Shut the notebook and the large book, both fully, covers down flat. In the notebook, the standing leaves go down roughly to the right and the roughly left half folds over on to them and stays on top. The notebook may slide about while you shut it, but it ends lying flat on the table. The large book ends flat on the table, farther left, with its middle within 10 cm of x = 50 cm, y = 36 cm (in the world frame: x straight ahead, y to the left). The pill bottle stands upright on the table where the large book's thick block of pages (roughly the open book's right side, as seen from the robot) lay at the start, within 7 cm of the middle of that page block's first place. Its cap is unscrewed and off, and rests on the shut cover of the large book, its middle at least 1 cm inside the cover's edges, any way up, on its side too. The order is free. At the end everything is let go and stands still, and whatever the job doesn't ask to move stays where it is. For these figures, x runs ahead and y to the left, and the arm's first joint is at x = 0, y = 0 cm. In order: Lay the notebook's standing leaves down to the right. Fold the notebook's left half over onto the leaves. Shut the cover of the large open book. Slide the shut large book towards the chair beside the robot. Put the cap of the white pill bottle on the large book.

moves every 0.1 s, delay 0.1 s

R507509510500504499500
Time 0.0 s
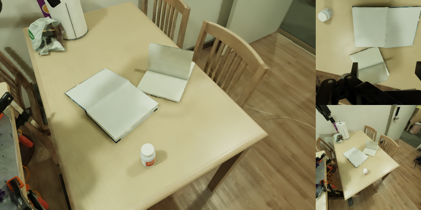C552 R441558364519597512428506569088e344470275

R514518519500507498500
R521527528500511496500
R519524523499509497500
R523526524499510497500
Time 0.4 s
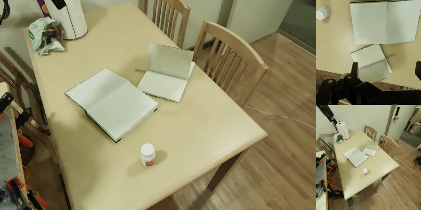C552 R443564370522597512433506574088e348468280

R526525526499510496500
R530526530499512495500
R524520524499509497500
R525522527499510497500
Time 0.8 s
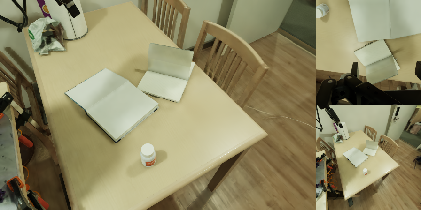C552 R449571377527596510441508580088e355465290

R527523529499511497500
R530526532499512496500
R524522527500509497500
R525524529500509497500
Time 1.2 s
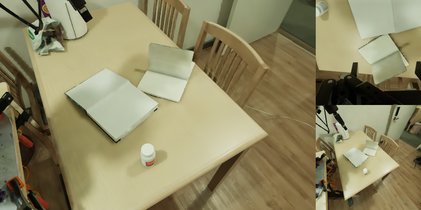C552 R454578384531595506450510586088e365463300

R526525530501510497500
R529527534501512496500
R523522529501509498500
R524524531501510498500
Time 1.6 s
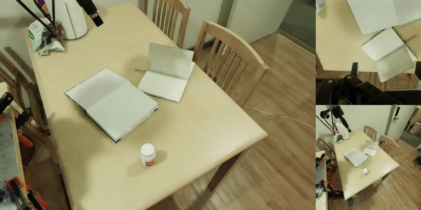C552 R460585390535594503459513590088e377464308

R526525533501510497500
R528527535501512496500
R522522528500510498500
R523524528500511498500
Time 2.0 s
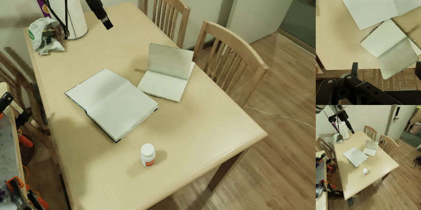C552 R466592399538593502468512594088e390467314

R525525529499511498500
R527527533499512496500
R521522527499510497500
R523525528498510497500
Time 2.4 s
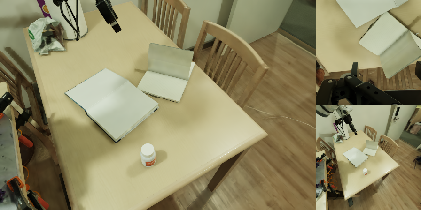C552 R471599406539592499477511597088e402472320

R525526528498511496500
R529529531498513495500
R523523525498510496500
R524526527498510496500
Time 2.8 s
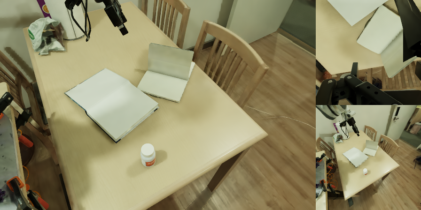C552 R476606413541591495488511599088e410479328

R526527528498511495500
R530529531498513494500
R524523526498510495500
R525525527498510495500
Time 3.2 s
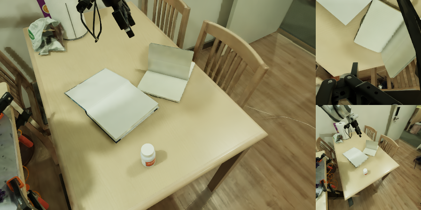C552 R482613421543590491498511599088e416488336

R526527528498511495500
R530529531498512494500
R524524525498509495500
R525526527498510495500
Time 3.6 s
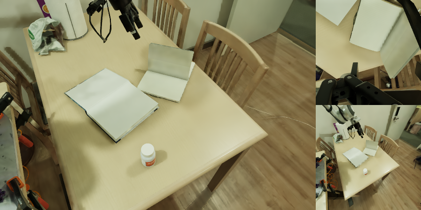C552 R487620428544589487508511599088e419498343

R526527528498511494500
R528527530498512494500
R523524526498510495500
R520524524498509496500
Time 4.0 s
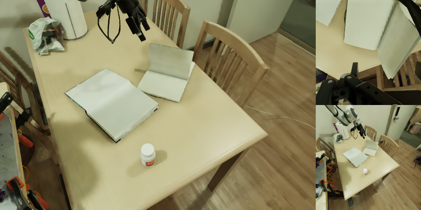C552 R493626435546587483517510598088e421510351

R517521520498509497500
R516518518498509497500
R513516515498508498500
R511514513499507498500
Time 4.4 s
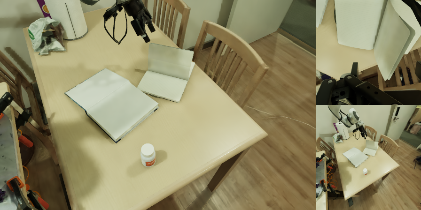C552 R498632441548585479524510597088e422522357

R508512510499506499500
R507511508498506499500
R506509507498505499500
R505509507498505499500
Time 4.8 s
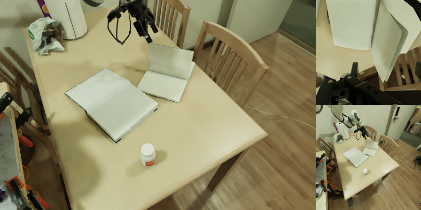C552 R500634443548585478528509596088e421529359

R504509506498505499500
R503507504498504500500
R502506502498503500500
R501504500498502501500
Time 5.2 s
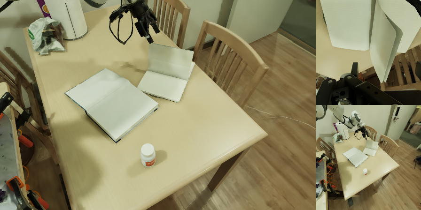C552 R501635445548585477530508595088e420533361

R500502498497502501500
R499502497497501501500
R498501497497501501500
R498502498
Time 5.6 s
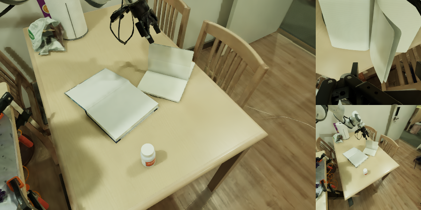C552 R501636445548584476532509594088e420535361

R499501499
hold
hold
hold
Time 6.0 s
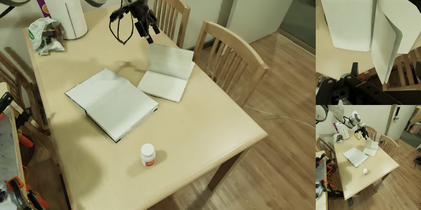C552 R501636445547584475531511594088e419536362

hold
hold
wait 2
R503514500500500500482
R506525501500500500482
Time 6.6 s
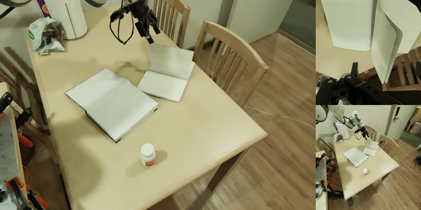C552 R501636445548584474531511594084e419538362

R507528502500500500486
R509530500501500500482
R509527500501500499486
R508521500501500499489
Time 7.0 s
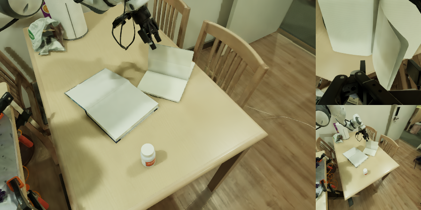C552 R503645443547584473532512594057e419544362

R508516500502499499490
R508512500502499499491
R507509500502498499493
R507508500503498499500
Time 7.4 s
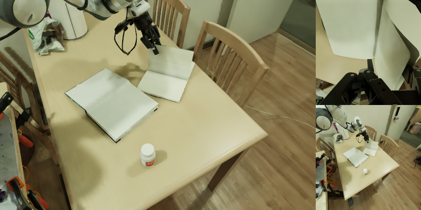C552 R504649441547584472533513594047e420548362

R506507501503498500500
R505507499503499500495
R504508497503499500495
R503508496
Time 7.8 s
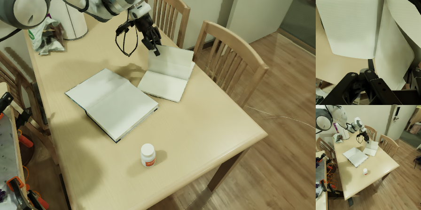C552 R505650440547584472532513594041e420548362

R502507497
R501505498
R501502500
hold
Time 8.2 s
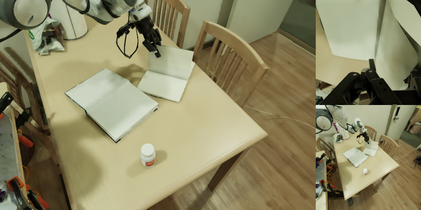C552 R506651439547584473532513594041e420548361

R500501501503499500460
R500501499502500500460
R499500497501500500462
R498500497500500500473
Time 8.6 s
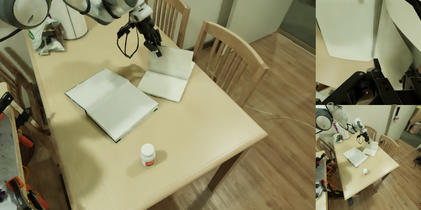C552 R506651440547585475532510594018e421547361

R498499498499500500482
R498499499499500499492
R499500500499500499495
R500500500499500499495
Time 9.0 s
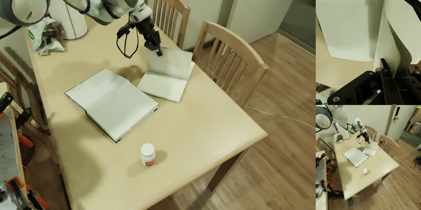C552 R506651439547585475532510594005e421546361

R500500501499500499495
hold
hold
hold
hold
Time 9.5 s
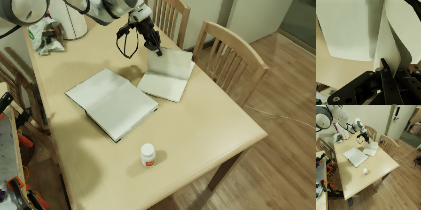C552 R506651439547584475531510594005e421546361

hold
hold
hold
hold
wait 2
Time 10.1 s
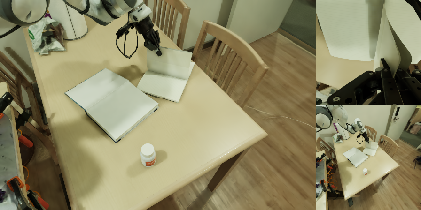C552 R505651440548584474532511594005e421546361

hold
hold
hold
hold
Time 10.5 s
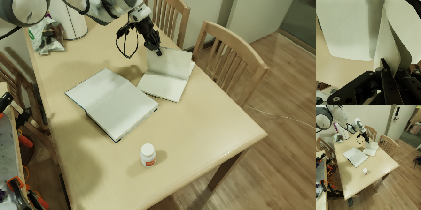C552 R506651439548584474532511594005e421547361

hold
hold
hold
R500486500
R500472500
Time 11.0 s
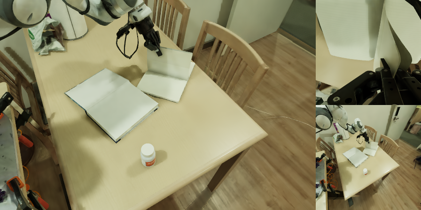C552 R506651440548584474532511594005e421546361

R508461499501493501495
R516454497500487501495
R524462492500479502495
R529474486499474502495
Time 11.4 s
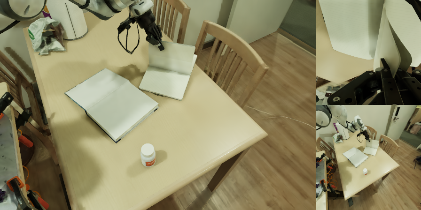C552 R512641442551584480522510597005e424540359

R528486479499471502495
R525493474499470502495
R516495468499469502495
R509494463499469502495
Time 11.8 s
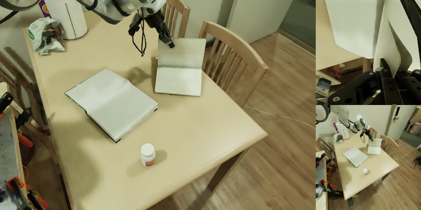C552 R521640438554584493498510599005e429533353

R502492456499469502495
R496490450499469502495
R489488445499470502495
R483487441499472502495
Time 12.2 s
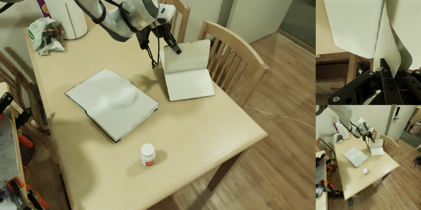C552 R526642428555583508469511594005e434525345

R480487449500478503495
R475487449500480503495
R473487450500480503495
R472487453500481503495
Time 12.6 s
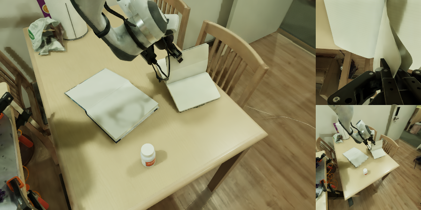C552 R525642415552583519449512585005e437517337

R471488449500483503495
R471488448501484503495
R471489451502486504495
R470490450502487504495
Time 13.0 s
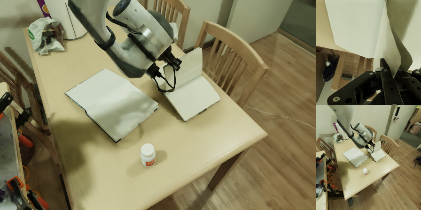C552 R521642402549583527434515574005e438513332

R470491450502487505495
R471491457503489505495
R473497460503490505495
R473501466502491504495
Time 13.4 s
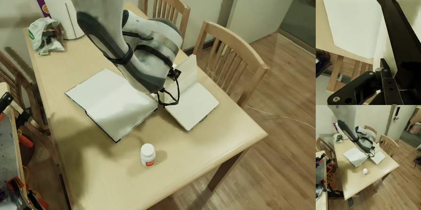C552 R518643389544584533425514565005e443511319

R473505473502492504495
R476510484502495503495
R479512493502498503495
R481512500501499503495
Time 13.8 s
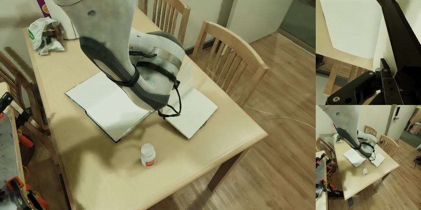C552 R515646381541584536421513561005e446513309

R483510502501499503495
R483508502501498503495
R484506502501498503495
R484507501501498503495
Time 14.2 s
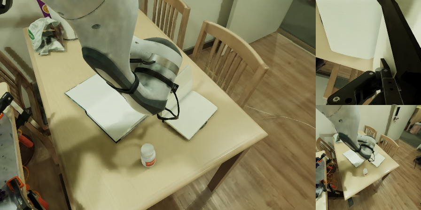C552 R515649382542584535422514561005e447515308

R484507501502498504495
R485508501502498504495
R485506501502498504495
R485503501502498504495
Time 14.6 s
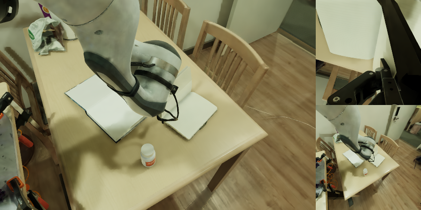C552 R515651382542584535422513561005e448516307

R485502501501498503495
R485502501501498503495
R485502501501498503495
R485502501501498503495
R485502501501498503495
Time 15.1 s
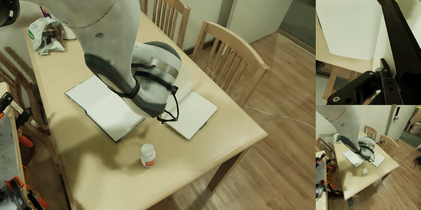C552 R515651382542584536422513561005e448517307

R485502501501498503495
R486502501500498503495
R489501500
R491501499
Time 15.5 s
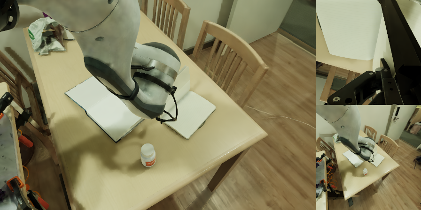C552 R513651382541584537421512560005e448517306

R492501499
R492501499
R492501499500500502526
R492501499500500502526
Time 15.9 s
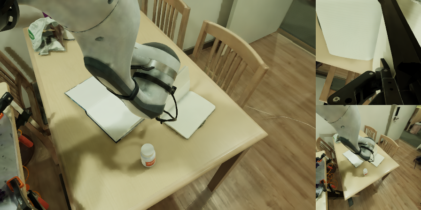C552 R512652382540584537421512560007e448517306

R494500499500500502523
R503497498500501500514
R509495498500501499505
R510494498
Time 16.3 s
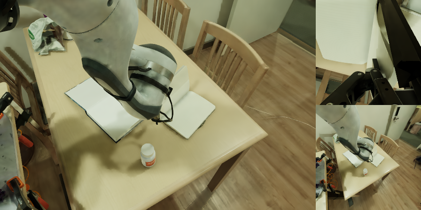C552 R509653382538585537420510559031e448517306

R509495498
R507496498
R504497498
R501498499
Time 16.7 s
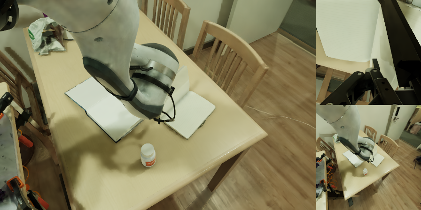C552 R511652382539584537420511559031e448517306

hold
hold
R493483494500500500507
R488465488500500500507
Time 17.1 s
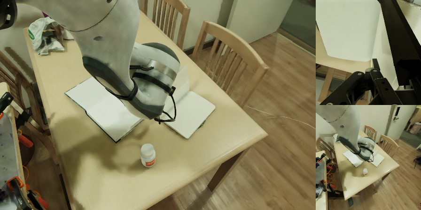C552 R511651382539584537420510560033e447514306

R475458490496501499517
R464456492492503498512
R457469505486504496514
R455481517481505494505
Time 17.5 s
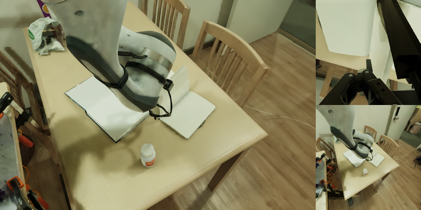C552 R503640382538587532422512561053e440504312

R463491521480505492500
R467501525478505491500
R471510522476505491500
R478515511478504493500
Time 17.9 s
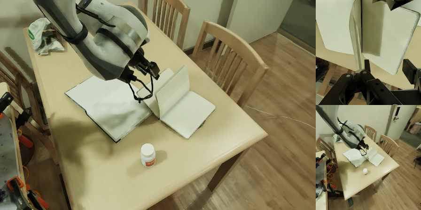C552 R495638393545588517427526563055e431496326

R482527505480503494506
R486538501482502495506
R490548501483502496505
R493546501486501497500
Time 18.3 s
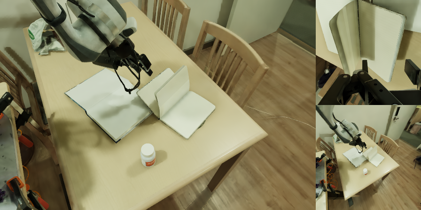C552 R489644397550586501431540561061e426498336

R498551502488500497500
R502554500490500496500
R507553495491500495500
R511551493492500494500
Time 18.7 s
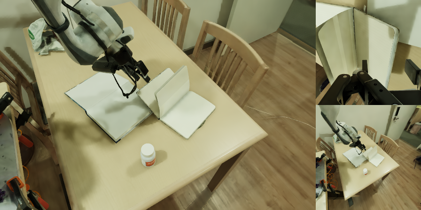C552 R488655397552585493432546557062e427506342

R514542491493500493500
R517533490494499493500
R519519491496499494500
R520508493497498496500
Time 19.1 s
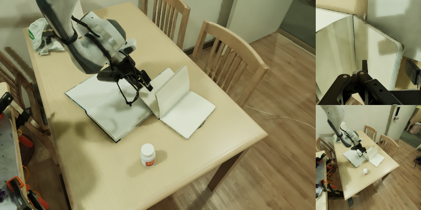C552 R492663394555583488435551556062e429513345

R519497493498499497500
R517491492
R518480486501498504490
R520470479504498510490
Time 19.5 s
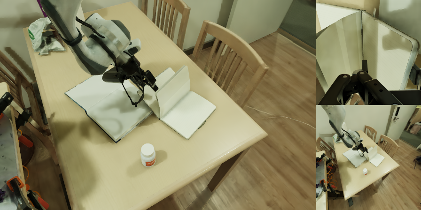C552 R498660394557581489436553556059e430512343

R528465468508499517485
R533463457510500522492
R532473454512500525490
R527485457513499526500
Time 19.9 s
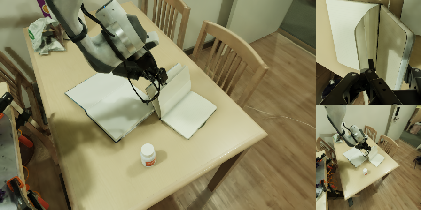C552 R511648385543590497430535563042e435507330

R519497465514497526495
R513505473514497526500
R511514480515496527500
R511522483515496528500
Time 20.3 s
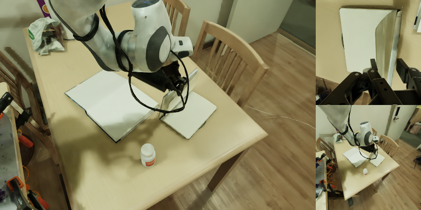C552 R520644372521597510426509566037e444508307

R516530486516496527508
R521536488517497527508
R515531496514498520505
R516534497514498518508
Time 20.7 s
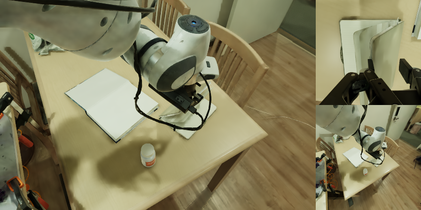C552 R526650364498598522425484565045e450520292

R515537498514498517508
R514535498514498517508
R514539497513498515509
R513542496513499514507
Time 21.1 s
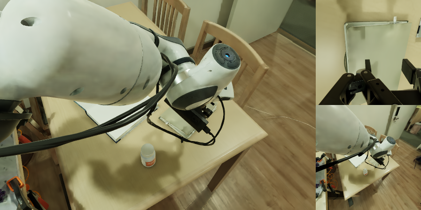C552 R530659361486594532428469562055e453535288

R514537493510499511509
R516532490508499509500
R518519488505499506506
R519508487503499505500
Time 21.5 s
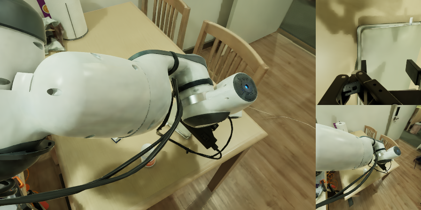C552 R535667357480590538430460559065e453548289

R514485490501499503509
R507466492500499502507
R494447493495499496512e498440486
R482433490490498491507e492407481
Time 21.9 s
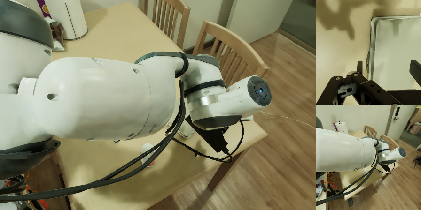C552 R542661356483591538429462559077e453545290

R470426485484499487511
R458425477480500485506
R454450473483500491500
R453477474487499497500
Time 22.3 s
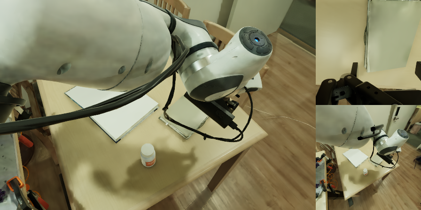C552 R543638358500596528424482563088e451524289

R462498476492500501500
R475508481495500501500
R484509486497500501500
R488507490
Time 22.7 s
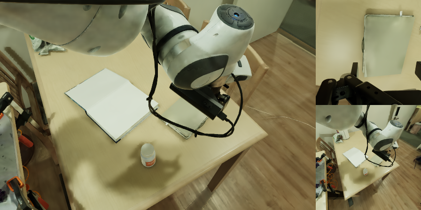C552 R536636353500597522424486564088e447513288

R492503494
R496499498
R499497501
R500496503
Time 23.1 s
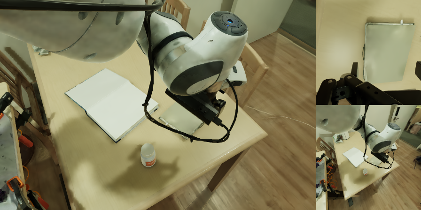C552 R533638351500598521424486564088e447512287

R500497503
R500499502
hold
hold
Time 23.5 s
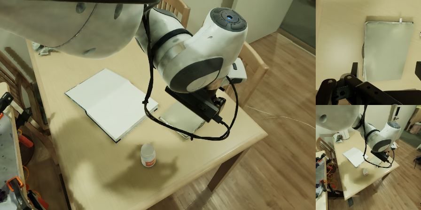C552 R534637352500598521424486564088e446512287

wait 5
R485506501499493500492
R471510501498486500492
R468510500498485500495
R463510499499481499492
R461508498499479498492
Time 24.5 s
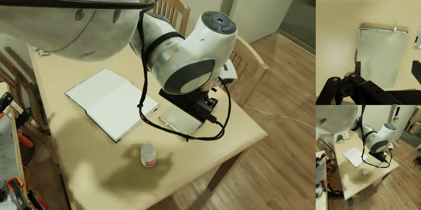C552 R525641353496598519417486555080e446511286

R467505497499482497492
R463505497499481497491
R461505498499479496492
R466503498499481496495
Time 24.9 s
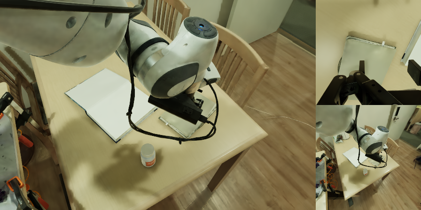C552 R512645353493599516408487536064e445509284

R463504498499480496492
R461504498499479496492
R468503497499482497492
R465504497499481497492
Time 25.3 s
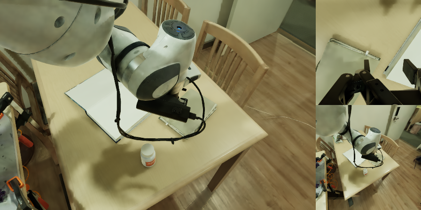C552 R502648353491599513403489521055e444507284

R464504497499479496493e491482509
R470503497499481496492e492483510
R467504496499480496492
R466506495498479495492
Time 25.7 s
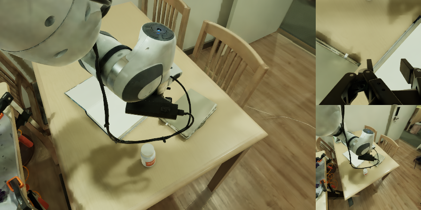C552 R491650353489599511401489503048e443505284

R472505496498482495492
R469506497498480495491
R467506498498479495492
R473504498498481496494
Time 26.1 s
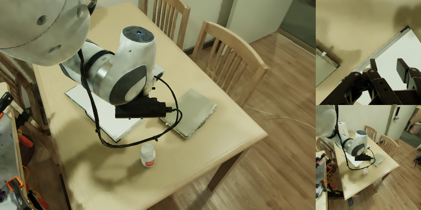C552 R479654353489599507402490485032e442503286

R470505499498480496492
R469505499498479495492
R475504499499481495495
R471505499499480496492
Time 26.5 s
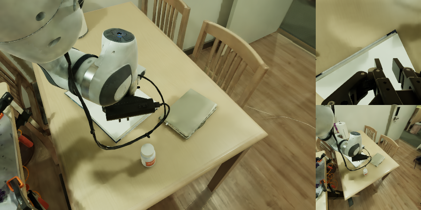C552 R468657353489599503406491467024e442502289

R469505499499479496492
R475503499499482496495e492487529
R472504500499481496492e492488532
R474503501499481496492
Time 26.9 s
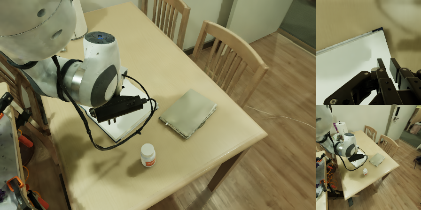C552 R457661352490599499413491451016e441501294

R476502501499482496492
R485499501500487496500
R489499501500490496492
R492498501500491496492
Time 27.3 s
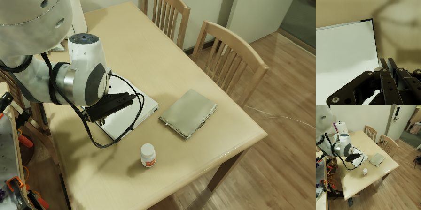C552 R449663352491600496422491438005e441501300

R492498502500492497495
R493498503501493497500
R495497504501494497500
R496497503501495497500
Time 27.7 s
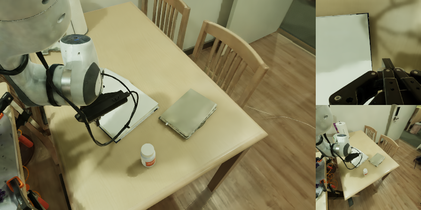C552 R444664352493600495427491432000e441501302

R497497503501495497500
R497497503501496498500
R497497504501496498500
R500496504501497498500
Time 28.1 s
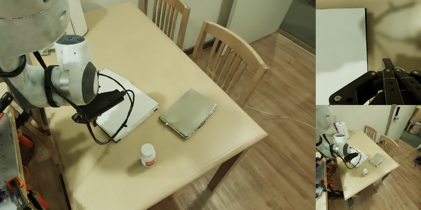C552 R442665352493600494431491429000e441501304

R503496504501498498500
R505496503
R506496503
R506496503
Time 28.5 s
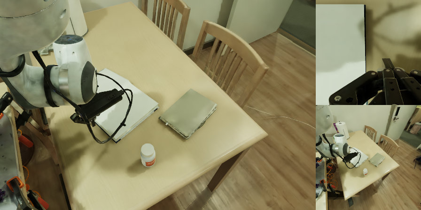C552 R441665352493600494432491428000e440500305

R506495503
R505495503
R504496503
R502497502
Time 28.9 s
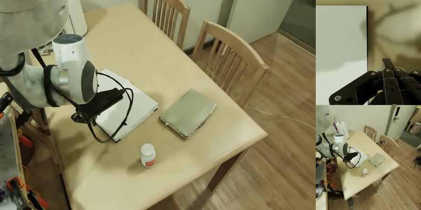C552 R442664353495600494432492427000e440500306

hold
hold
R498501498
R498501499
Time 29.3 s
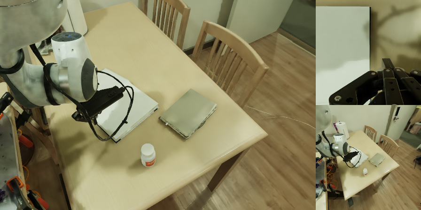C552 R443663353496600494432493427000e439499307

hold
hold
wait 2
R500516500
R501531500
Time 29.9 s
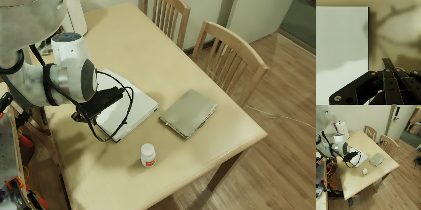C552 R442663353495600494432493427000e440500307

R501533501
R501541504
R501544506
R506536511
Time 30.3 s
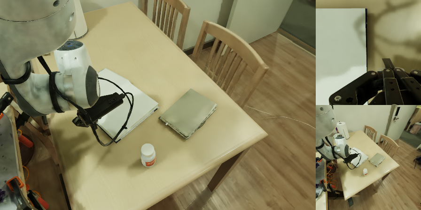C552 R442672351495600494431492428000e443506309

R510527515
R512518518
R512512519
R512509523
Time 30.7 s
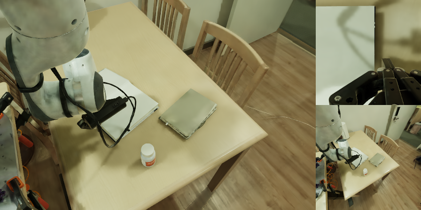C552 R445675354496600495431493428000e445510310

R512508527
R500500500500500500500
R500500500
R497500495
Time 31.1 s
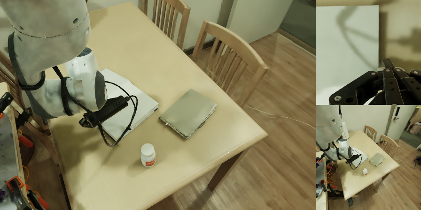C552 R445675355495600495430493429000e445510310

R498500495
R498500495
R499500496
R500500498
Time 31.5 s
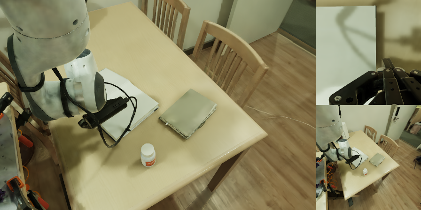C552 R444675354495600495430493429000e445510310

hold
hold
R500503499
R500506499500498499500
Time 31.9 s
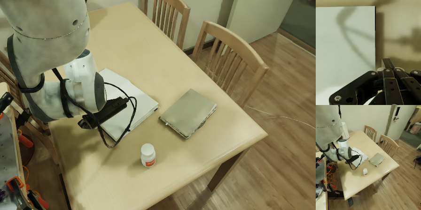C552 R444676353495600495430493428000e445510310

R501506502
R502505504
R505504509
R507503512
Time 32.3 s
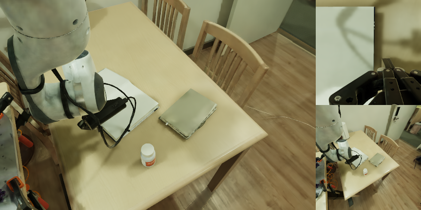C552 R444676353496600495431494427000e445510311

R510502518
R511501523
R514502530
R520502539
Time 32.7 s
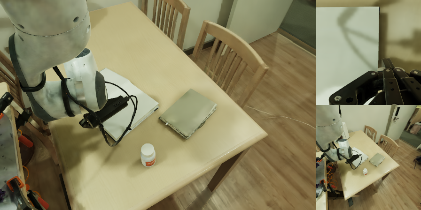C552 R445675355496600495431493428000e445510312

R525503548
R529504553
R500500500500500500500
R500500500
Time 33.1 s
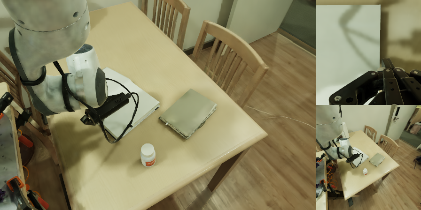C552 R445674356496600495431493428000e444510312

R500502498
R501502500
R501502500
R502507501
R502512502501499501500
R503512504
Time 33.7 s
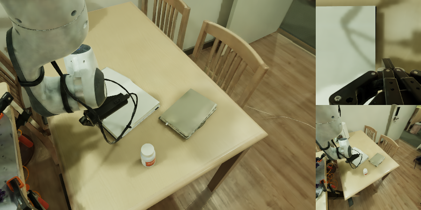C552 R445674356496600494431493428000e444509312

R504512507
R504511509
R504510511
R504509512
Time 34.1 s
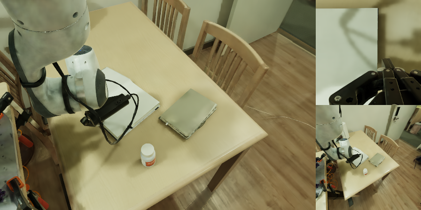C552 R446675356496600495430494428000e444510312

R503509513
R504508514
R506508517
R507508520
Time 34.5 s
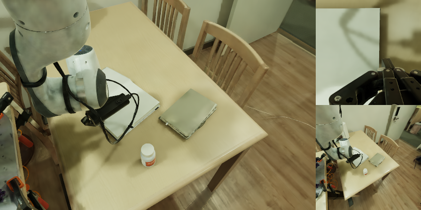C552 R447675356496600495431494428000e444510312

R508507522
R510507526
R512506529
R515506533
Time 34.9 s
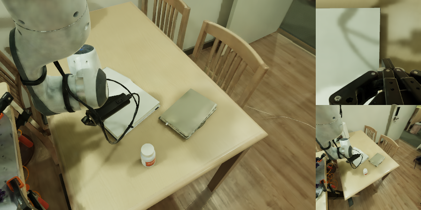C552 R447675357495600494431492428000e444510313

R517506536
R519507539
R500500500500500500500
R500500500
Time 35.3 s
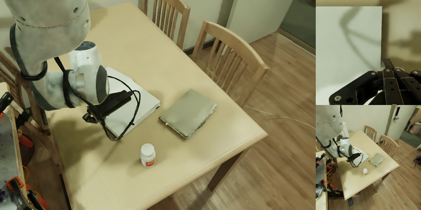C552 R447674359495600494431492428000e444509313

hold
hold
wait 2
R488502503502500498500
R477503506505500496500
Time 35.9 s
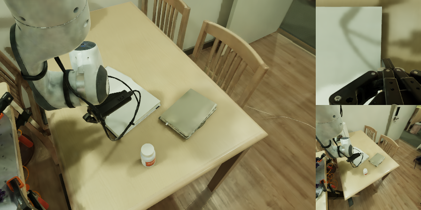C552 R447674359496600495431493428000e444509314

R466504514506500496500
R461504521505500496500
R466504524504501496500
R468505529504501496500
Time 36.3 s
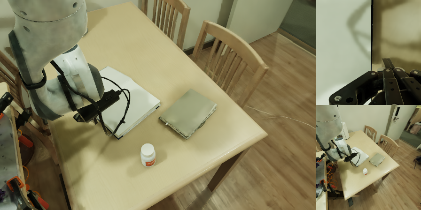C552 R436675363500600500431500427000e442510320

R469506533504501497500
R473507531502501497500
R475508531501501497500
R476508533501501496500
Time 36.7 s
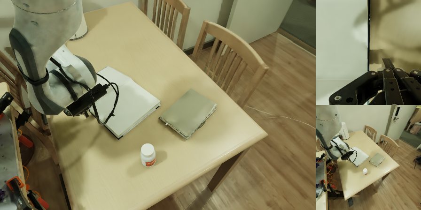C552 R426674372502600504431505427000e440511325

R486508529501501497500
R495507526
R505507523e500510510
R510507521
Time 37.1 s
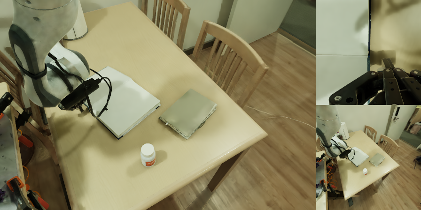C552 R422674378503600506432506427000e440512328

R510506522499503498500
R509506522499504499500
R509506524499505499500
R513506528499506499500
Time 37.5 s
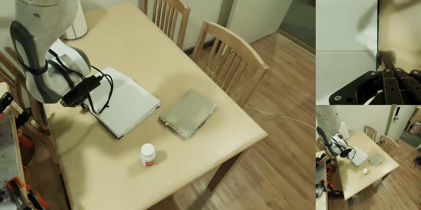C552 R423674381504600505429507429000e439512330

R516506533499506499500
R518506538500507498500
R520506540500507498500
R521507540500507498500
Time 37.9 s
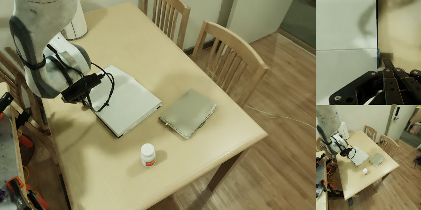C552 R424673386504600505424506435000e438512332

R520509538499506498500
R520510536499506498500
R500500500500500500500
R500500500
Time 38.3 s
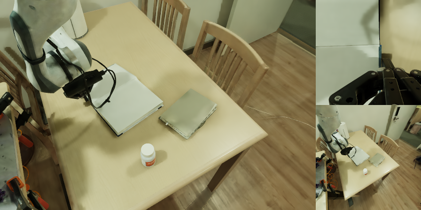C552 R425673390504600505422506438000e437512333

R498501491
R500500493
R501499496
R502498499
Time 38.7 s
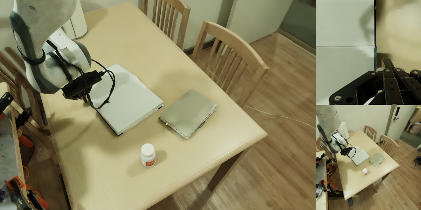C552 R424673388504600505423506436000e437512333

R503497501
R503497501
R502498501
hold
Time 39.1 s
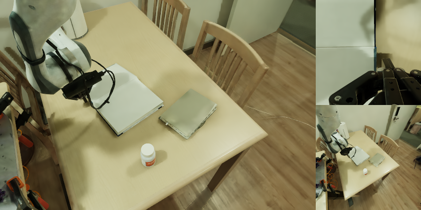C552 R424673388504600505423506436000e437512333

hold
hold
hold
R498485497500503493517
R496470494500506485517
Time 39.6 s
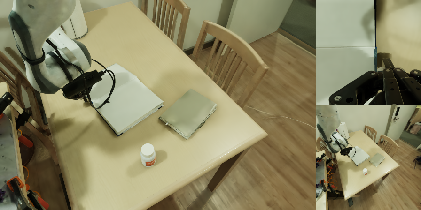C552 R424672388504600505423507437004e436510333

R497468495499507478528
R499470498498508473518
R501476503498508471524
R502481506499508470515
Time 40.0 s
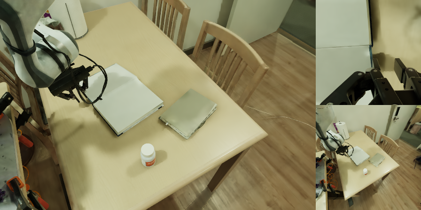C552 R423666386524597503420522444032e430503337

R502486508499507470526
R502488509499507471518
R501490511499507472520
R500492512499509473512
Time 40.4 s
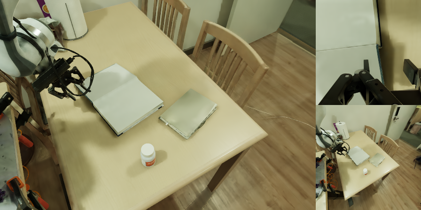C552 R423662389551586501426544449058e420501346

R498495513498509474521
R496500513498509477512
R495504512497508481510
R495508509497508485510
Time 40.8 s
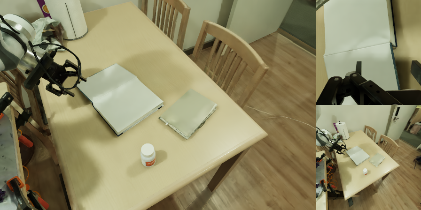C552 R423658393570571499436562454080e412503354

R497509507497508487508
R498509505496508488508
R498509505496508488500
R497509503496507490500
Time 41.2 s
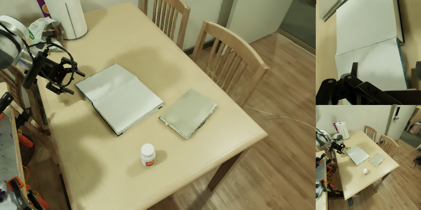C552 R423658397579561495443570458088e407509360

R496509500496505493500
R496509497495504496500
R498508494495504497500
R499507493495504498500
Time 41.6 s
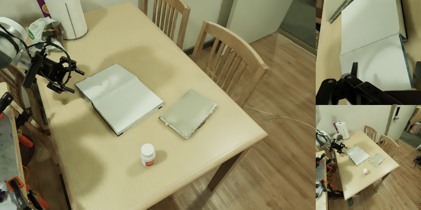C552 R423658398581559495445572458088e406512363

R499507492495504498500
R498507492495504498500
R497507494496503498500
R497505497496501499500
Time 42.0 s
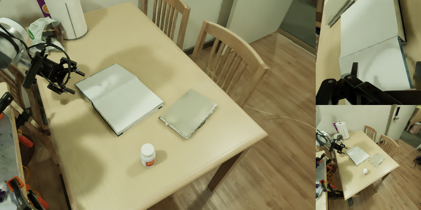C552 R423659397581558491444572459088e405513364

R499503499
hold
R502499501
R502498500
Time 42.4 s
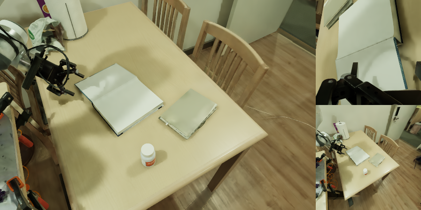C552 R422660396582557489445571457088e405515365

R501498500
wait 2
R507511498
R513524497
R520531499
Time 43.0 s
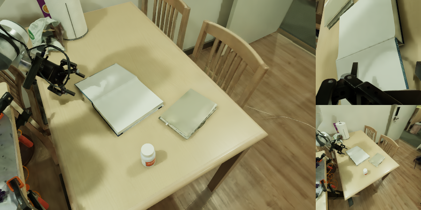C552 R424661396582556488445571457088e405517365

R523537504
R523533511502498503500
R521526516503498503500
R516515517503498504500
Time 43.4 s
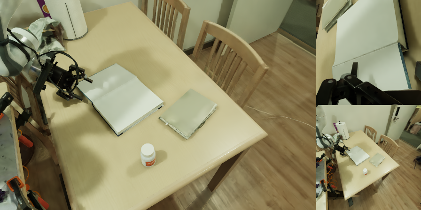C552 R432668396583555487446572457088e407521366

R513506517503498504500
R508494512505500503500
R506483509508501502500
R506473504514506501500
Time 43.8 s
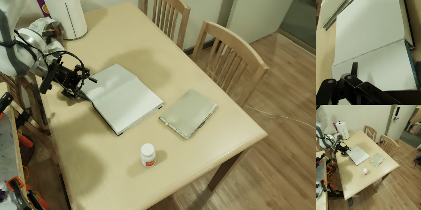C552 R434668398582556487444572458088e409521365

R507464498520510500500
R506462492523514501500
R505462489524516503500e505454476
R502465488525517505495e505454473
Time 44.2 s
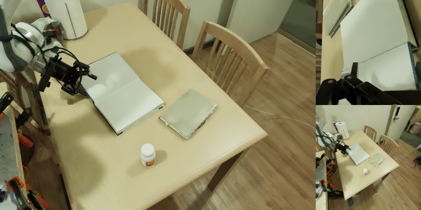C552 R435660396580558487440578481087e410514361

R500468489525517506495
R498468490524517507492
R497469490523518509500
R497469489523518511492
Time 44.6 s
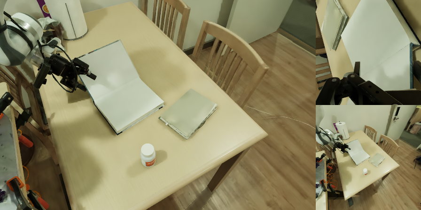C552 R435654394576564487436577505078e411505355

R497469489522518512495
R497469489521518512491
R497468489521518513494
R496468489520518513490
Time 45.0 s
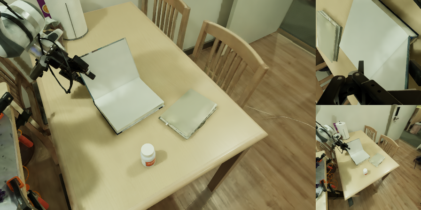C552 R435648393566575488431565531068e413496346

R495469488520518514494
R497469486519518514490
R498470486519518514494
R504470484515519516490
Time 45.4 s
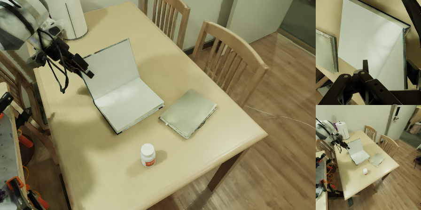C552 R435641392552585492431548554055e414487336

R511470484512519518494
R518472484509517520491
R523475484507514522500
R526481483507509524500
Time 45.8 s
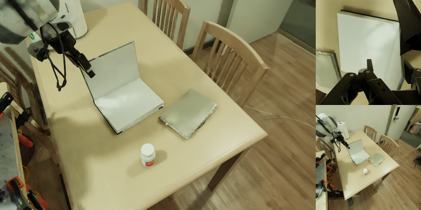C552 R441634388533594491436529571045e414481325

R527487482508505525500
R529500481510502525500
R529511481511500526500
R527522484512500524500e548529458
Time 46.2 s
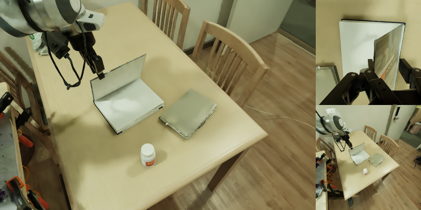C552 R453632380506600496436507576045e422482312

R527530489513499522500e553540458
R525532496513500519500
R525533499513499516500
R526534501514500514500
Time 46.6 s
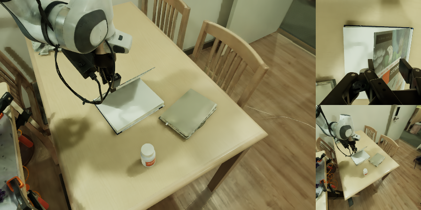C552 R460640374490599504436490576045e432489302

R527535499514500512500
R521527502511500509500
R521529504510500508506
R522532506510500506506
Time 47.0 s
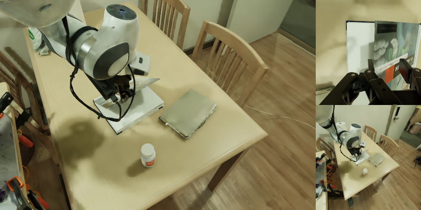C552 R468649371481597514437477574047e441501293

R524534507509500506500
R527538507508500505500
R529541507507501504500
R524535508505501503500e516543498
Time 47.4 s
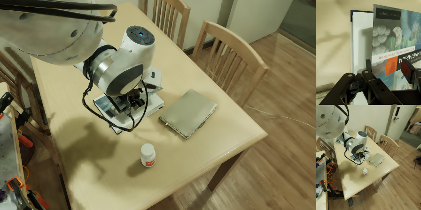C552 R475659371477595521438469573051e447513289

R526530506503501499500e512533506
R529526505501501496500
R530519498497501492480
R530514492494500490480
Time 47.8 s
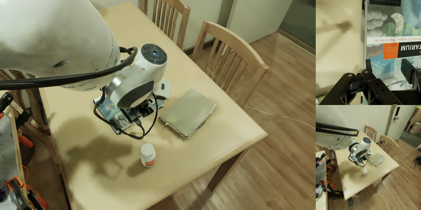C552 R482666371479595523439468573047e450521290

R528510484490500488463
R527506479487500487473
R521501482489500489483
R517502484486500487483
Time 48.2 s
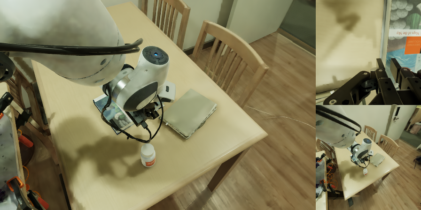C552 R488671367486598515437480575010e450521297

R513505486484500485490
R509505489486500487493
R504506497490500489500
R502505501493501492500
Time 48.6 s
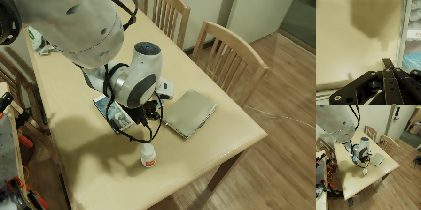C552 R491673364496600503435496576000e449518307

R502506499495501493500
R501507498496501494500
R501508498496501495500
R500509499497501495500
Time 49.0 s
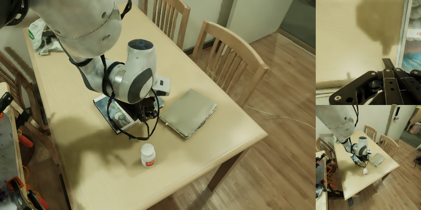C552 R491675365501600498435502576000e447518314

R499510501497500495500e496503521
R499508501498500496500e496503517
R499507501499500497500
R500504501
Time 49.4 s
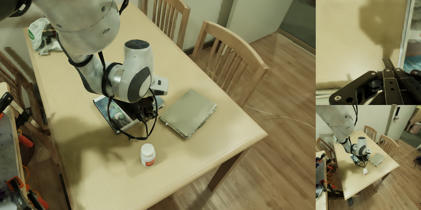C552 R490676365503600495434506575000e446518317

R501504499
R500504498
R499504498
R498504499
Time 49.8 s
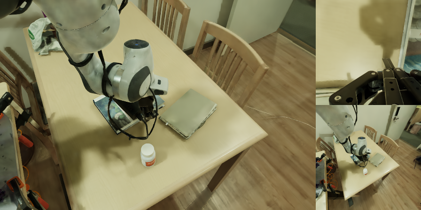C552 R491676365504600495435506576000e446518318

R497503500
R497502501
hold
hold
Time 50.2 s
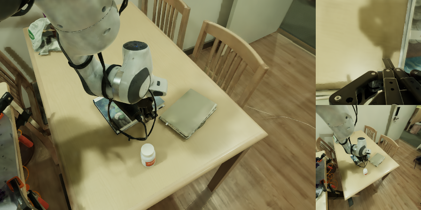C552 R490677365505600496435506576000e446519318

hold
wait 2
R497499504500503500500
R493499509500506500500
R490499513499505500500
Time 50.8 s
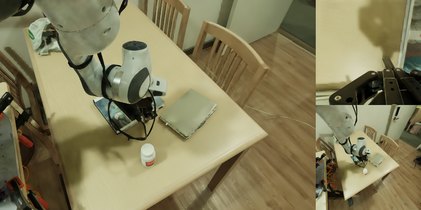C552 R490677366505600496437506578000e446519320

R487499515499503500500
R485499517
R480499522
R471499533
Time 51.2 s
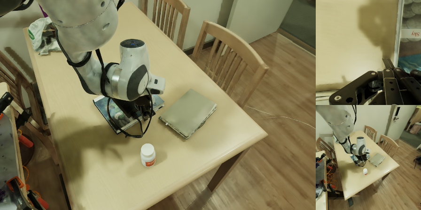C552 R489677367506600494439508579000e445519322

R463499543
R466499538
R463499540
R462498539
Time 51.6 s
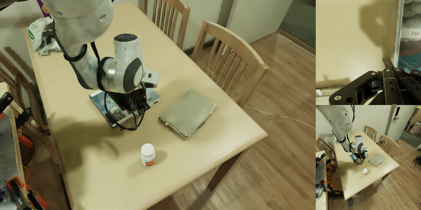C552 R482678378506600495439508579000e443519328

R469498530
R466498533
R463498537
R468498530
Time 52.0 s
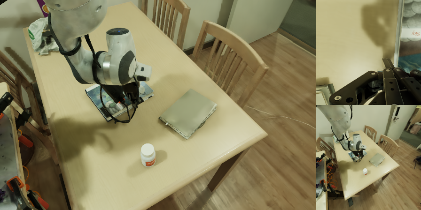C552 R476678384506600495439508579000e440519333

R464498535
R462498539
R468498532
R467499534e486500520
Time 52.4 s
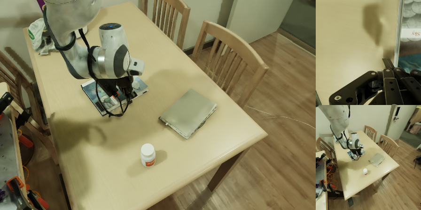C552 R469677392507600495439508579000e437519337

R469499533e487501520
R470499533
R476499527
R478500524
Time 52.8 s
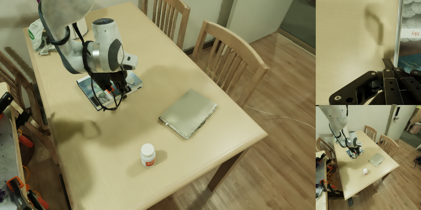C552 R463677398507600495438508578000e435519342

R480500521
R482500520
R482500520499502502500
R482501520499502503500
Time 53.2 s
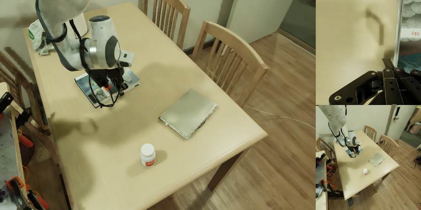C552 R461677401507600495438508578000e433519344

R482501520500502503500
R482501520500501503500
R482501520500501503500
R483501519500501503500
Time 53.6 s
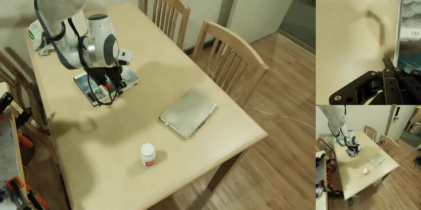C552 R459677403507600495438508578000e432519345

R484501517500502503500
R486501516500502503500
R487501514500502503500
R487501514500502503500
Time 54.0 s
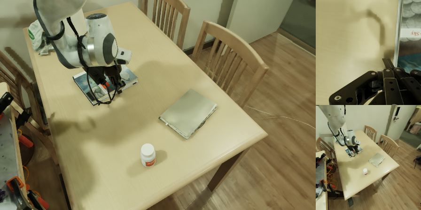C552 R458677404507600495438508578000e432519345

R488501513500502503500
R488501514500502503500
R488501514500501503500
R488501514500501503500
R497496503500501503500
R506492492500501503500
R509490487500501503500
R513466483500501503514
R513443481499501503506
R515432469499502503515
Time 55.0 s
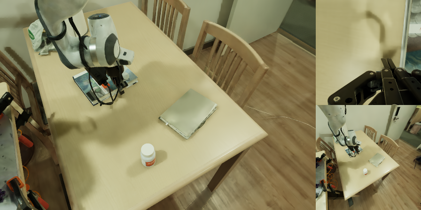C552 R463673402508600496440507579012e433515342

R517428454498502503507
R515442443498504504522
R511457439498506504513
R508470441498507505512e494465465
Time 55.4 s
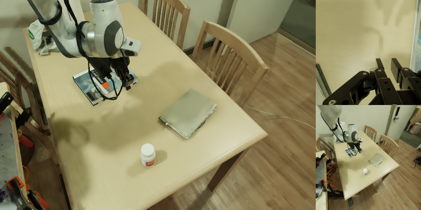C552 R472657391508600497444507582029e433503332

R501479456498506505500
R502482461500507504512
R505484461501508503512
R509484456501509503509
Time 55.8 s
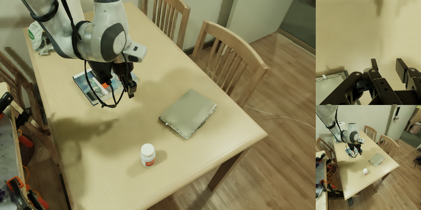C552 R475653379506600495451507587044e432497324

R508485462501507503500
R509486460502508503511
R510486459502509502511
R511487455502511502508
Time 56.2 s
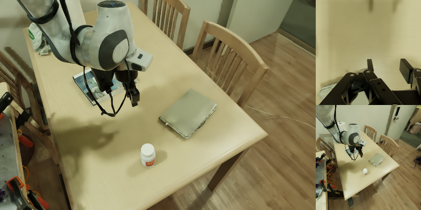C552 R479651367504600496459506591055e432494318

R508488462502509502500
R508488461502509502511
R508489460502510502511
R510489456502511502508
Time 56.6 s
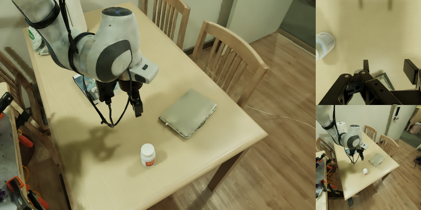C552 R483649356504600496470505595066e433492312

R508490463502509502500
R508490462502509502511
R508491460503510502511
R509491458503511502507
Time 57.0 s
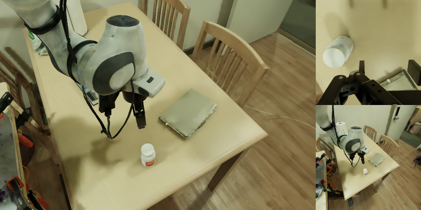C552 R488648344503600497481504598078e433491307

R508492463502509502500
R507493467502508502510
R505493472502507502511
R503493477502506502510
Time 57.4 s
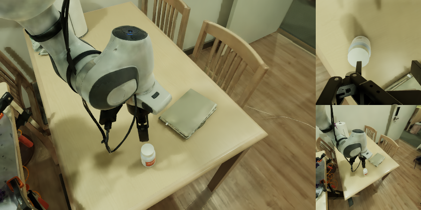C552 R491648333502600498491502600087e433490301

R502493479502505502500
R501493483502504502500
R500493486502503502500e495494494
R500494488502502501500e495494496
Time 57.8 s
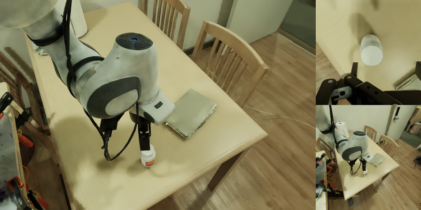C552 R493648328502600498497502600088e433490299

R499494489502502501500
R499494489
R499494489501502501500
R498493491
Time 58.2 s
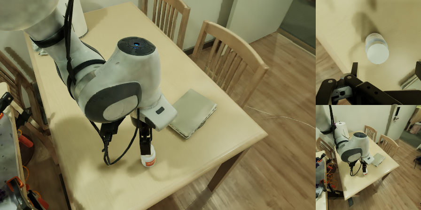C552 R494648325502600499500501600088e433490298

R498493493
R497493496
R496494497
R496494498
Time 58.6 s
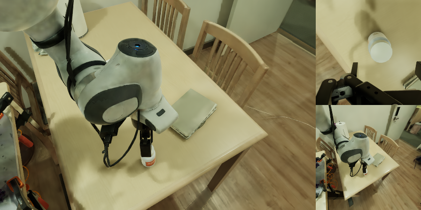C552 R495648324502600499501501600088e433490298

R496494498
R496494498
R496495499
R497497500
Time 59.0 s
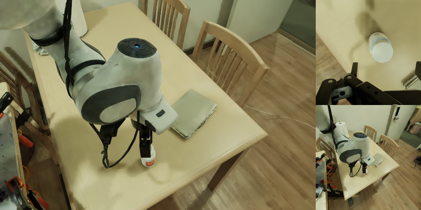C552 R494647323502600499501500600088e432489297

R498499502
R499500502
hold
hold
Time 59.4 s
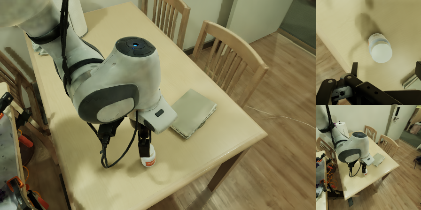C552 R493646324501600500501500600088e432488297

hold
hold
hold
hold
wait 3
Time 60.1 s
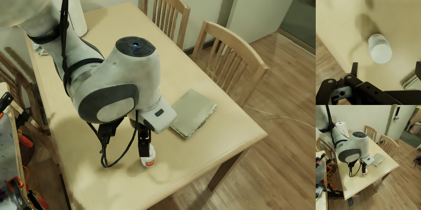C552 R493646324501600500501500600088e432488297

hold
hold
R502501500
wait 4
R500514500500500500493
R499524500500500501493
R500531500500500500495
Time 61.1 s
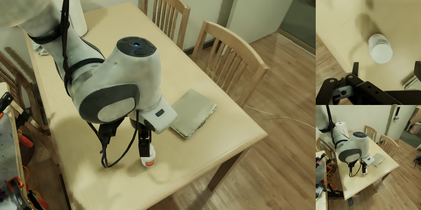C552 R493647323500600500501500600081e433490297

R502530500
R504527501500499498491
R506523502500499497492
R506519503500499497493
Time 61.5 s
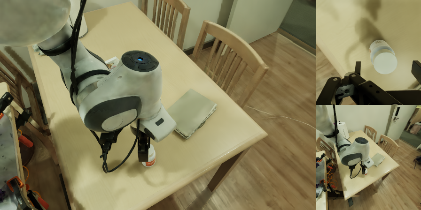C552 R492655323497600500501500600072e437495297

R506517502500499496500
R506515502500499496500
R506514501500499496491
R505514501499499496491
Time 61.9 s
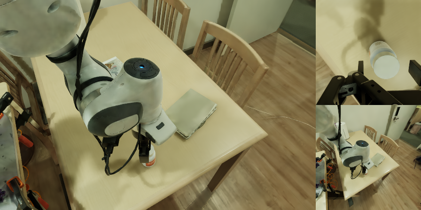C552 R492659323497600501501499600070e439497298

R505513501499499497494
R505510502499499497500
R505507502500500496500
R505505501500500496500
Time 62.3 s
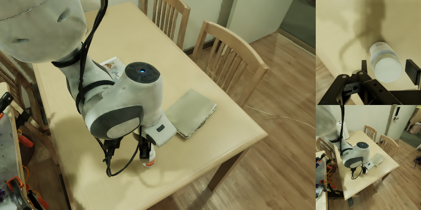C552 R492661323497600500501500600063e440499299

R504504500500500496500
R504503501499499497460
R503503501499499497460
R503503501500500497460
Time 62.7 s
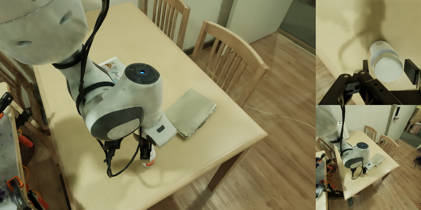C552 R493661323499600500501500600050e441500299

R502502501500500498460
R500502500500500499460
R499502499500500500460
R499502499500500500460
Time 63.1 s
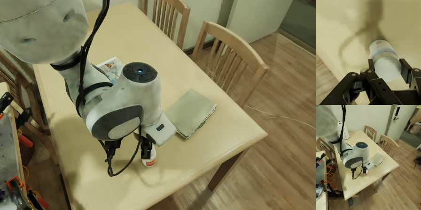C552 R494661324501600500501500600044e441500300

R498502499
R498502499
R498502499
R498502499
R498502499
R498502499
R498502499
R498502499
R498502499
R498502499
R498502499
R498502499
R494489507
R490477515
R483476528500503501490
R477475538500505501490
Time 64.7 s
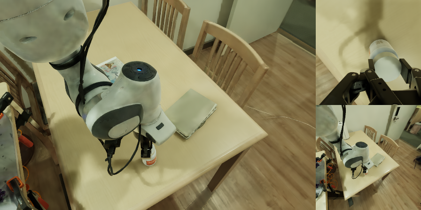C552 R493660328501600500502500600044e440499303

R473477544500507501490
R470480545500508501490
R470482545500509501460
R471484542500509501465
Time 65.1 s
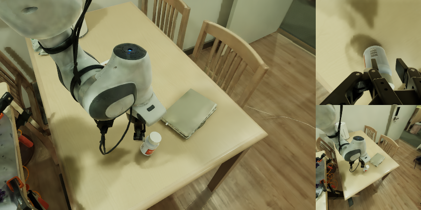C552 R486658342501600500508499600023e437497310

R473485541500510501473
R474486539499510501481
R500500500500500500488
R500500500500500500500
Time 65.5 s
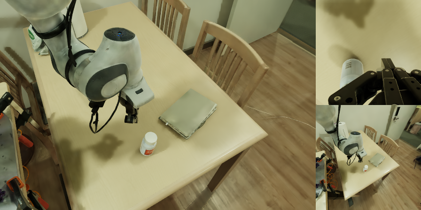C552 R480657353501600500513500599000e435496316

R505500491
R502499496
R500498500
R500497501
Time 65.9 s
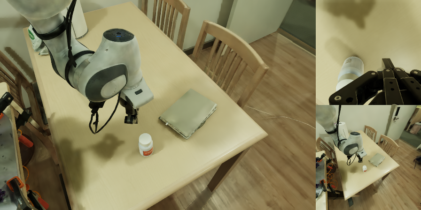C552 R481658351502600500514500599000e435496317

R500497501
R500497501
R500497501501499501540
R500497501501500501540
R499497501501500501540
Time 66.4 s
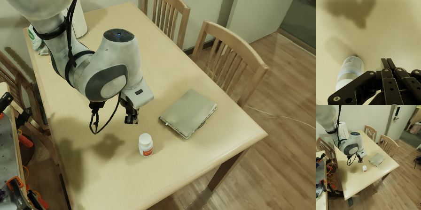C552 R482658351502600500513500599013e435496317

R499497501500500501540
R499497500500500501540
R499498499500500501540
R499498498499500500538
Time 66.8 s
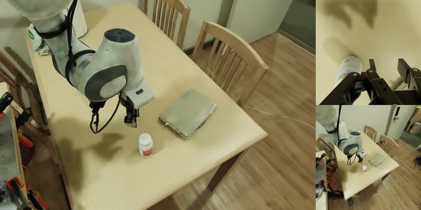C552 R482658352501600501513498599050e435496317

R499498498499500500529
R498498498499500500520
R498498498499500500511
R498498498
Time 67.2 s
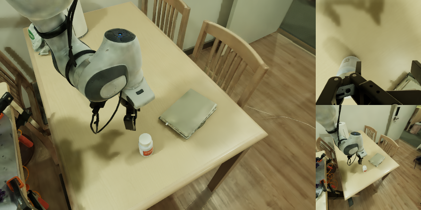C552 R482657352501600502513498599079e435496316

R498499498
R498499498
R498499499
R498500499
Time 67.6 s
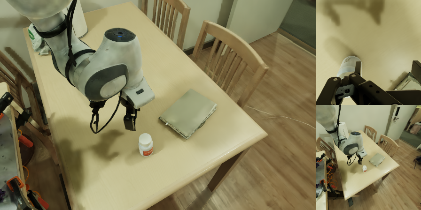C552 R482657351501600501513499599079e435496316

hold
hold
hold
R507493490500498500500
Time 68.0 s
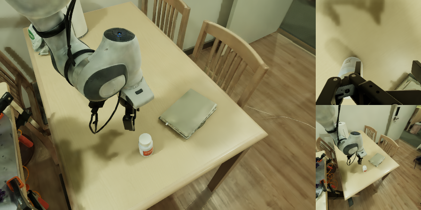C552 R481657351501600501513499599079e434495315

R512487480500496500500
R518482470500494501506
R521479464500492501506
R521481463501491502506
R520484464501491502500
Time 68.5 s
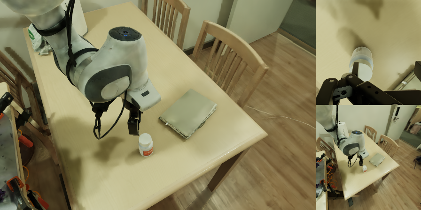C552 R487652342500600499507501600086e434493310

R513490476502493501500
R510504485502494501493
R507516493502495501493
R505521497502496501495
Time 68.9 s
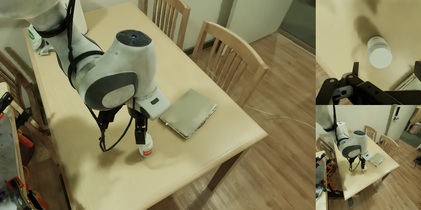C552 R490650334499600499502501600080e434491304

R505525500502497501492
R508526500502497500492
R510525501502498499495
R511524501502498498500
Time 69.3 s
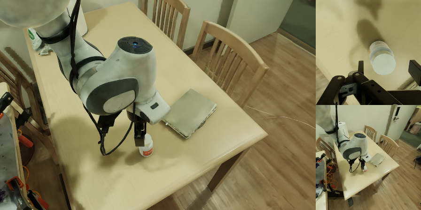C552 R489654333497600499501501600072e436494304

R511522503502498498500
R511521504502498498491
R511521505503498497491
R511520506503499497494
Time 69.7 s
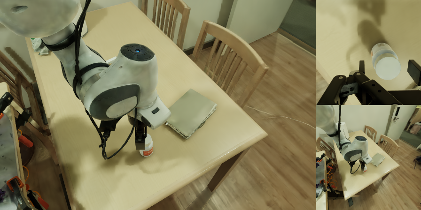C552 R489657332496600498501502600063e438496304

R511517505503499497500
R510514505502499497500
R511512505502499497500
R510510505502499497500
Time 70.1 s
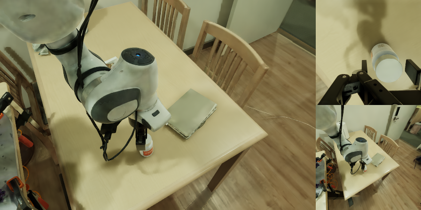C552 R489659332497600499500501600063e439498304

R510510505502499497460
R510510505502499497460
R508510504502499498460
R505508503501500499460
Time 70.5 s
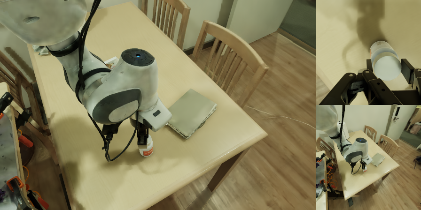C552 R491660333499600500499500600043e439499305

R502506501501501500460
R501506501501501500460
R500506501501501500460
R500506500
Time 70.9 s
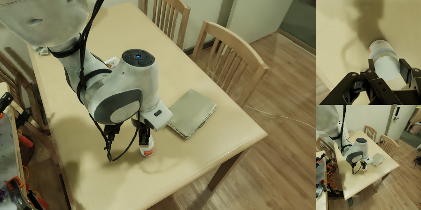C552 R491660334499600500499500600043e440499305

R500506500
R500506500
R500506500
R500506500
R500506500
R500506500
R500506500
R500506500
R500506500
R500506500
R500506500
R500506500501501500515
R500506500501501500515
R500506500501501500515
R500505500501501500508
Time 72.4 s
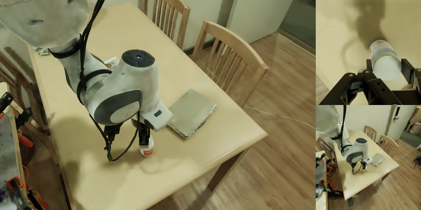C552 R491661334499600500499500600058e440500305

R501502501
R501499501
R501497500
R500497500
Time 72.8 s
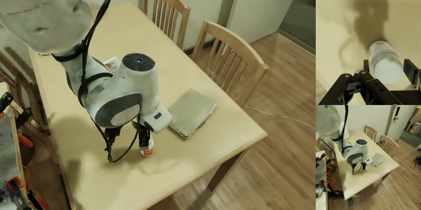C552 R492662334499600501500499600058e441501305

R499497500
R499497500
R499497499
R499499500
R499500500
hold
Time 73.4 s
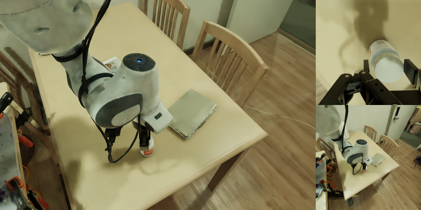C552 R492662333500600501500499600058e441501305

R498500501
R498500501
R498500501
R498500501500500501460
R498500501500500501460
R498500501500500501460
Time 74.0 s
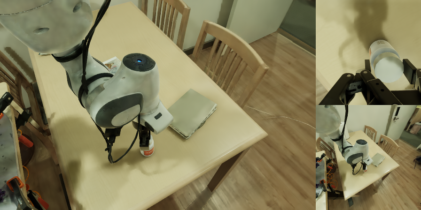C552 R492662334500600501500499600045e441501305

R498501500500500501460
R498501499499500501460
R498501499499500501460
hold
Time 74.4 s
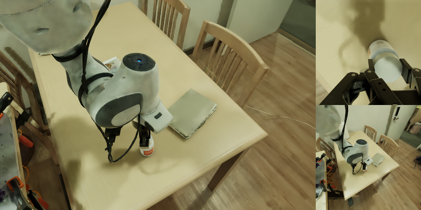C552 R492662334499600501500499600044e441501304

hold
hold
hold
hold
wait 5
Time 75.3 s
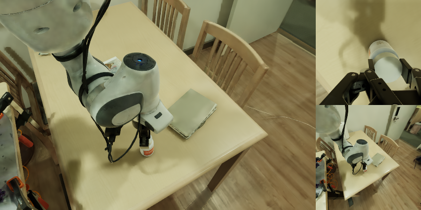C552 R491662334499600501500499600044e441501304

hold
R495488507
R491476515500501500490
R484475528500504499490
R480476538500506498490
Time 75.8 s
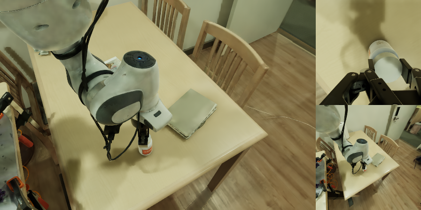C552 R489661337498600500501500600044e440500306

R477480543500508498490
R482484533500507499490
R483487532500508499490
R485488531501509498490
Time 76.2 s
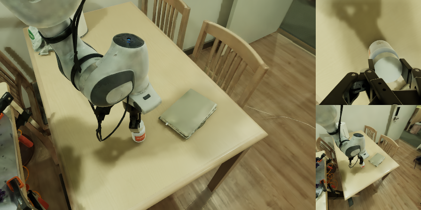C552 R482658348497600500507500600044e437497312

R483489536501510498490
R487489528501508498490
R487489531501508497490
R486489533501509497490
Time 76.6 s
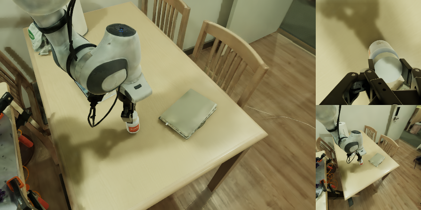C552 R476657359496600500515501599044e434496319

R484489537501510497490
R489490530501508497490
R488490531501508497490
R489490531501509497490
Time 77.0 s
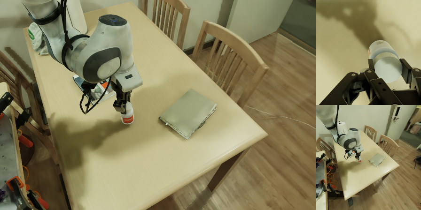C552 R470657368496600500522501598044e431496325

R489490532501509497490
R491491530501508497490
R496497524501505497490
R502503517501504497490
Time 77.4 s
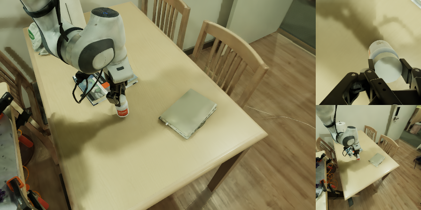C552 R464657376497600500528501596044e428496330

R506507512501503497490e495507517
R508510510502502497490
R508512510502501497490
R508509511503500497490
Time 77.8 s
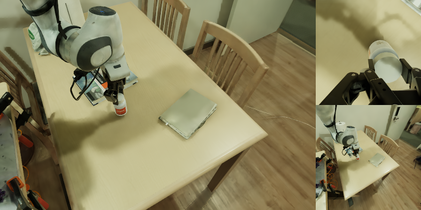C552 R463659377497600498530503595044e427497333

R510509510503501497490
R511509510504501497490
R512507509504501497490
R511507509504501497490
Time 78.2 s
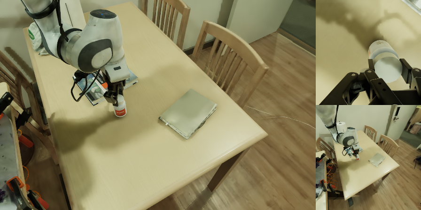C552 R463661378496600498530503595044e428499334

R511508509504501497490
R511506509504501497490
R511504509504501496490
R510503509503500496490
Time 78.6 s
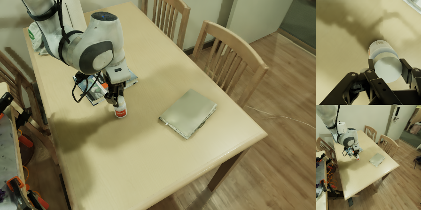C552 R463662378496600498530503595044e428500335

R510503508503500497490
R510503508503500497490
R510503508504501497490
R510503508504501497490
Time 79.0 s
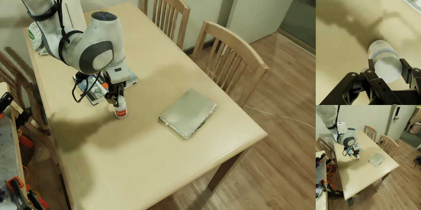C552 R463662378497600498530503595044e428500335

R508503507503500497490
R505503505
R504503503
R503503502
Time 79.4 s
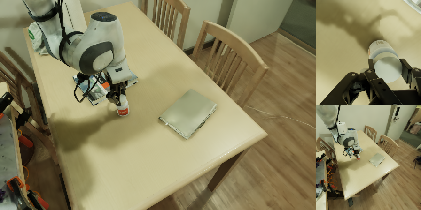C552 R465662380499600500531500595044e428500336

R502503501
R501503500
R500503500
R500503500
R500505499
R499507499
R498510498
R498514498
R497515497500491500490
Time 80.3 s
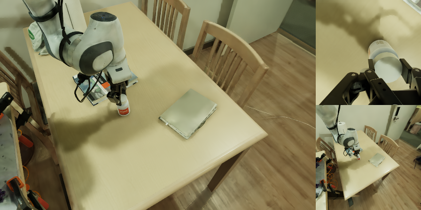C552 R465662380500600500531500595044e428500336

R497516497500483501490
R497515497500476501490
R497515497500473501490
R497515497500471501490
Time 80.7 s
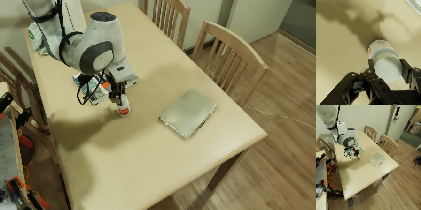C552 R465662380500600500513500599044e428501336

R497515497501470501490
R497515497501470502490
R497516497501470502490
R497515498500470503490
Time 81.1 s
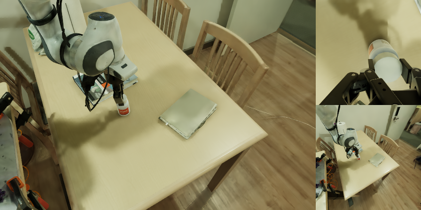C552 R465662380501600500484500599044e429501335

R497515498500470503490
R497515498500470503490
R497515498499471503490
R497515498499471503490
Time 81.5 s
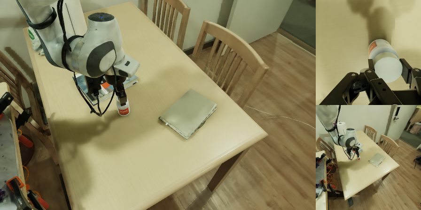C552 R465662380501600501456500590044e431501332

R497515498499470503490
R497515498499470503490
R497515498499470502490e514515492
R497515498499470502490e514515492
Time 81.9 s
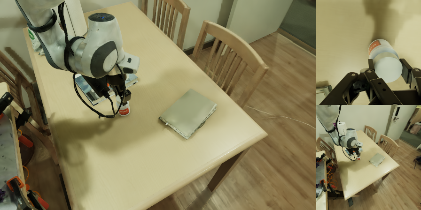C552 R466662380501600501432500574044e433501330

R497515498498470502490
R497515498498470503490
R496516498498470503490
R496516497498470503490
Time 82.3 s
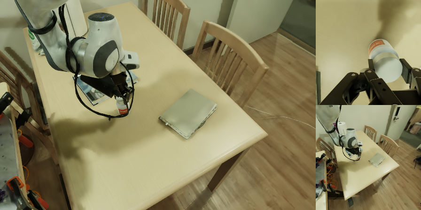C552 R466662380501600500414501551044e434502329

R496516497499470502490
R496512497499478502490
R496509497498487503490
R496504498498493503490
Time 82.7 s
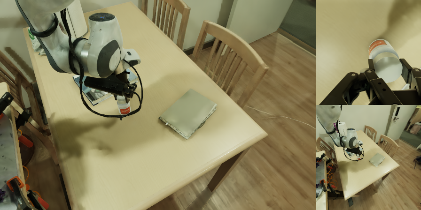C552 R466662380502600501405501531044e435503326

R496500498498496503490
R496498498498497502490
R496496497498498502490
R496490497498498502490
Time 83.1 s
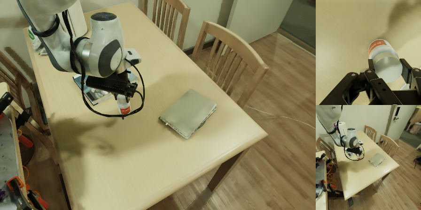C552 R466662381500600501404500529044e436503325

R497484496498498502490
R498474496
R500465494
R501467493
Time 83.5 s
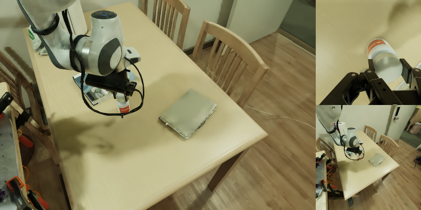C552 R466660382499600501404498528044e436502324

R500472490
R497478489
R495483488
R495485489
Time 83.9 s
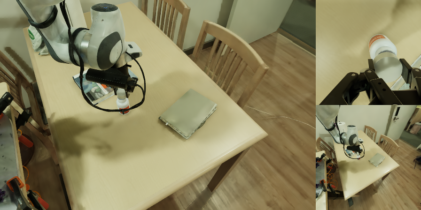C552 R466657382499600501404499528044e435500322

R496486489
R498486491
R499489493
R500493496
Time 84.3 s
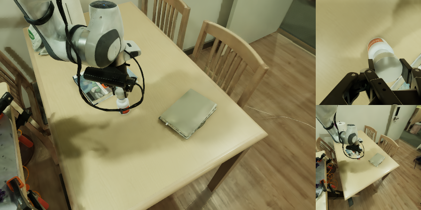C552 R466654380499600499404499527044e434498320

R499498499
hold
R500503502
R501503502
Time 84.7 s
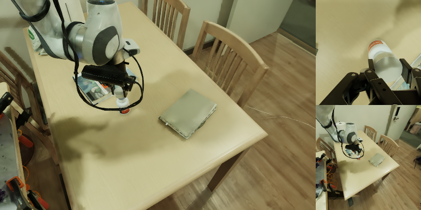C552 R465652379499600499404499527044e434496319

R501503503
R501503503
R501503502
R501503503
R501503503
R501503503
R502503503
R502502503
R502501502
hold
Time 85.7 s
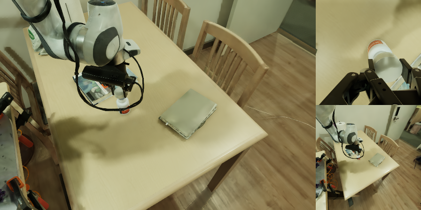C552 R465653380498600499404499527044e434496320

hold
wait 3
R490498511500505499490
R480497522500509499490
R475496528500512499490
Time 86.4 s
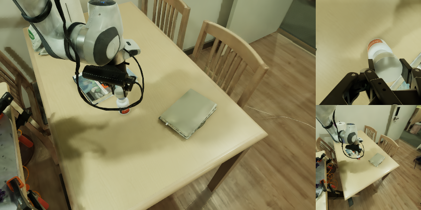C552 R464653382498600499404499529044e433497322

R471496533500516499490
R472497534500519499490
R478497528500518499490
R479501527500520498490
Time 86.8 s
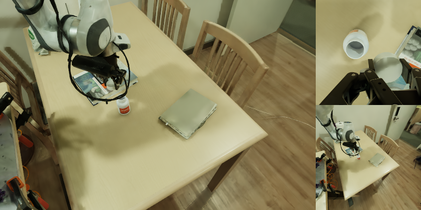C552 R454653393497600500410498543044e430497328

R479504526499523498490
R477509528499526498490
R475512531500527499490
R475518533500527499490
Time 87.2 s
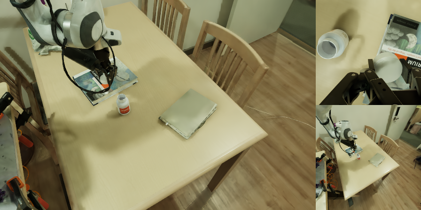C552 R446654401498600499421499561044e426498336

R476522533501527499490
R485519523501520499490
R487522521501516499490
R490523519501513499490
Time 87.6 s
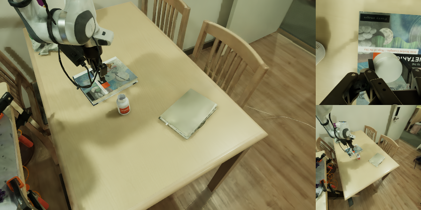C552 R438658410498600499435500576044e422502344

R490524519501512499490
R492521516501510499490
R494521513501507499490
R497519510501505499490
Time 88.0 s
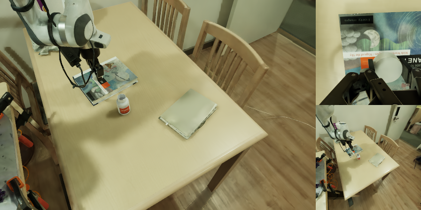C552 R434664415498600499441500581044e420506350

R499518507501504499490
R500516506501503499490
R500514505
R500513504
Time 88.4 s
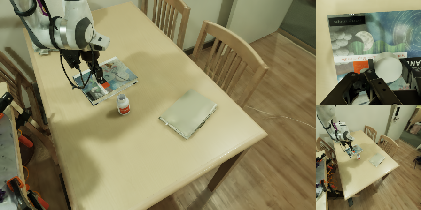C552 R433668417498600499442500581044e420510352

R501510503
R502511502
R503511501
R503510500
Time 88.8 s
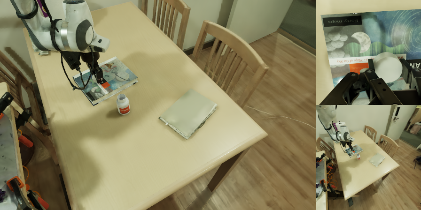C552 R432670418498600499442500581044e420512354

R503508500
R503505500
R503504500
R502503499
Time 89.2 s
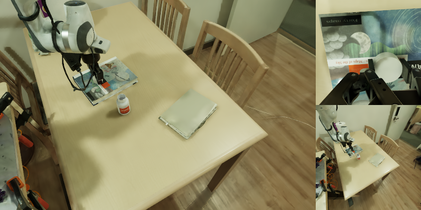C552 R432671418498600499442499581044e420513354

R502503499
R501503499
R501502499
hold
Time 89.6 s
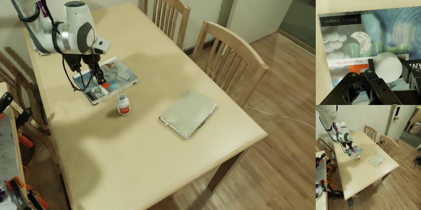C552 R433672418499600500444499583044e420514354

hold
hold
hold
R500499499500499500522
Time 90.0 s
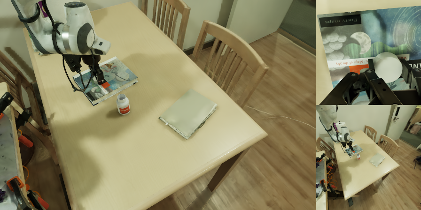C552 R433672418499600500444499583044e420514355

R500499499500500500522
R500499499500500500522
R500499499500500500514
R500499499500500500506
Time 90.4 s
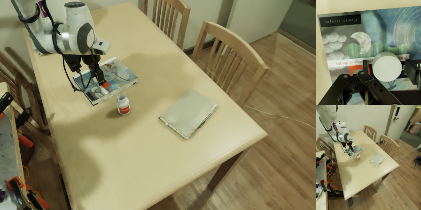C552 R433672418499600500444499583066e420514355

hold
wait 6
R500479499500500501507
R500459499500500501507
R500440499500500501512
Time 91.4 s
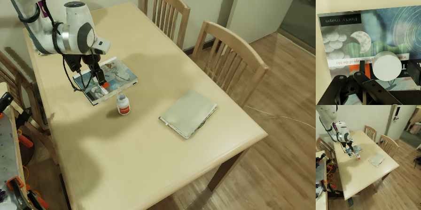C552 R433670419500600501444499583073e419511353

R498427495498500501507
R496422491497499501512
R494422488496499501507
R492443487496499502505
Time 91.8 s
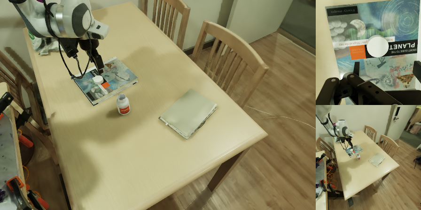C552 R435651421501600503445498583088e418500347

R492465486496498502500
R491484487497498503500
R491496489497498504500
R492499492497499504500
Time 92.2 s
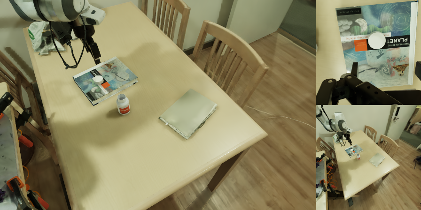C552 R435643419502600502444500583088e415492342

R494498495498499504500
R496497497498499503500
R498497498
R499497499
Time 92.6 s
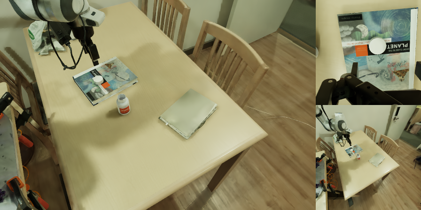C552 R433643418498600500444499583088e415492341

R500497500
R501498501
hold
hold
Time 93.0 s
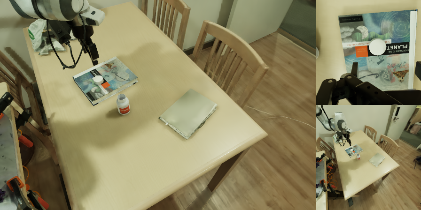C552 R433642418498600500443499582088e415492341

hold
hold
hold
hold
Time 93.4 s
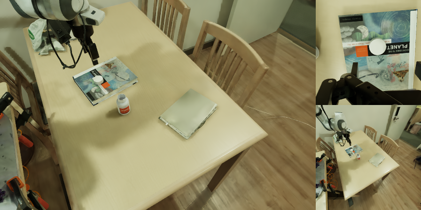C552 R433642418498600500443499582088e415492341

hold
hold
hold
hold
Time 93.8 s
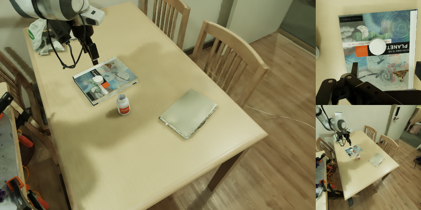C552 R433642418498600500443499582088e415492341

hold
hold
hold
hold
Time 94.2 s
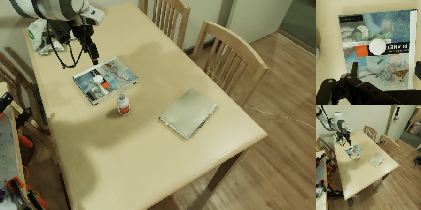C552 R433642418498600500443499582088e415492341

done
